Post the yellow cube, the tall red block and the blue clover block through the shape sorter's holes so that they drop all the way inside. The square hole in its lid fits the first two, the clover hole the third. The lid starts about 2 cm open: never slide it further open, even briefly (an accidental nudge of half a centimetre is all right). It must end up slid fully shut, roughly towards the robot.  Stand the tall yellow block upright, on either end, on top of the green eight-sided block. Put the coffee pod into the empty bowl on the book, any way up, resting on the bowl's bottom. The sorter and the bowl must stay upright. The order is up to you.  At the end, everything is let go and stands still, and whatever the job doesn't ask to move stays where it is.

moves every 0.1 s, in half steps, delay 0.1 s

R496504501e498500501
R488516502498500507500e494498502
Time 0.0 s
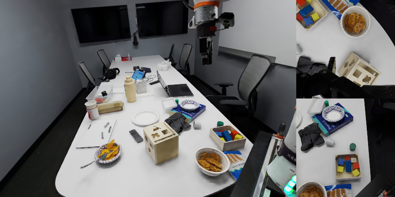C525 R563540407503597475448480417088e627458325

R474534505497498514500e487498505
R457556512496498525500e479496508
R448578520497500533500e471494513
R447596528499502539500e463494516
R450610538502506540500e459494522
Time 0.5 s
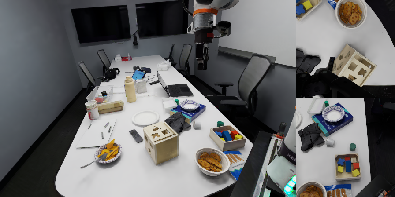C525 R557547409493596474451474417088e624457327

R462622546505512543500e456494525
R478630555511518541500e454496532
R504638563516524537500e456496536
R537644565521532528500e459498539
R572648563524538519500e462500542
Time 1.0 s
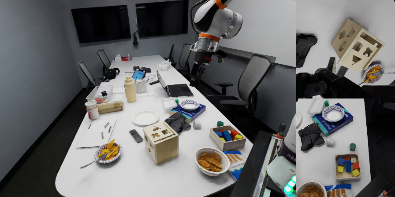C525 R552570418466592480451465421088e617457332

R607650552526542507500e465502543
R641648535526542497500e470504545
R667640513524542485500e474504546
R686630489521540475500e481506546
R692614465516538468500e484506542
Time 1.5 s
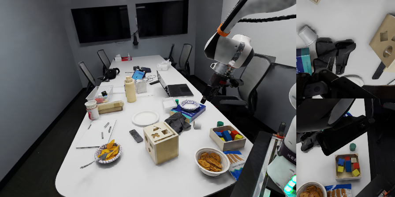C525 R574598426462592504431475432088e611457341

R687596446510532464500e487506539
R672578434506526464500e492506535
R649558430503522467500e494506530
R618540439502516471500e496504523
R579522456501510478500e497504514
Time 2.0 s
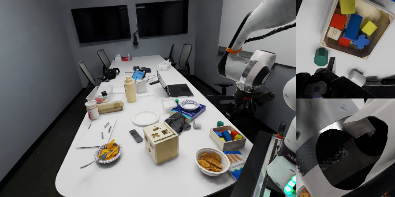C525 R606615416484598514415493447088e609458348

R545510477501504487500e498502507
R522500492504500492500
R513498500
R509496501
R507496502
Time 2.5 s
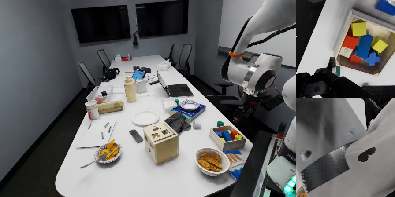C525 R613618411490599514413499450088e609458350

R505496502
R505498502
R503498501
hold
hold
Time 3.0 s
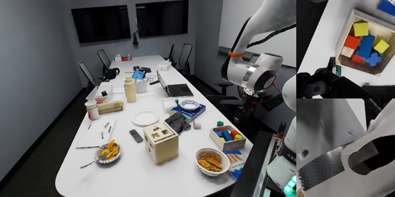C525 R614617411492598515414501450088e609458350

hold
R501530502500502500460
R501556502500502500460
R501572504498500501460e472542621
R500584511497498499460e470552637
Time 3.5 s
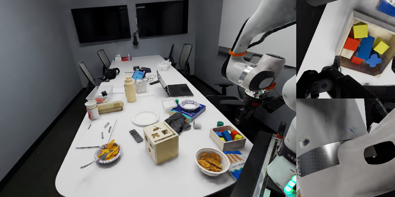C525 R614619410491598517413500451071e608459353

R499584515495498498460
R499576520495498498460
R502564523497498499460
R501550521500500500468
R501538521501500502477
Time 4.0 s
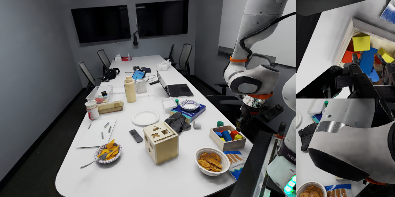C525 R614630409492599515413500450024e604466370

R501530519503500501487
R499526520
R498526518
R500524517
R500520517
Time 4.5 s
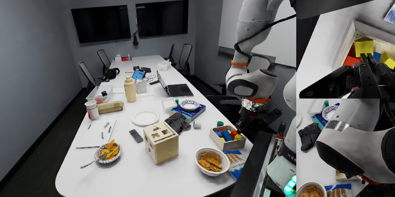C525 R614635409492599514413500450005e602470376

R502514516
R502508516
R499504515
R499504515
R499502515
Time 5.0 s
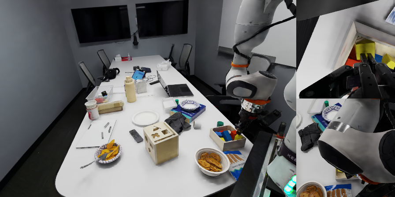C525 R614637410492599514413500450005e601471378

R500502513
R501502508
R501502504
R500502500
hold
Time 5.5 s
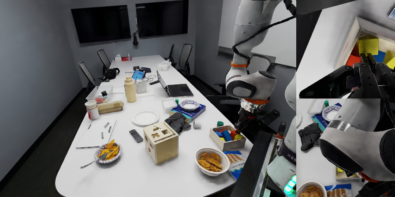C525 R614637411492598516413501450005e601472378

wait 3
R499502496
R498504494
R499510496
R499514496
R499512498
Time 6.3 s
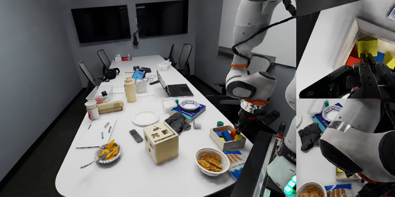C525 R614638411491598516413500450005e600472379

R501512497
R501512497
R501508497
R502506499
R502504499
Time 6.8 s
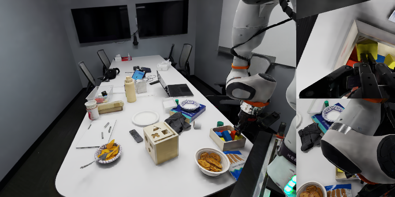C525 R613639411491598516413500450005e599473380

R502504499
R502504499
R501504497
R501504497
R501504497
R501504497
R501504497
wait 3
R497504497
R492502495
R487502494
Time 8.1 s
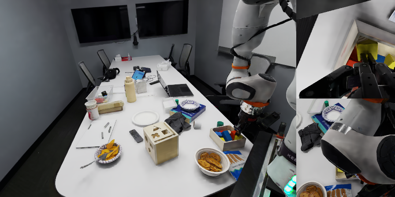C525 R613640411492598516413501450005e599473380

R482502492
R479502491
R477502489
R474502488e473500491
R474502486e471500490
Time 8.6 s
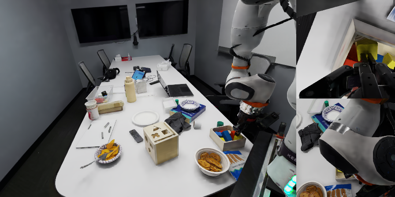C525 R612640410492598516413501451005e598473380

R475502486
R477502485
R482500485
R486498486
R486498486
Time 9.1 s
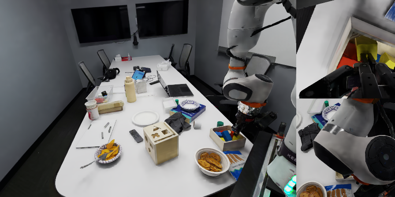C525 R611640410493598516414502449005e595474379

R486496486
R487494488
R489494487
R489494487
R489492487
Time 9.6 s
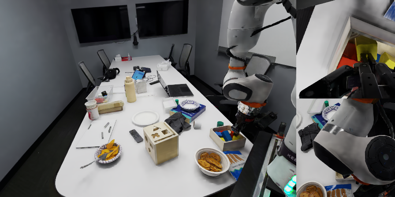C525 R611640410493598516413502450005e595474379

R489492487
R489492487
R489490487
R489490489
R490490491
R493490494
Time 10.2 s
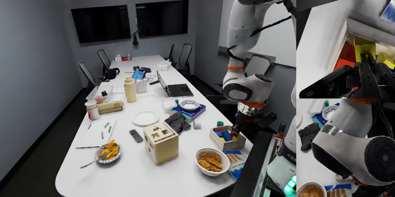C525 R610639409492598515413501451005e595473379

R501486497492504496516
R506482500486508492516
R514484503477514485533
R521486505474520482524
R521488509482518485517
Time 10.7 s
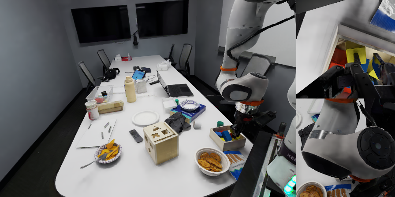C525 R608639406494600506412498452029e596473378

R520490508489514489508e514490491
R515490505495512491500e504490488
R512488504500508494500
R514488508502506495500
R513488512505504496500
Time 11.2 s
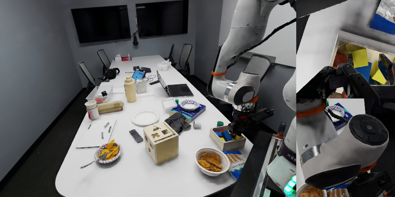C525 R609639406499600498410498457042e599472378

R514490514505502496500
R514490514505502496500
R511492511
R507496508
R506498504
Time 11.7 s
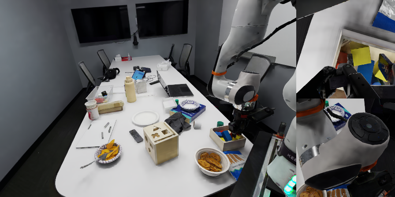C525 R610638407500600500409500457042e599471378

R504500500
hold
hold
hold
hold
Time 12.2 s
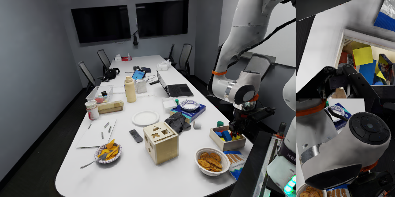C525 R611637407501600500409501459042e600471377

hold
hold
hold
hold
hold
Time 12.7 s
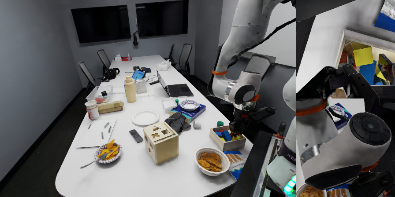C525 R611637407501600500409501458042e600471377

R500502504
R500504506500498500500
R500508506
R500512506
R499514503
R500518500
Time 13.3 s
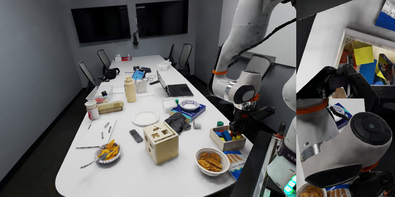C525 R611637407500600501410500457042e600471378

R502518499
R503518501
R503516501
R503514501
R503512501
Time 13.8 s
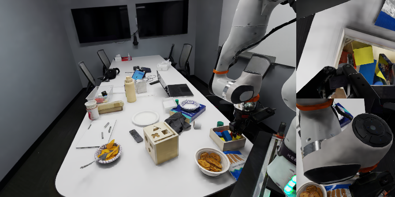C525 R611638407499600501410500457042e601472379

R503512501
R502512499
R502510499
R502506499
hold
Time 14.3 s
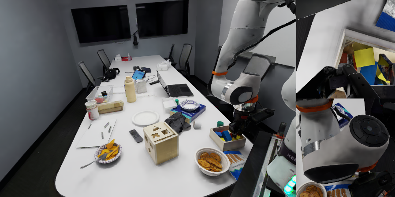C525 R611639407500600500410500457042e600473380

hold
R501496502
R498496501
R498496501
R498496501
R498496501
R498496501
R498496501
R498500501
R499504503
R499508503
R499512503
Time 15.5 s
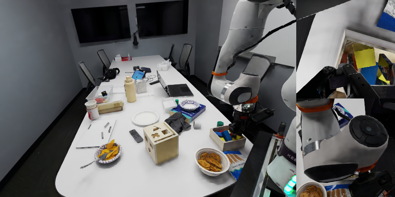C525 R611640408501600500410501457042e600474381

R500516500
R501520497
R501520497
R502518499
R504516499
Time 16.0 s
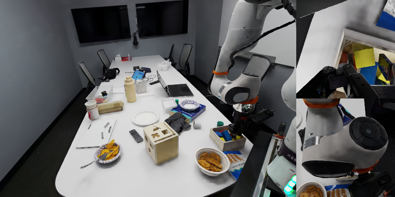C525 R611640408500600501410500457042e600475382

R504514499
R504512499
R504510500
R502508499
R498504501
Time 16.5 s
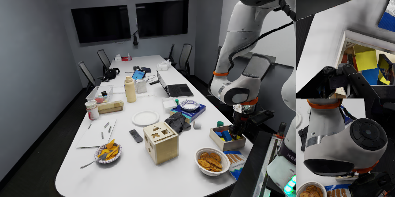C525 R611642407501600500410501457042e600476384

hold
hold
hold
hold
hold
R500498500501502502474
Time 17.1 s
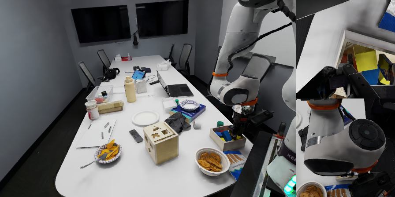C525 R611643408501600500410501457042e599477384

R499496498501502502474
R497496499501502502477
R497494499501502502486
R497494499501502502486
R497494499501502502486
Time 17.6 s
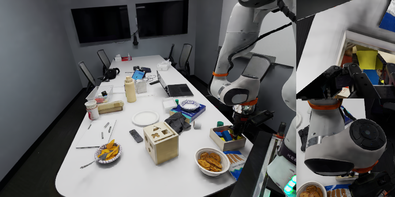C525 R611642408501600500410501457029e599477384

R497490497
R497486497
R497476497
R498468494
R498458490
R498448488
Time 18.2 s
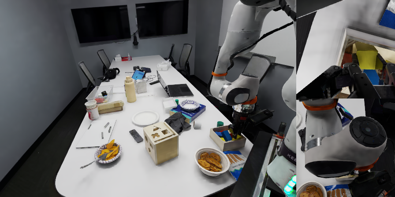C525 R611641409501600500409501458029e599475382

R497442486
R496440484
R494438483
R494440483
R494440483
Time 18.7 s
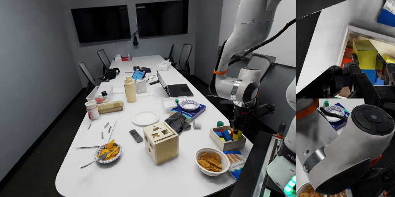C525 R612634409501600500409501458029e599468372

R494442483
R491426488
R488412496
R483406530e640458378
R481398563e623468395
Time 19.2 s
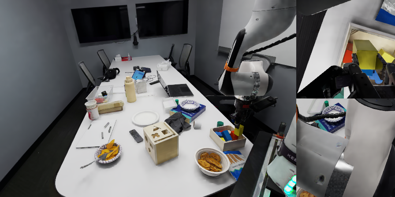C525 R612625410502600500410502457029e605462359

R483404587e587478425
R486416606e547490461
R490438610
R492460605
R495476602498498494490
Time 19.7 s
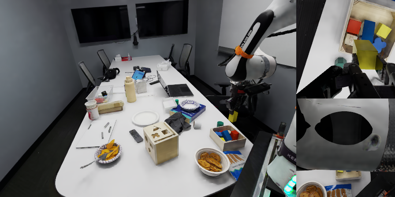C525 R609611424498600501409499459029e616458350

R498484599497496493490
R502500604497494493490
R504512607497494493490
R503520601497494493490
R503552578495494491490
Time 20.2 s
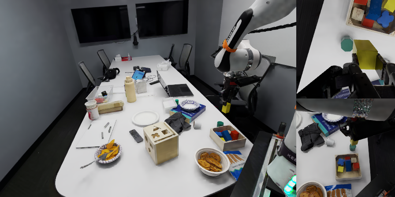C525 R608607441498600502408499460029e608460357

R505578554495494493490
R509592535495494493490
R514582525498494494490
R515572522500494494490
R512560521500496496490
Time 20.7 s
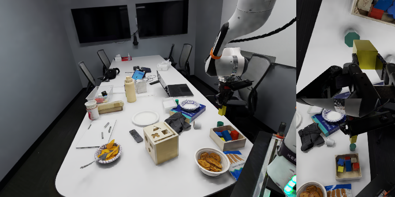C525 R607617447500600499409499459029e596467369

R510550520
R507544519
R507540519
R508536516
R507534514
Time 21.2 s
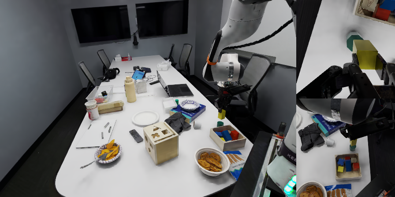C525 R607624448501600498409500459029e593471375

R507532514
R507532514
R506528515
R506522515
R505518513
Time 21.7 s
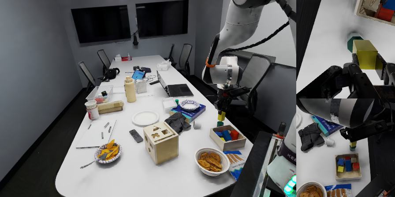C525 R607628448501600498409500459029e592473378

R505514513
R505512513
R507512512
R506512511
R505510507
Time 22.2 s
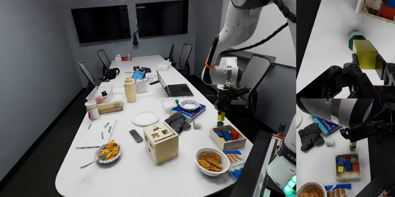C525 R608629449501600499409500458029e592474379

R501506504
hold
hold
hold
hold
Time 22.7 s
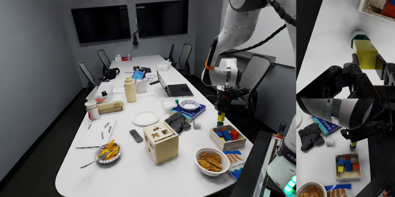C525 R608630450501600499409501458029e592475380

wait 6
R500498500499500503490
R498500501
R498504501
R496508501
R496514501
R499520503
R501520502
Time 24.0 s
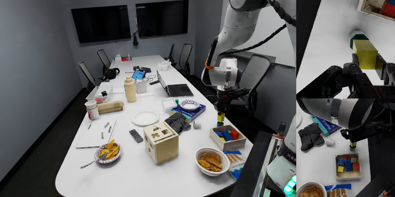C525 R608630450500600500409500458029e592476380

R503520503
R504520505
R502518506
R502516506
R502514506
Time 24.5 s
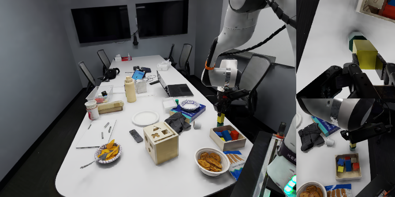C525 R607632449500600499409499458029e592476381

R503512507
R502510506
R504508505
R501504502
hold
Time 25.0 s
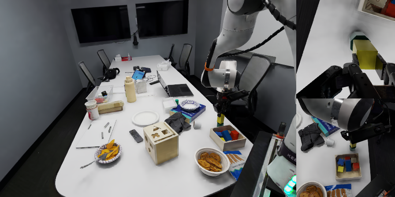C525 R608633450500600499409500458029e592477383

hold
hold
R500496500501500502516
R499496498501500502516
R499496498501500502516
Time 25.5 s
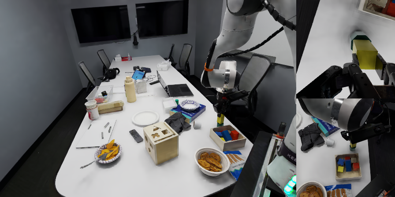C525 R608634450500600499409500458033e591478383

R499496498499500503507
R499496498
R497496499
R497496497
R497496497
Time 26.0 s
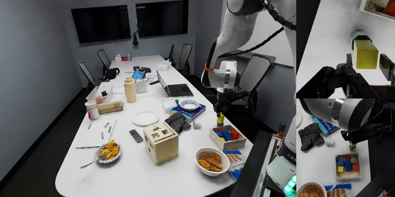C525 R608634450500600499409500458044e592478383

R497496497
R497496497
R499498496
R499498496
hold
hold
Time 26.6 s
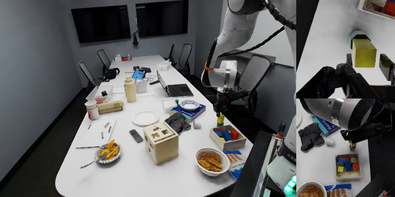C525 R608633450499600499409499458044e592477383

hold
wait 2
R504476492501492497500
R503452486501486497500
R506454470501470497500
R509464454499458498500
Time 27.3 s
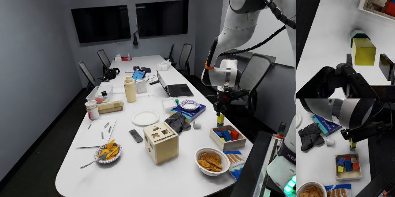C525 R608631450499600499411499454044e593476382

R508482442499448498500
R513498438499444498500
R514506441501444497500
R516510445503442497500
R515512448505442496500
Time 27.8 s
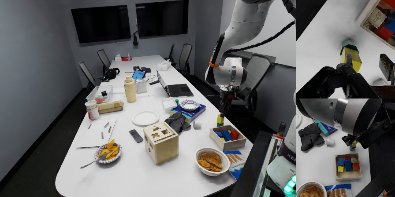C525 R609629441498600497429497429044e597472377

R515512449505442496500
R513510450505442496500
R513508450506442498500
R514508452506442498500
R514508452506442498500
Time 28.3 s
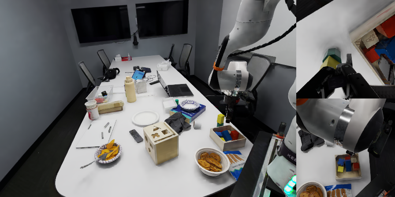C525 R610632432499600497458497409044e600470376

R514508452506442498500
R513508450506442498500
R512508453506442498500
R512506457506448498500
R511504466506458498500
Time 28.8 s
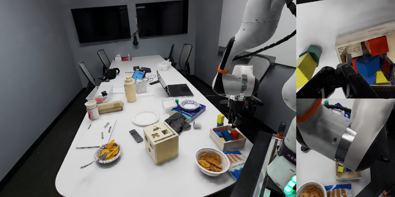C525 R612635423499600498492498400044e605470376

R507506474506466498500
R506508481505474496500
R504510483505478496500
R503512486505480496500
R503516486503480497500
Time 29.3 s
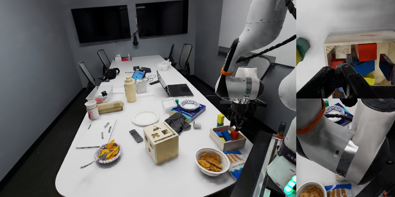C525 R613636419499600499511499401044e608470377

R506520487503482497500
R505518492503486497500
R504516494503492497500
R503512497501494497500
R502510499
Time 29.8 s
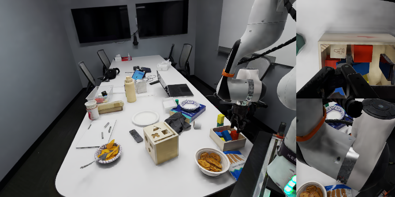C525 R614637417499600499518499402044e610470378

R500510500
R502510499
R503510501
R502508499
R500504500
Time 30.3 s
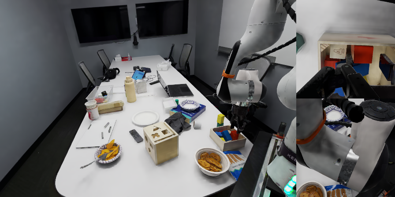C525 R614638417500600500521500402044e610471379

hold
hold
hold
hold
R500500504
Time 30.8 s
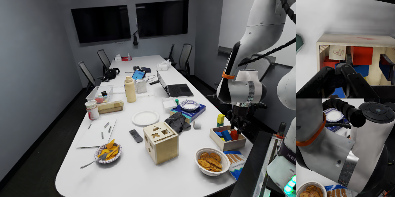C525 R614639417500600500520500402044e610472379

R498502507
R499508509
R499514509
R499520509
R498524507
R498528507
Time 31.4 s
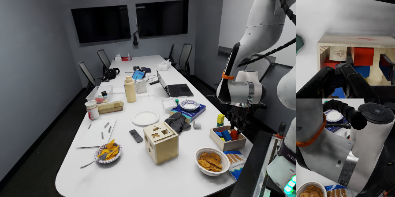C525 R614639417500600500520500402044e610472380

R498522507
R500520504
R499516503
R499512503
R498510505
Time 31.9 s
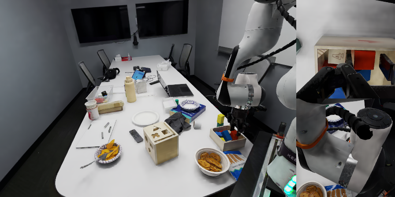C525 R614642416501600500520500402044e611475383

R498508505
R498506507
R498506507
R498504507
R498504505
R499504503
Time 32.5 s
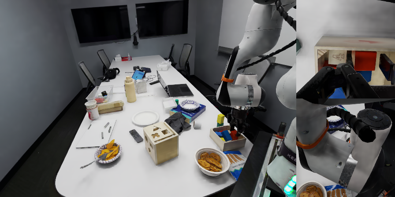C525 R614643417500600500520500402044e612475384

hold
hold
hold
hold
hold
R500498500500500500471
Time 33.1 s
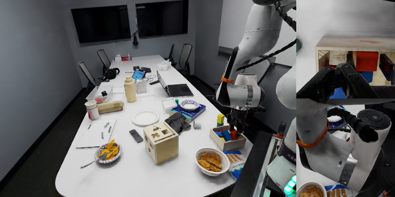C525 R614643417500600500519500402044e612476385

R500496500500500500471
R500496500500500500475
R500494500500500500484
R500494500500500500487
R500494500500500500487
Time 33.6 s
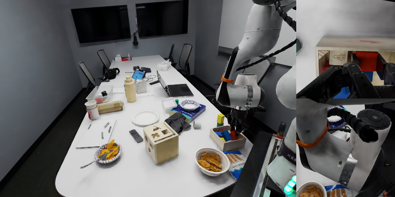C525 R614643417500600500519500402030e612475384

R497490497500500500487
R496486495
R493476492
R492468490
R491450488
R493434486
R494420485
R494412483
R493408481
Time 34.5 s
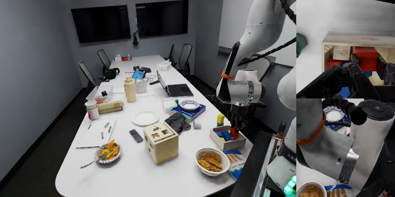C525 R614637418500600500521500402030e610471378

R492410479
R487400477
R483390477
R456376474501502504490
R431364470504502505490
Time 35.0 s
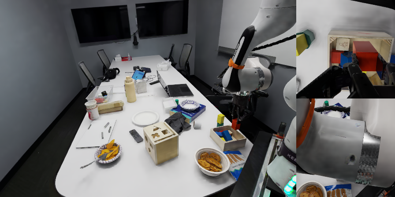C525 R614622419502600500522499402030e610462360

R409384468505500507490
R398406467505500507490
R396432466504498505490
R396454466503496503490
R396466468503496503490
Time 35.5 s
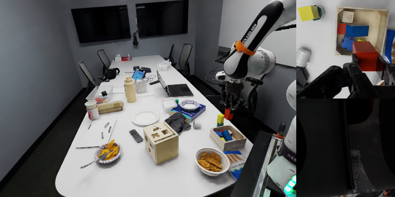C525 R599605418500600503523503403030e616457337

R397472470
R398474472501498504490
R396474473501498504490
R393472476501498504490
R392470478501498504490
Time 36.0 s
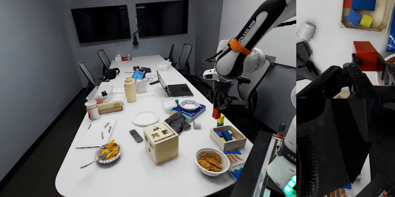C525 R581601415499600507528507404030e615456332

R391470481
R391470483500500504490
R391470483500498504490
R391472483
R392476480499498503490
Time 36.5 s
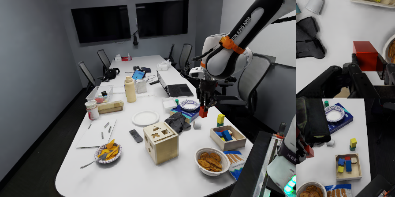C525 R563595413498599511532511406030e613456331

R391478481
R391482481499498503490
R389484482
R389484484498498501490
R389484484498498501490
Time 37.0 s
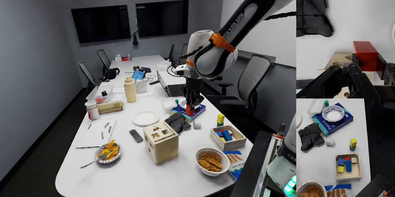C525 R545591411495599514535515408030e610456332

R390484485
R392496485498498501490
R393506487500498500490
R395516488499496498490
R410546489
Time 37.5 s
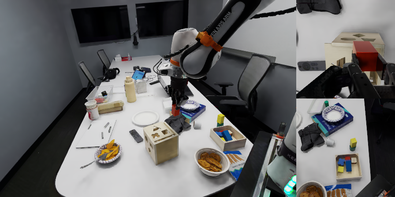C525 R527588409493598516538517409030e604457337

R424568492
R440582494498500501490
R454572496
R464566496
R473554497
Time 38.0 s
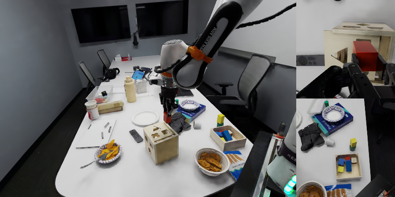C525 R517598408494599516540517410030e595460347

R480546499
R485540499
R487534500
R487530500
R487526500
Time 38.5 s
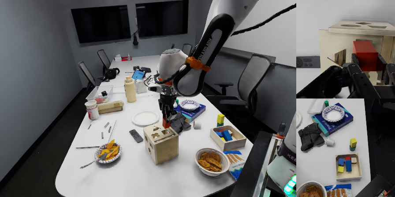C525 R516605408494599515540517410030e590462352

R487526499
R487526499
R489522498
R489516498
R489510500
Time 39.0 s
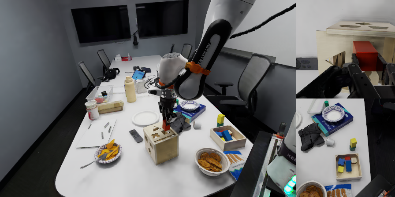C525 R516609408493599515540517410030e588463355

R489506500
R489504500
R491504499
R493504498
R497504499
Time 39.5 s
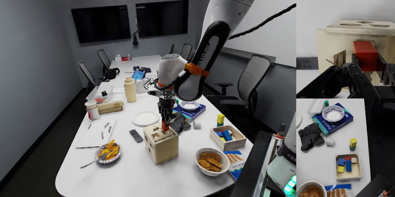C525 R514609408493599516539517410030e587464355

hold
hold
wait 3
R499500498
R499504496499502498490
R500506494
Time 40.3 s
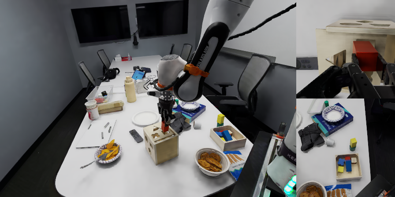C525 R514610408493599516539517409030e586464356

R502510493
R504512492
R504512492
R502510495
R503506497
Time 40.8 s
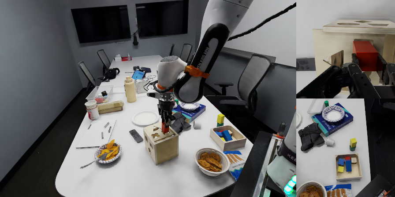C525 R514611407494599515538516409030e586465356

R501504497
hold
hold
R504504494
R505504490
R507504489
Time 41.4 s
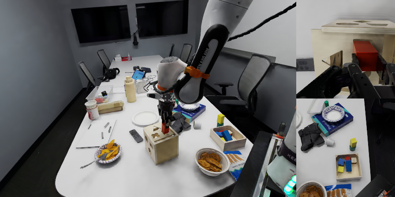C525 R514612406494599515538516409030e585465356

R507504489
R507506491497500499490
R508508493
R509512495495500498490
R507514495493500498490
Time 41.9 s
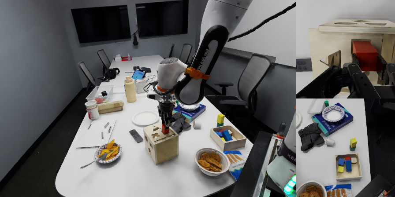C525 R514613405495599515538516409030e585465357

R507512491490500497490
R510508486488500496490
R508504488488498496490
R509502484488498496490
R512500481487498494490
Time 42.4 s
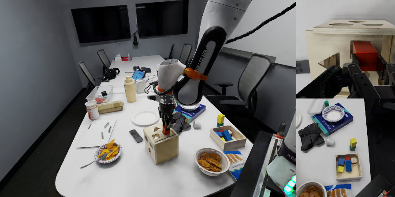C525 R515615404495599512538513408030e584466357

R510500481489498493490
R511500479487498494490
R512498476486498492490
R511498479487498494490
R511496483490498495490
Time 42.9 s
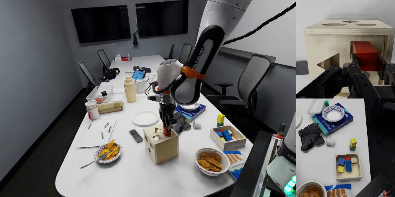C525 R516615402497600508538508408030e585466357

R508496488492498496490
R509494490492498496490
R507494491494498496490
R507494491494498496490
R506494493495498498490
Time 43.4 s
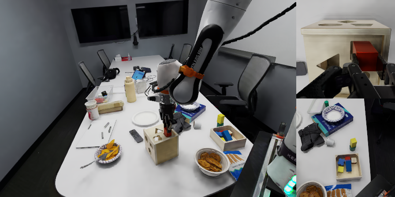C525 R516615401498600506538506408030e585466358

R505494496
R506494498
R504496499
R503496497
R501498497
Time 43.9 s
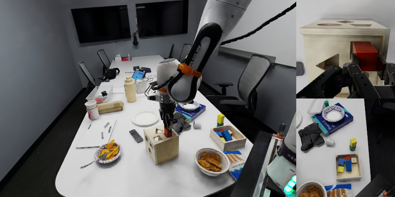C525 R517615401499600504539504408030e585465358

hold
hold
R502500499500500500514
R501498497500500500509
R501498497500500500509
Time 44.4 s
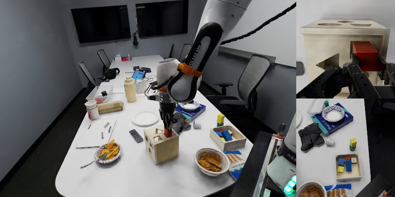C525 R517615400499600504539504408034e585465357

R502498499
hold
hold
hold
hold
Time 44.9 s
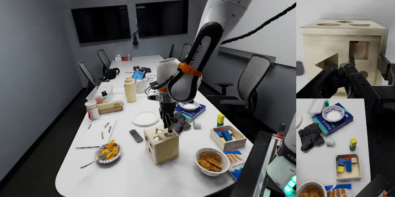C525 R517614400499600503539503408039e586465357

hold
R529508509500506500509
R557512515500512500509
R560514518500512500507
R574514526501516502500
R578514526501518504500
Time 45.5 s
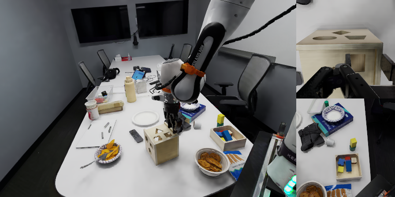C525 R524616401501600502534502406048e587465357

R585516528501520504500
R566512522503514503500
R566512522503516503500
R569512524503516503500
R580516526503520503500
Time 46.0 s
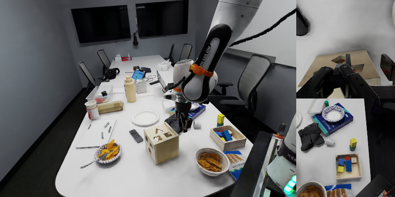C525 R538619405502600502524501403048e591464358

R564512523503516503500
R569512524501516504500
R571514525502516506500
R581516528501518504500
R565512525503514503500
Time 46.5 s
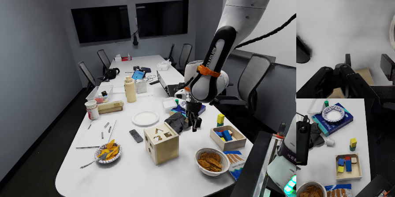C525 R552622408501600501513500401048e594463359

R567512526503516503500
R569514525503516503500
R581516528503518503500
R565514525503514503500
R567516526503516503500
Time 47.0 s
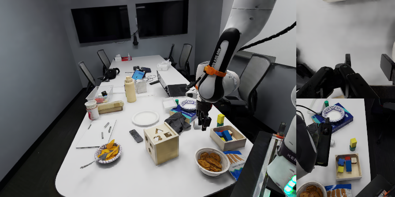C525 R566624412501600500502500400048e597463361

R570518527503516501500
R582522531503518501500
R565520527503514501500
R568526528503516501500
R568530528503516501500
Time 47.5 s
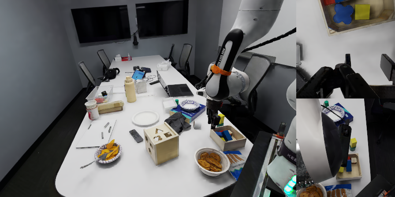C525 R579626415501600500492500400048e601464363

R572532529501516502500
R565530527501514502500
R552538525503512501500
R532542522503508501500
R518546521
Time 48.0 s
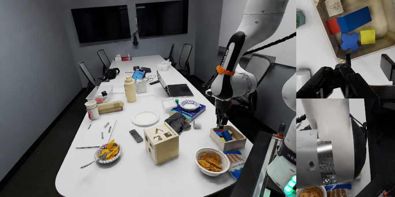C525 R592629418501600499482499402048e604465368

R514546520503504501500
R511542524
R509538524
R509534524503502501500
R509534524
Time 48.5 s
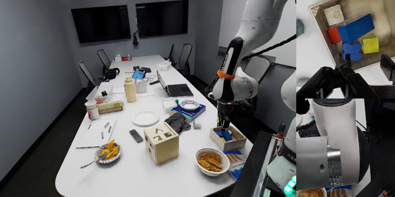C525 R595634418500600499480499402048e604468373

R508532522503504501500
R506530521
R503524520
R499520522
R499516520
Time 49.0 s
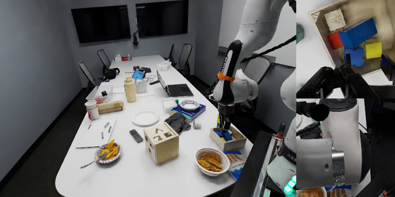C525 R596636418500600499479499402048e605470377

R499516520
R498516518
R497514516
R498512511
R498508505
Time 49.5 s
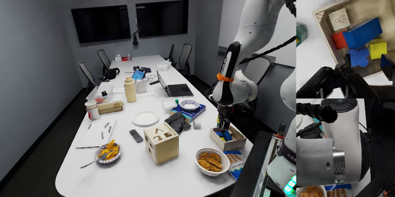C525 R596638420500600500478500402048e604471378

R499502503
hold
R499496498
R499494498
R499494498
R499494498
R499494498
R501494497
R501494497
R501496497
R501496497
R500496496
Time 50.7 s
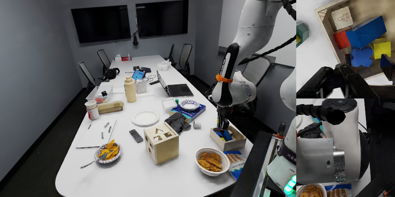C525 R596639421500600501478501402048e604472380

R500498496
R502498493
R500500496
hold
hold
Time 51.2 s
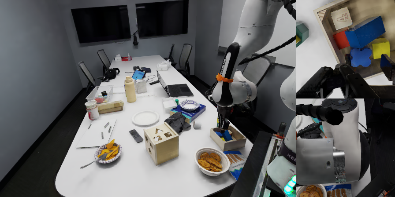C525 R596638421500600501478501402048e604472379

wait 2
R504502500496498484500
R507504502493498469500
R503508503493500469500e392512480
R493510509495500476500e410514489
R490516514499502485500
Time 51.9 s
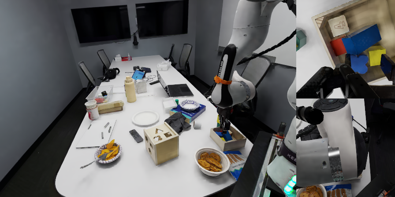C525 R597638419509600498480500402048e597472378

R501522515499502492500
R512528515500504494500
R514530516500504494500
R509532518
R504532518
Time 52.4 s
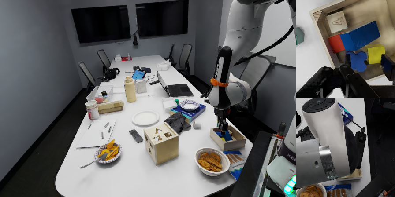C525 R596640419512599497481499402048e592473377

R504532518
R503532518
R501532519
R501532519
R497532516
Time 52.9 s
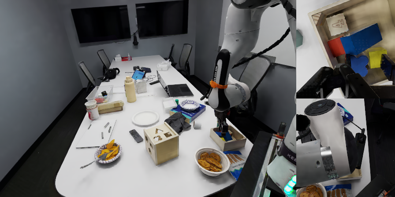C525 R597642419514599496481499402048e591475379

R499532513
R497528514
R497524516
R497520516
R498518518504506500500
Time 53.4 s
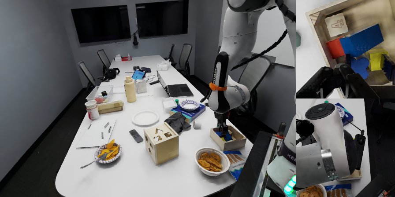C525 R597644419514599496482499402048e589477381

R497516516504506500500
R499516513
R499514509
R500508504
hold
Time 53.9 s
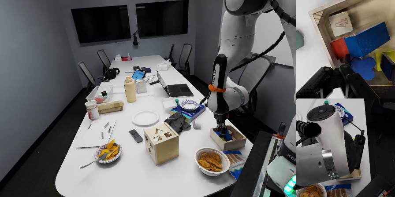C525 R597646421514599498480501402048e589479383

hold
R500496500
R499494498
R499494498
R499494498
R499494498
R499494498
R499494498
R499496498
R499496498
R501496497
R501496497
R500496496498498501476
R500496496498498501476
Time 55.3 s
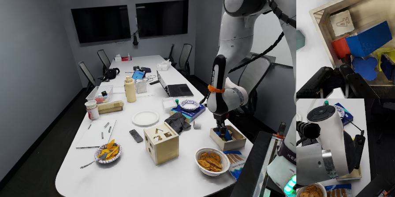C525 R597646421514599498479501402046e588479383

R502496495498498501479
R502498495497498499486
R503498497497498499487
R501498497497498499487
R502494499
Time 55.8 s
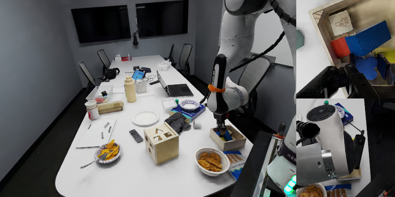C525 R597646421514599498479501402037e589479383

R503490501
R503482503
R503476503
R503466503
R504458500
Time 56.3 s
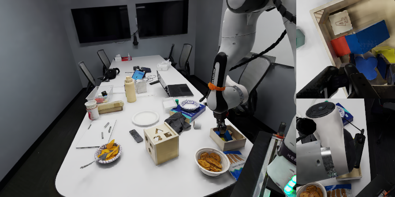C525 R597644421513599497480500402037e590477381

R502452499
R501450497
R499448498
R501448497
R502450499
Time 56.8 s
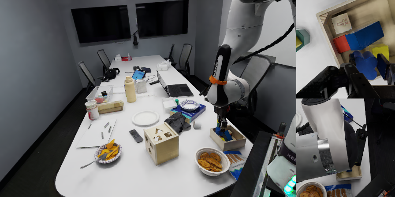C525 R597637421513599497479499402037e592471374

R502450499
R485434495502498499490
R469418490503496501490
R441424484503492503490
R419436477504488505490
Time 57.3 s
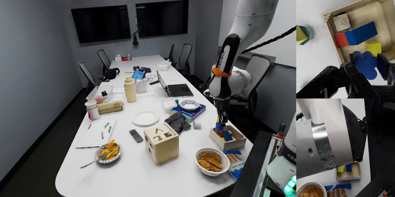C525 R595627421513599497483499402037e596465365

R407454473504486505490
R430472479503490503490
R429480482503490503490
R425484483503490503490
R412484481503488503490
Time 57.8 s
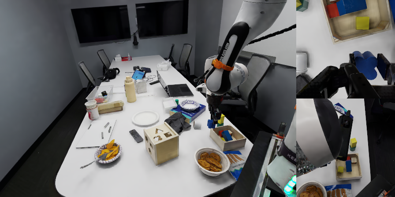C525 R581619416510600499492499400037e600461355

R426486485503492501490
R422486484501490504490
R418484486501490504490
R405482486501488504490
R420486491501492504490
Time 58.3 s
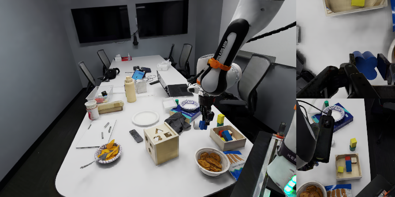C525 R568616412507600500502500400037e600460352

R416486491501490504490
R413486490500490504490
R403484487500488504490
R417486490499490503490
R416486491499488503490
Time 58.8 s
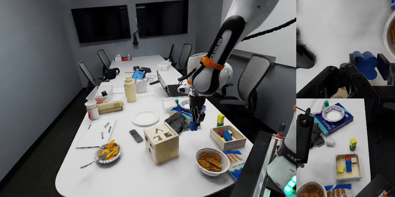C525 R553614408504600501510501401037e598460350

R411486490500488504490
R401486488500484504490
R416492491500488504490
R413492490499488503490
R410494489499486503490
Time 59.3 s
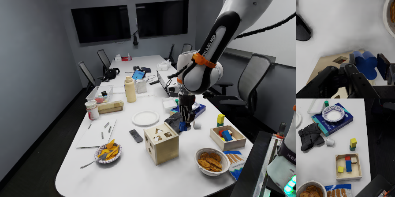C525 R539610404500600501519501402037e596460348

R400494488499484503490
R414500492499488503490
R409504491499488503490
R409506489497486503490
R406506488496486501490
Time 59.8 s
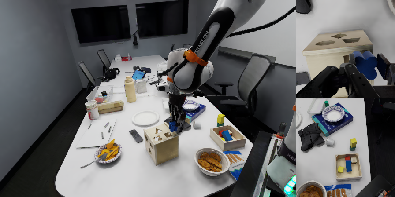C525 R526606401497600501528502404037e593460347

R411506490496488501490
R423520494498490501490
R437532498498492501490
R448542498498494501490
R453542500
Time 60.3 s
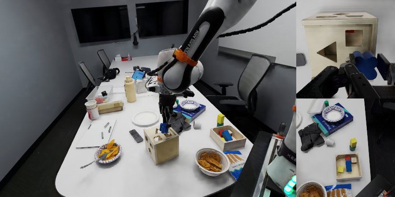C525 R515605398495600500535501407037e588462348

R456540503
R457536505501498502490
R457534505
R457534505501498502490
R459534505
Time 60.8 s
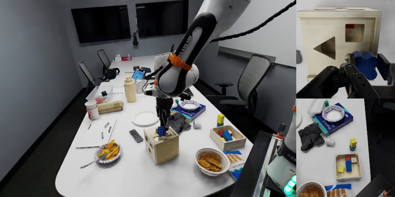C525 R512609397496600498538500407037e584464350

R462530506
R466526506
R470522507
R473520508
R475520507
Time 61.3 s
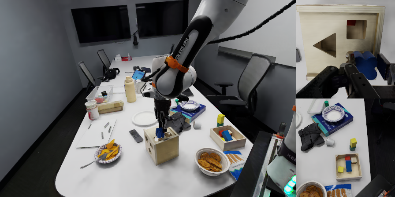C525 R510610397496600498538499408037e582465351

R479520506
R485516506
R493510505
R500502504
R503496503
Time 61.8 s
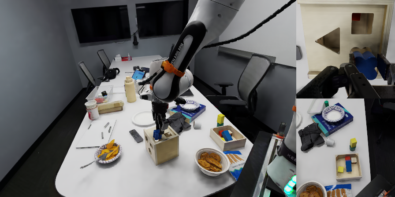C525 R507614397495600498538500408037e578467352

R505494502
R504494500
R504494499
R503494497
R503494497
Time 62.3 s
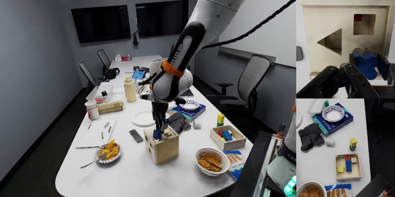C525 R507614398495600499538500407037e578467352

R503494497
R503494497
R505496496
R505498496
R507500495
R507500495
R507500495
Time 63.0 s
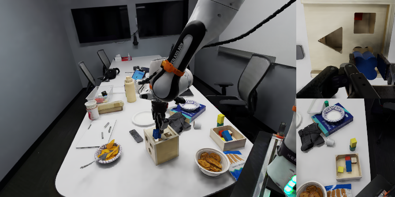C525 R506613398495600499538501407037e579467352

R504500499
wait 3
R500504500500498500490
R499506498
R499510498
R499512498
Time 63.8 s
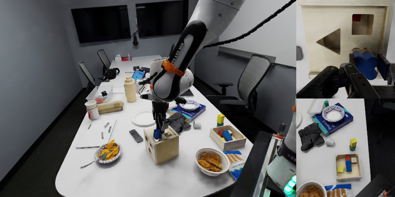C525 R507613397495600499538500407037e579466352

R497514499
R496516500
R494516502
R494514502
R493514503
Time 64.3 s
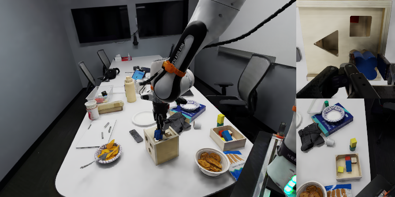C525 R508614397496600498538500407037e579466352

R493514503
R491512503
R491512503
R491512503
R491510503
R493508503
R494506500
R496506500
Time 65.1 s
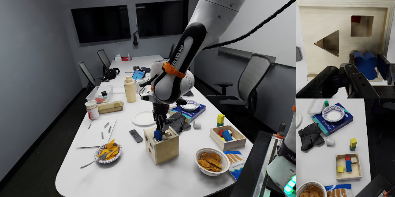C525 R508615397495600499539501408037e578467352

R496506500
R496506501
R498506501
R501504502
R502504499
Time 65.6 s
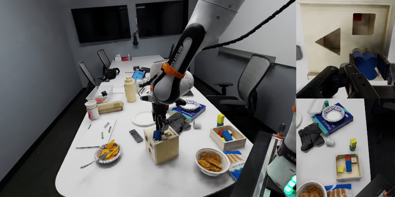C525 R507615397495600499539501408037e578467353

R502504499
R502504499
R502504499
R502504499
R502504499
R502504499
R502504499
R509504501
R516504503
R516504503
R516504503
R516504503
R516504503
R516504503
R515508501
R513510500
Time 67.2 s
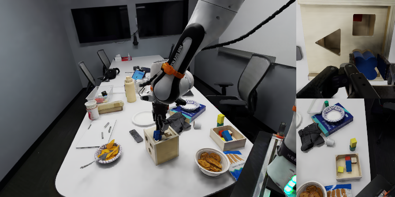C525 R507615398494600499539501408037e578467353

R510512498
R506510498
R500502500
R499504498
hold
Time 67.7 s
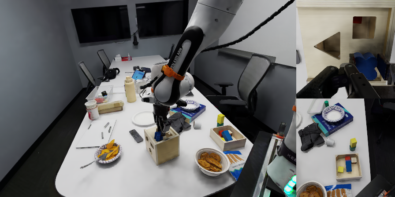C525 R508617398495600498539500408037e576468354

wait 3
R499502498503500497490
R497500497505500492490
R496500495508500486490
R493500494509500484490
R493498494508502480490
R492494496509502479490
R493486503507502485514
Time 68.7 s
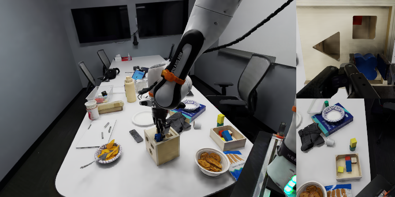C525 R508619396501600501540501408037e574469353

R493480505507502489509
R494476507504504494509
R495474510505504496500
R496474512505504496500
R495474510
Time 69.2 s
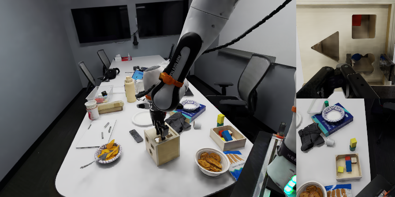C525 R507620396506600503539500408046e572470352

R497478503
R499484498
R503490497
R505496496
R506500498
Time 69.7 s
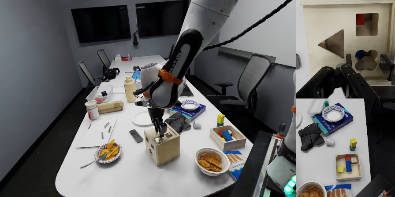C525 R506617397507600504538501408046e573470351

R506502498
R505504496
R505502496
R503502497
hold
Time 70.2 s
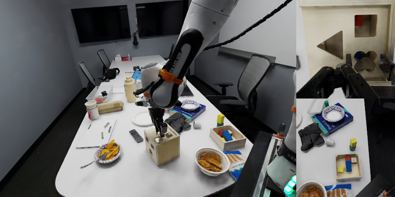C525 R507617397508600504538501408046e573469351

hold
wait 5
R528496507501502502500
R557492511501508502500
R558490513501508502500
R575492517499510503500
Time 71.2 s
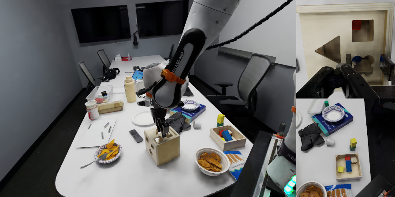C525 R510617397507600504537501407046e575468351

R584496518499512503500
R594502518499512503500
R574502515499508503500
R576502515499508503506
R578502516500508504506
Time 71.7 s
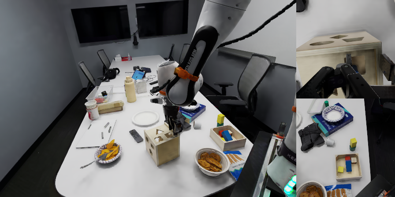C525 R525618399507600503529501404046e581465351

R588504519500510504505
R570502517500508504500
R575502517497508503500
R577502518498510505500
R589504520498512505500
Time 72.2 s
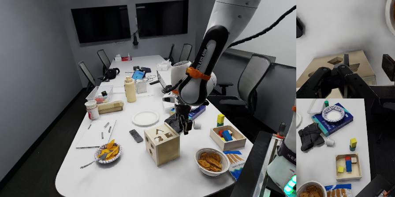C525 R538619402506600502523501403052e586463352

R570502517500510504500
R572502516500510504492
R575502517498510505492
R586504519498512505494
R569502519498510505500
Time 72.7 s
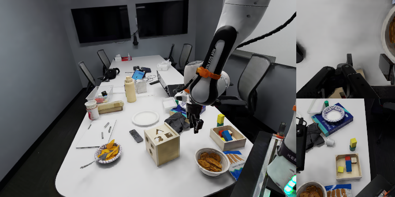C525 R552621404505600502517501401044e591462353

R572502520500510504500
R574502522500512504500
R587506523500512504500
R569504519500510504500
R573504520500510504500
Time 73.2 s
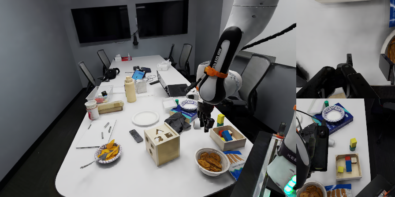C525 R567623406504600501510500400044e595462355

R576504521500512506500
R588506525500514506500
R570504523500510504500
R570512521501510504500
R565522521501510504500
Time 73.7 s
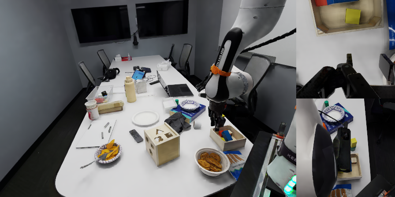C525 R581624409502600500502500400044e598462357

R570530521501510504500
R563532519501508502500
R549542518
R532548516
R518550515
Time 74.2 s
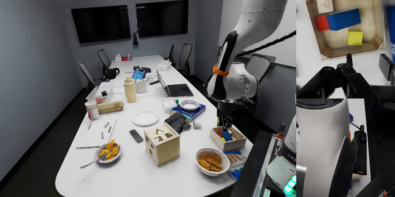C525 R592628410500600501497501400044e599463362

R511548517
R507544519498502501500
R503540520
R503536520
R503534518
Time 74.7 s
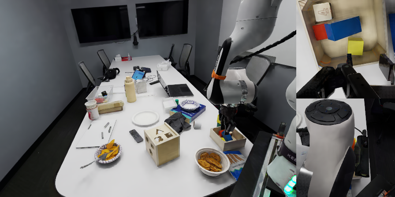C525 R595633410501600501496501400044e599467370

R503534518
R503530518
R500526517
R497520516
R497516516
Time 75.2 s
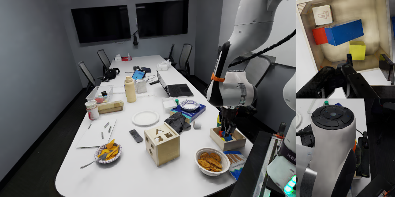C525 R596636411501600501496501400044e600469374

R497514514
R497514514
R497512514
R499510509
R500508504
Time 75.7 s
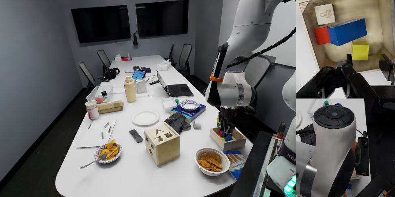C525 R595637412500600501496501400044e600470376

hold
hold
hold
R500494500
R500494500
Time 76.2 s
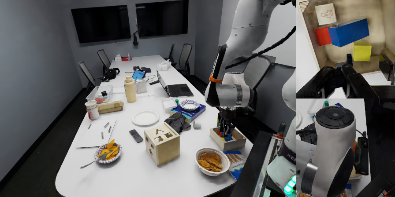C525 R595639413500600500496500400044e600472378

R500494500
R500494500
R500494500
R500494500
R500496500
R501496497
R501496497
R500498496
R500498496
R502500493
R502500493
R500500496
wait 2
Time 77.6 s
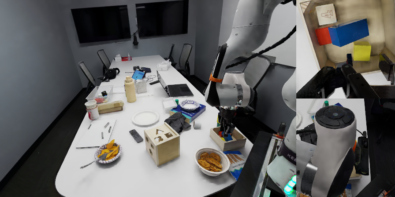C525 R595638413500600500496500400044e600471377

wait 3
R501514502500504500500
R500524504
R500528504
R500536504
R498540507
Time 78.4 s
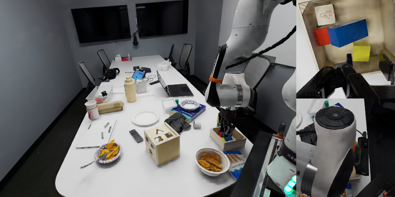C525 R596639412500600500496500400044e600472378

R497542510
R494538513
R494538513
R494538513
R493532511
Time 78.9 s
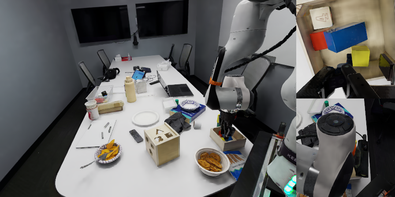C525 R596642411501600500495500400044e600474382

R493530511
R493530509
R493526511
R493522511
R492520512
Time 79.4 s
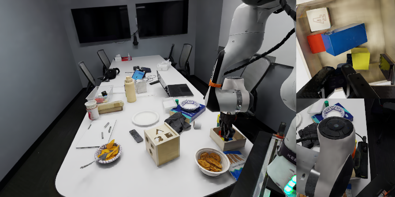C525 R597644411501600500494500400044e600476384

R492518514
R490518514
R492518514
R493518511
R496514506
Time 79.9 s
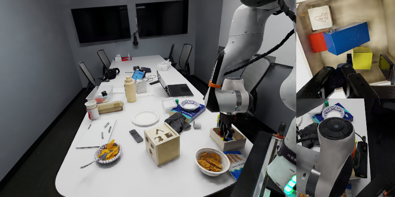C525 R596645412501600500495500400044e601477386

R497510503
hold
hold
R499494498
R499494498
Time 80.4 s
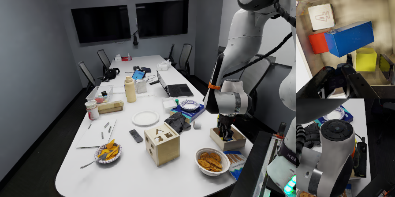C525 R595647413500600500494500400044e602480388

R501494497
R501494497
R501494497
R501494497
R501494497
R501494497
R501498497
R501502497500502500500
R501508497
R501512497
R501516497
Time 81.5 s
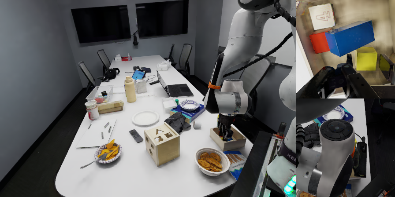C525 R595647413500600501494501400044e602480388

R502520495
R502520495
R502518495
R502516495
R501514497
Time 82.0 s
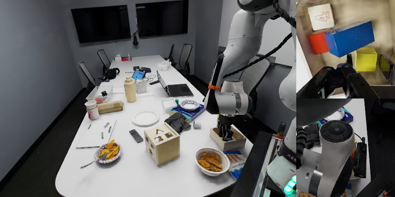C525 R595648413500600501494501400044e602480389

R501514497
R501514497
R500510500
R499508503
R498504505
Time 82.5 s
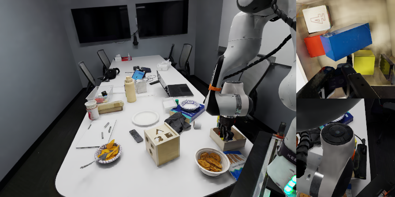C525 R596649412500600500493501400044e602482390

R496500508
R498500505
hold
hold
hold
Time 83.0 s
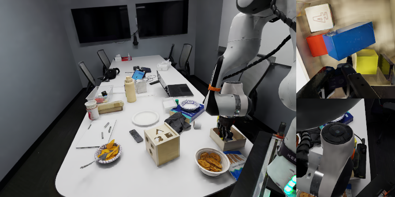C525 R595650413500600501493501400044e602482391

hold
R501498497498500501472
R501498497498500501472
R501496497498500501475
R501496497498500501485
R501496497498500501487
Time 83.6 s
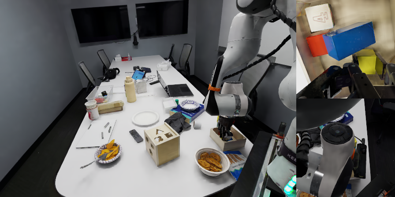C525 R595650413500600501493501400030e603482391

R501494497498500501487
R502490495498500501487
R505486492
R507478491
R509468490
R509450490
R507432491
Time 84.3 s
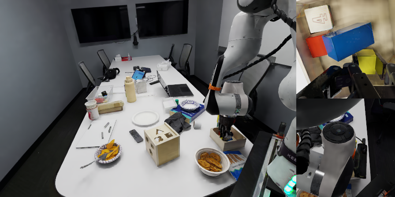C525 R596649412500600500493500400030e603481389

R507418491
R507410491
R505406490
R500406487
R488398485502498499490
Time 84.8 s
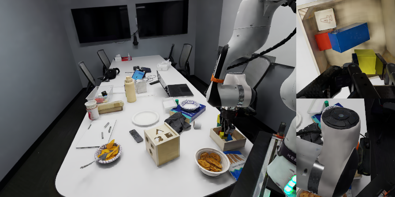C525 R597638413500600499494499400030e602471377

R475390484
R440386477506492500490
R408386470507488502490
R390402462508486505490
R388420463508486505490
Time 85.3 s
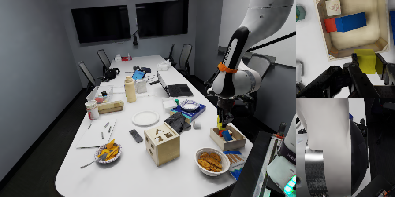C525 R590622413502600501500501400030e603461357

R396436468507486506490
R402448472506486504490
R404454476505484502490
R402456479507484502490
R402454483507484502490
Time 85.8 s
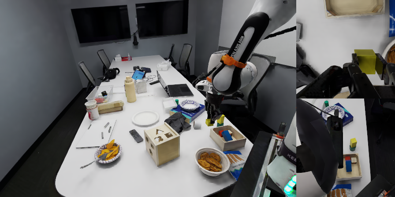C525 R572612409500600506510506401030e608458345

R399452486507484502490
R399452486505484502490
R399454486505484502490
R399454486505484502490
R399456486505484502490
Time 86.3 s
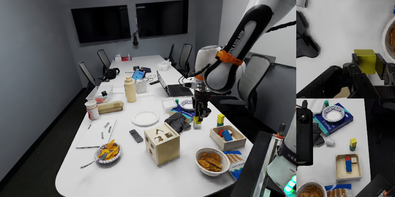C525 R555605407498599510521510403030e608457341

R398456484505484502490
R396456485505484502490
R398456484505484502490
R396466483505484502490
R394478484505484502490
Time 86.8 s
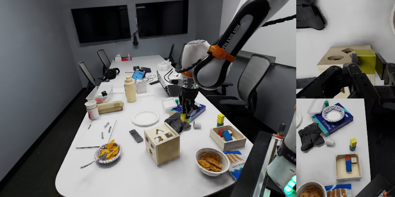C525 R538598405495599514531514406030e606457339

R394490484504484500490
R408526487504486499490
R424556490502490499490
R438576493502492499490
R449570495
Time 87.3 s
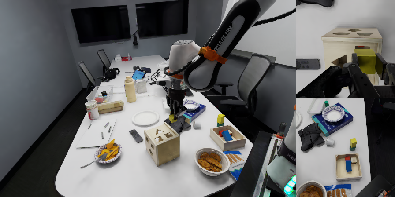C525 R525598403494598517539518410030e600458342

R461564498
R465554498
R471546498
R477538500
R479532501
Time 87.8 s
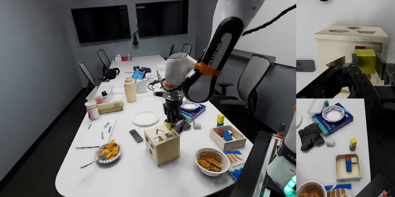C525 R521609402494599516541517411030e591461350

R480528503
R479526501
R478524499
R480524499
R480520499
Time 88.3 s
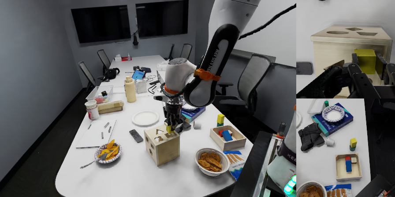C525 R521613402494599516541517410030e587463353

R480514499
R481508501
R481504501
R481502501
R485504499
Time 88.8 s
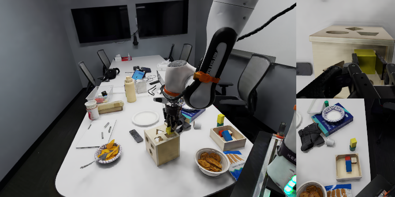C525 R520615402494598516541517410030e585464354

R490504497
R496502500
hold
hold
hold
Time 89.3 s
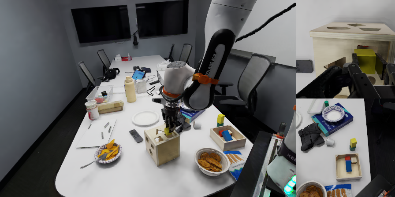C525 R519616402493598517541518411030e584465354

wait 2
R502502499499502503490
R504506499496502506490
R505510496495502504490
R509514495
R509514490
R508514486
R506510487
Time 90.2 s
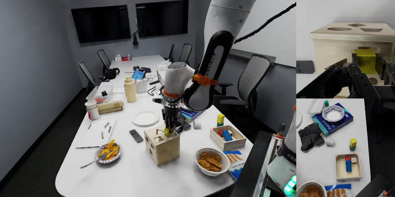C525 R519617403491598516539518410030e583465355

R507506489
R507504491
R507502491
R507502491
R507502491
R505500492
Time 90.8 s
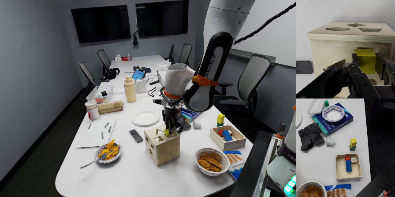C525 R519618402491598516539518410030e583466356

R504500494
R503498497
R502496499
R503496501
R500496500
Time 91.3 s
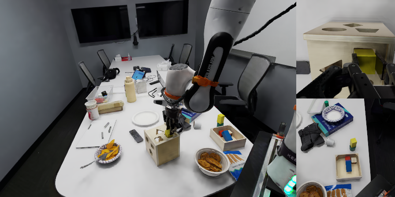C525 R519618401491599515540517410030e583466356

R500496500
R500496500
R500496500
R500496500
hold
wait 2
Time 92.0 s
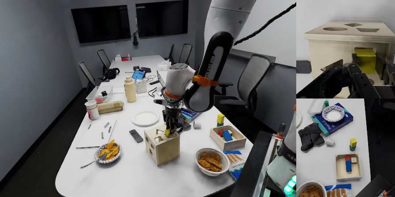C525 R519618401491598515540517410030e583466356

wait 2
R502500495
R505502492
R505502492
R504500492
R500502494
R499504496497502499490
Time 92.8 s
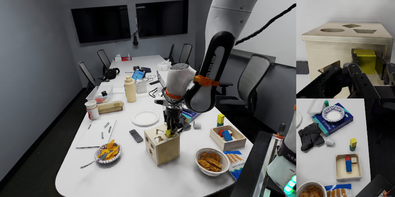C525 R520618400491599514540517410029e584465355

R499508496
R499512496495500498490
R500512500486500492490
R501512504478500487490
R500512504481500488490
R494510507486498492490
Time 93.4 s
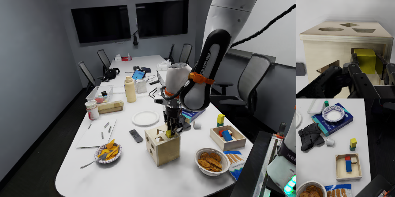C525 R521618400493599509539511409030e585465356

R493512505492498496490
R493514503494500496490
R493514503
R493514505
R493512505
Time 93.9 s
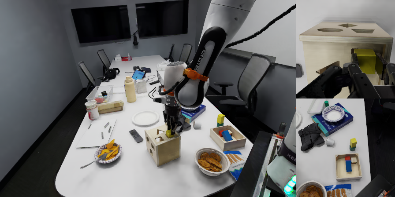C525 R521618400495600505540507408030e585465357

R493510505
R495506504
R497500503
R498498501
R500496500
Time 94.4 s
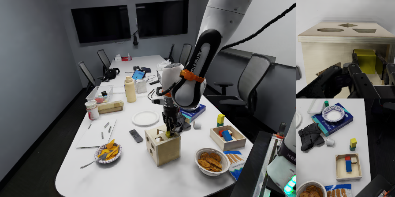C525 R520620400496600503539505408030e583467359

R502496499
R502496499
R502496499
R502496499
R502496499
R502496499
R502496499
R502496499503498501514
R502494499503498501509
R502496499503500501509
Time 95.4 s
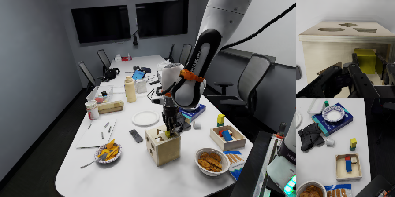C525 R520620401496600504539505408033e583467359

R503496497
R505500496
R505500496
hold
hold
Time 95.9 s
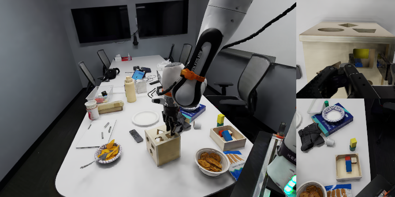C525 R520619400496600504540505408038e584466359

hold
hold
hold
hold
hold
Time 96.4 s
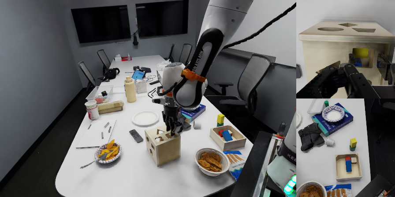C525 R520619400496600504540506408038e584466358

hold
hold
hold
R511480513497504499500
R525458527497508499500
R547466546497514499500
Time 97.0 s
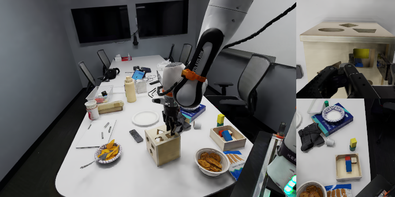C525 R520619401495600505539506408038e585466358

R565482559497518497500
R577502563495520498500
R559510544494514496500
R557520543493514498530
R553526544493514498530
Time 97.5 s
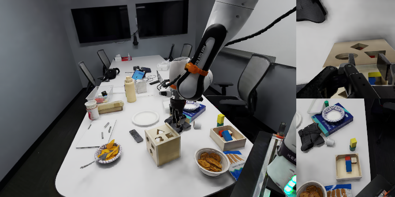C525 R530616412497600506527507404040e589465359

R561532554493516498527
R546530545493512498518
R546534549494514500509
R542536557494516502500
R548538567494518502500
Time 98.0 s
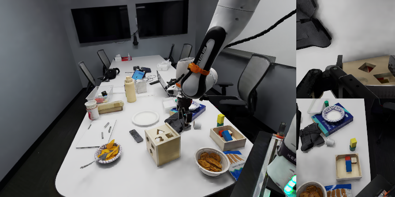C525 R541619419499600505517505402068e590466362

R536534557494512502500
R538536561494512502500
R541538564494514502500
R548540572494518502500
R537536559494514502500
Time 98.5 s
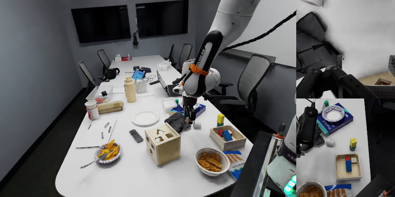C525 R551623428500600504507504400068e591468368

R538538563494514502500
R541540564495514504500
R548542572495518504500
R537536559497512503500
R540540562496514501500
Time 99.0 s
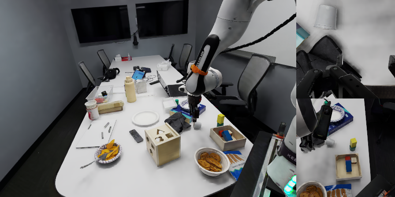C525 R560627438501600503495503400068e592471375

R540542562494514502500
R541542564494516502500
R537540559495514504500
R531544548494510502500
R520546537494506502500
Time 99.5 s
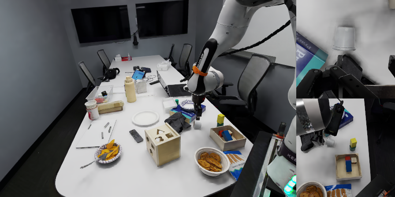C525 R569631448501600503485503401068e593476381

R514546531495504504500
R510542526495504504500
R507538525495504504500
R505536524495502504500
R504534522495502504500
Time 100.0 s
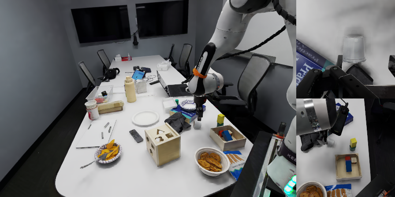C525 R573636451502600502481502402068e593479385

R504532522497502503500
R505532519498502505500
R504528518
R501524515
R498520511
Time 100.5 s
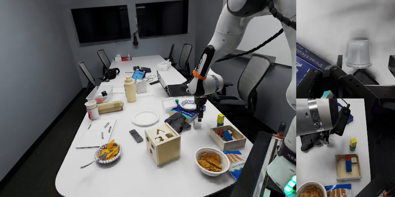C525 R575638453502600502479502402068e593481388

R495518510
R493516511
R495516508
R494512507
R496508501
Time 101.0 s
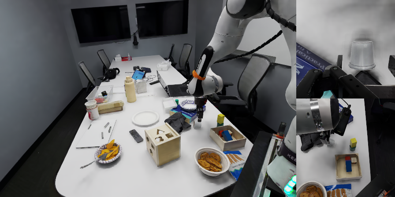C525 R575640454500600501479501402068e593483389

R497502499
hold
R499496498
R499496498
R501496497
R501496497
R501496497
R501496497
R501496497
R501496497
R500496496499498498500
R500498494499496498500
R500504494
R500510494
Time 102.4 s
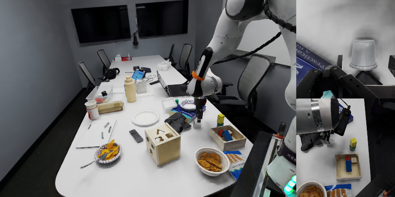C525 R574641455500600501480501402068e594484391

R500526494
R500540494
R498548494
R497552499
R496548506
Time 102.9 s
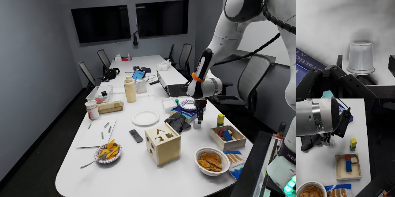C525 R574644453500600499480499402068e593486392

R495544508
R493536511
R493534511
R493532511
R493532511
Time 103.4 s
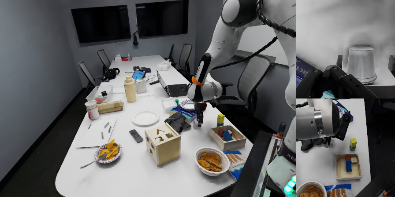C525 R574649453500600499480499402068e592489394

R495530510
R495526510
R495520510
R495518510
R495516508
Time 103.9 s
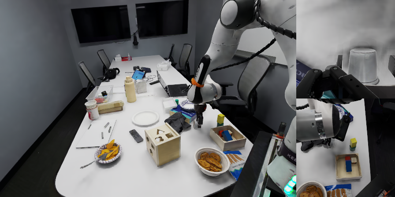C525 R574651453500600499480499402068e592491395

R496514506
R497512503
R499506503
hold
hold
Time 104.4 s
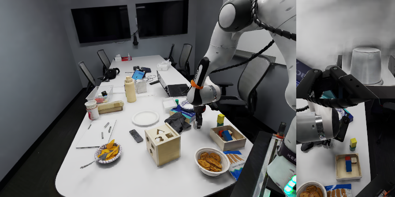C525 R573653454500600500481500402068e591493397

R503496501
R504496499
R504496499
R504496499
R504496499
R504496499
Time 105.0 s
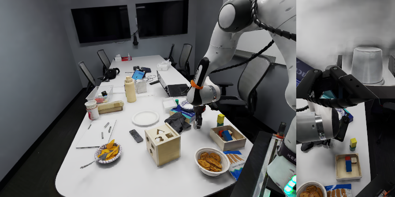C525 R573653454500600501482501402068e591493397

R504496499
R501496497
R501496497
R499496498
R499496498
R499496498498500501460
R501496497498500501460
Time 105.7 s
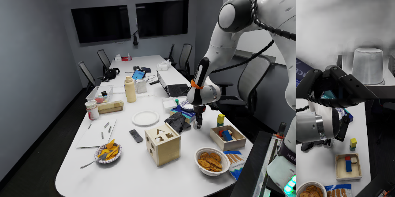C525 R574653455500600501482501402067e591493397

R500496496498500501462
R500496496498500501471
R500496496498500501481
R502496493498500501490
R502496495498500501490
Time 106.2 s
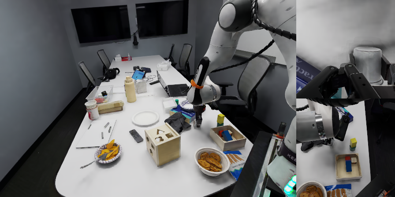C525 R574653455500600501482501402037e591492396

R500496496498500501490
R500492496
R502490493
R502482493
R504476492
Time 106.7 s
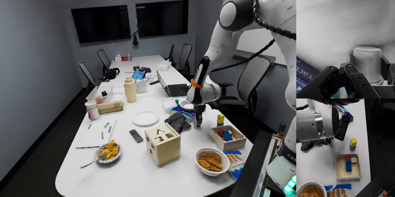C525 R574652454500600500482500402037e592491396

R502452493
R500428496
R501408497
R503394497
R503408520
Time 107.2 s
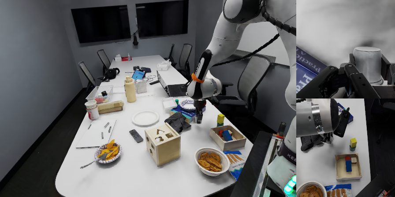C525 R574643454500600500482500402037e593485391

R504426545
R506456573
R505480594
R504496607
R500508615
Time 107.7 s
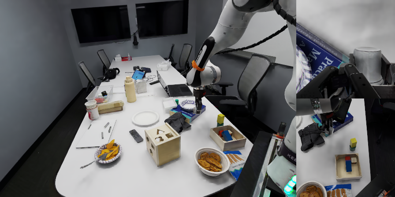C525 R574629462500600500481500402037e596479386

R498516620
R496520621
R495522624
R494522622
R496522615
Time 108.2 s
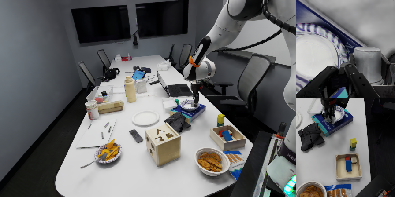C525 R575626479500600500481500402037e596485392

R496524598
R495526585
R493528573
R494530564
R494528558
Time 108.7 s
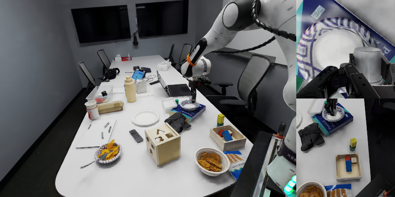C525 R575626492500600500481500402037e596492398

R495528551
R496526546
R494526543
R496526540
R496526540
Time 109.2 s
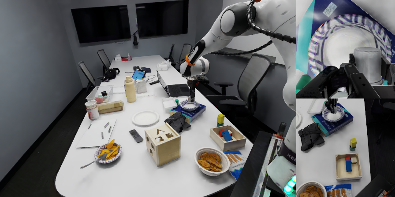C525 R574627498500600500481500402037e596496400

R495524534
R496524529
R496524523
R496522518
R497522516
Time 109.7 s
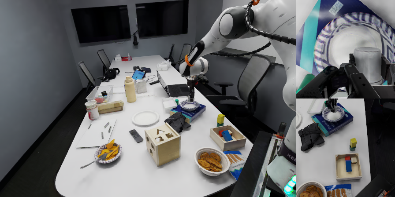C525 R574627500500600500481500402037e596499402

R497522516
R497520514
R498516511
R498508507
R497500503
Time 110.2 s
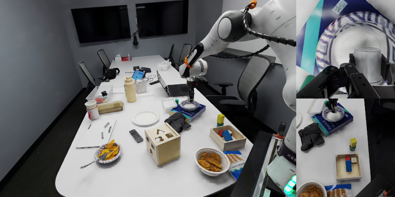C525 R574630502500600500482500402037e595502403

R498496501
R499494498
R499496496
R500496494
R500496494
R500496494
R500496494
R500496494
R500496494
R498498494
R497500497
R497516497
R497528497
R495538498
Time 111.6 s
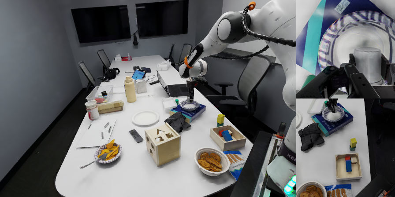C525 R574630503500600500482500402037e595503404

R496544500
R493546505
R493542509
R492536514
R492532518507500502490
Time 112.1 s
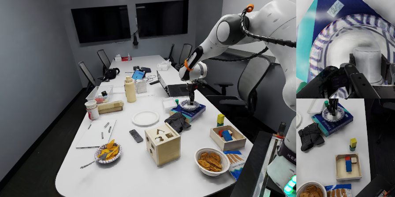C525 R575635500501600497482498402037e595504404

R490532519507500502490
R490530519507500502490
R490530519
R490526519
R491520521
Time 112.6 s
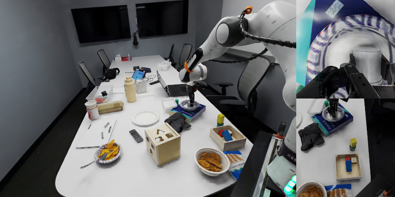C525 R575638500501600498482498402037e595506405

R491518521
R491516521
R491516521
R491516521
R492514518
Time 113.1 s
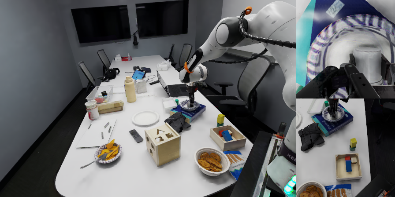C525 R575639500501600499482499402037e595507405

R494512513
R495506508
R498502505
hold
hold
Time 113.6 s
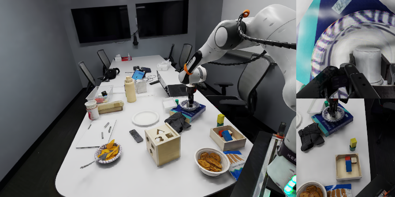C525 R574641503500600501482501402037e595509406

R500498496
R500498496
R500498496
R500498496
R500498496
R502498495
R503498497
R503498497498502501520
R503496497497502499520
R503496497497500499520
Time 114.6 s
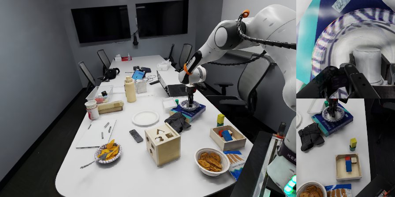C525 R573641503500600501482501402042e595509406

R503496497497500499510
R503468497
R502440499
R502402499
R501376497
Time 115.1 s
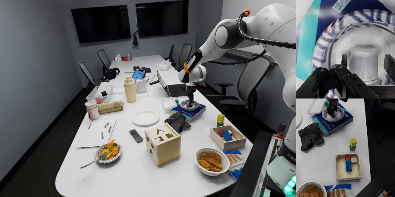C525 R573638503500600500482500402057e595507405

R502366493
R503366486
R503408480
R504450477
R507484478
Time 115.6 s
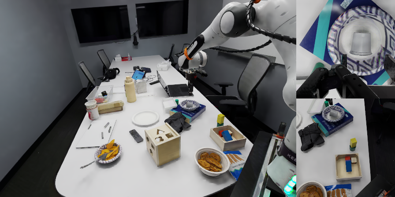C525 R573616505499600500482500402057e596497401

R506504481
R507506485
R503502490
R501496497
R499492503
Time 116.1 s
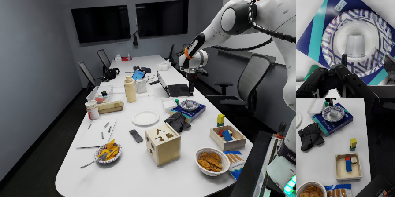C525 R574616502500600498482498402057e596495399

R500492504
R500496504
hold
hold
R501504502
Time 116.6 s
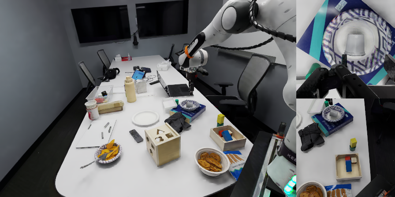C525 R573615502500600499482499402057e596494399

hold
hold
hold
hold
hold
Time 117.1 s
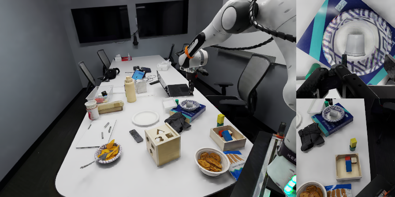C525 R574615502500600500482500402057e596494399

hold
hold
hold
hold
hold
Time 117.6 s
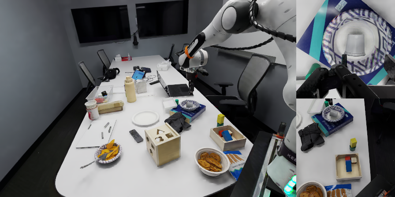C525 R574615502500600500482500402057e596494399

hold
hold
hold
hold
hold
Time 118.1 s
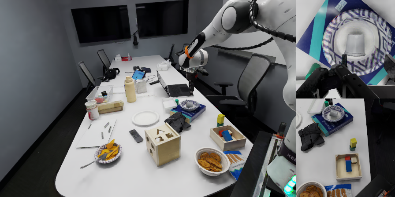C525 R574615502500600500482500402057e596494399

done
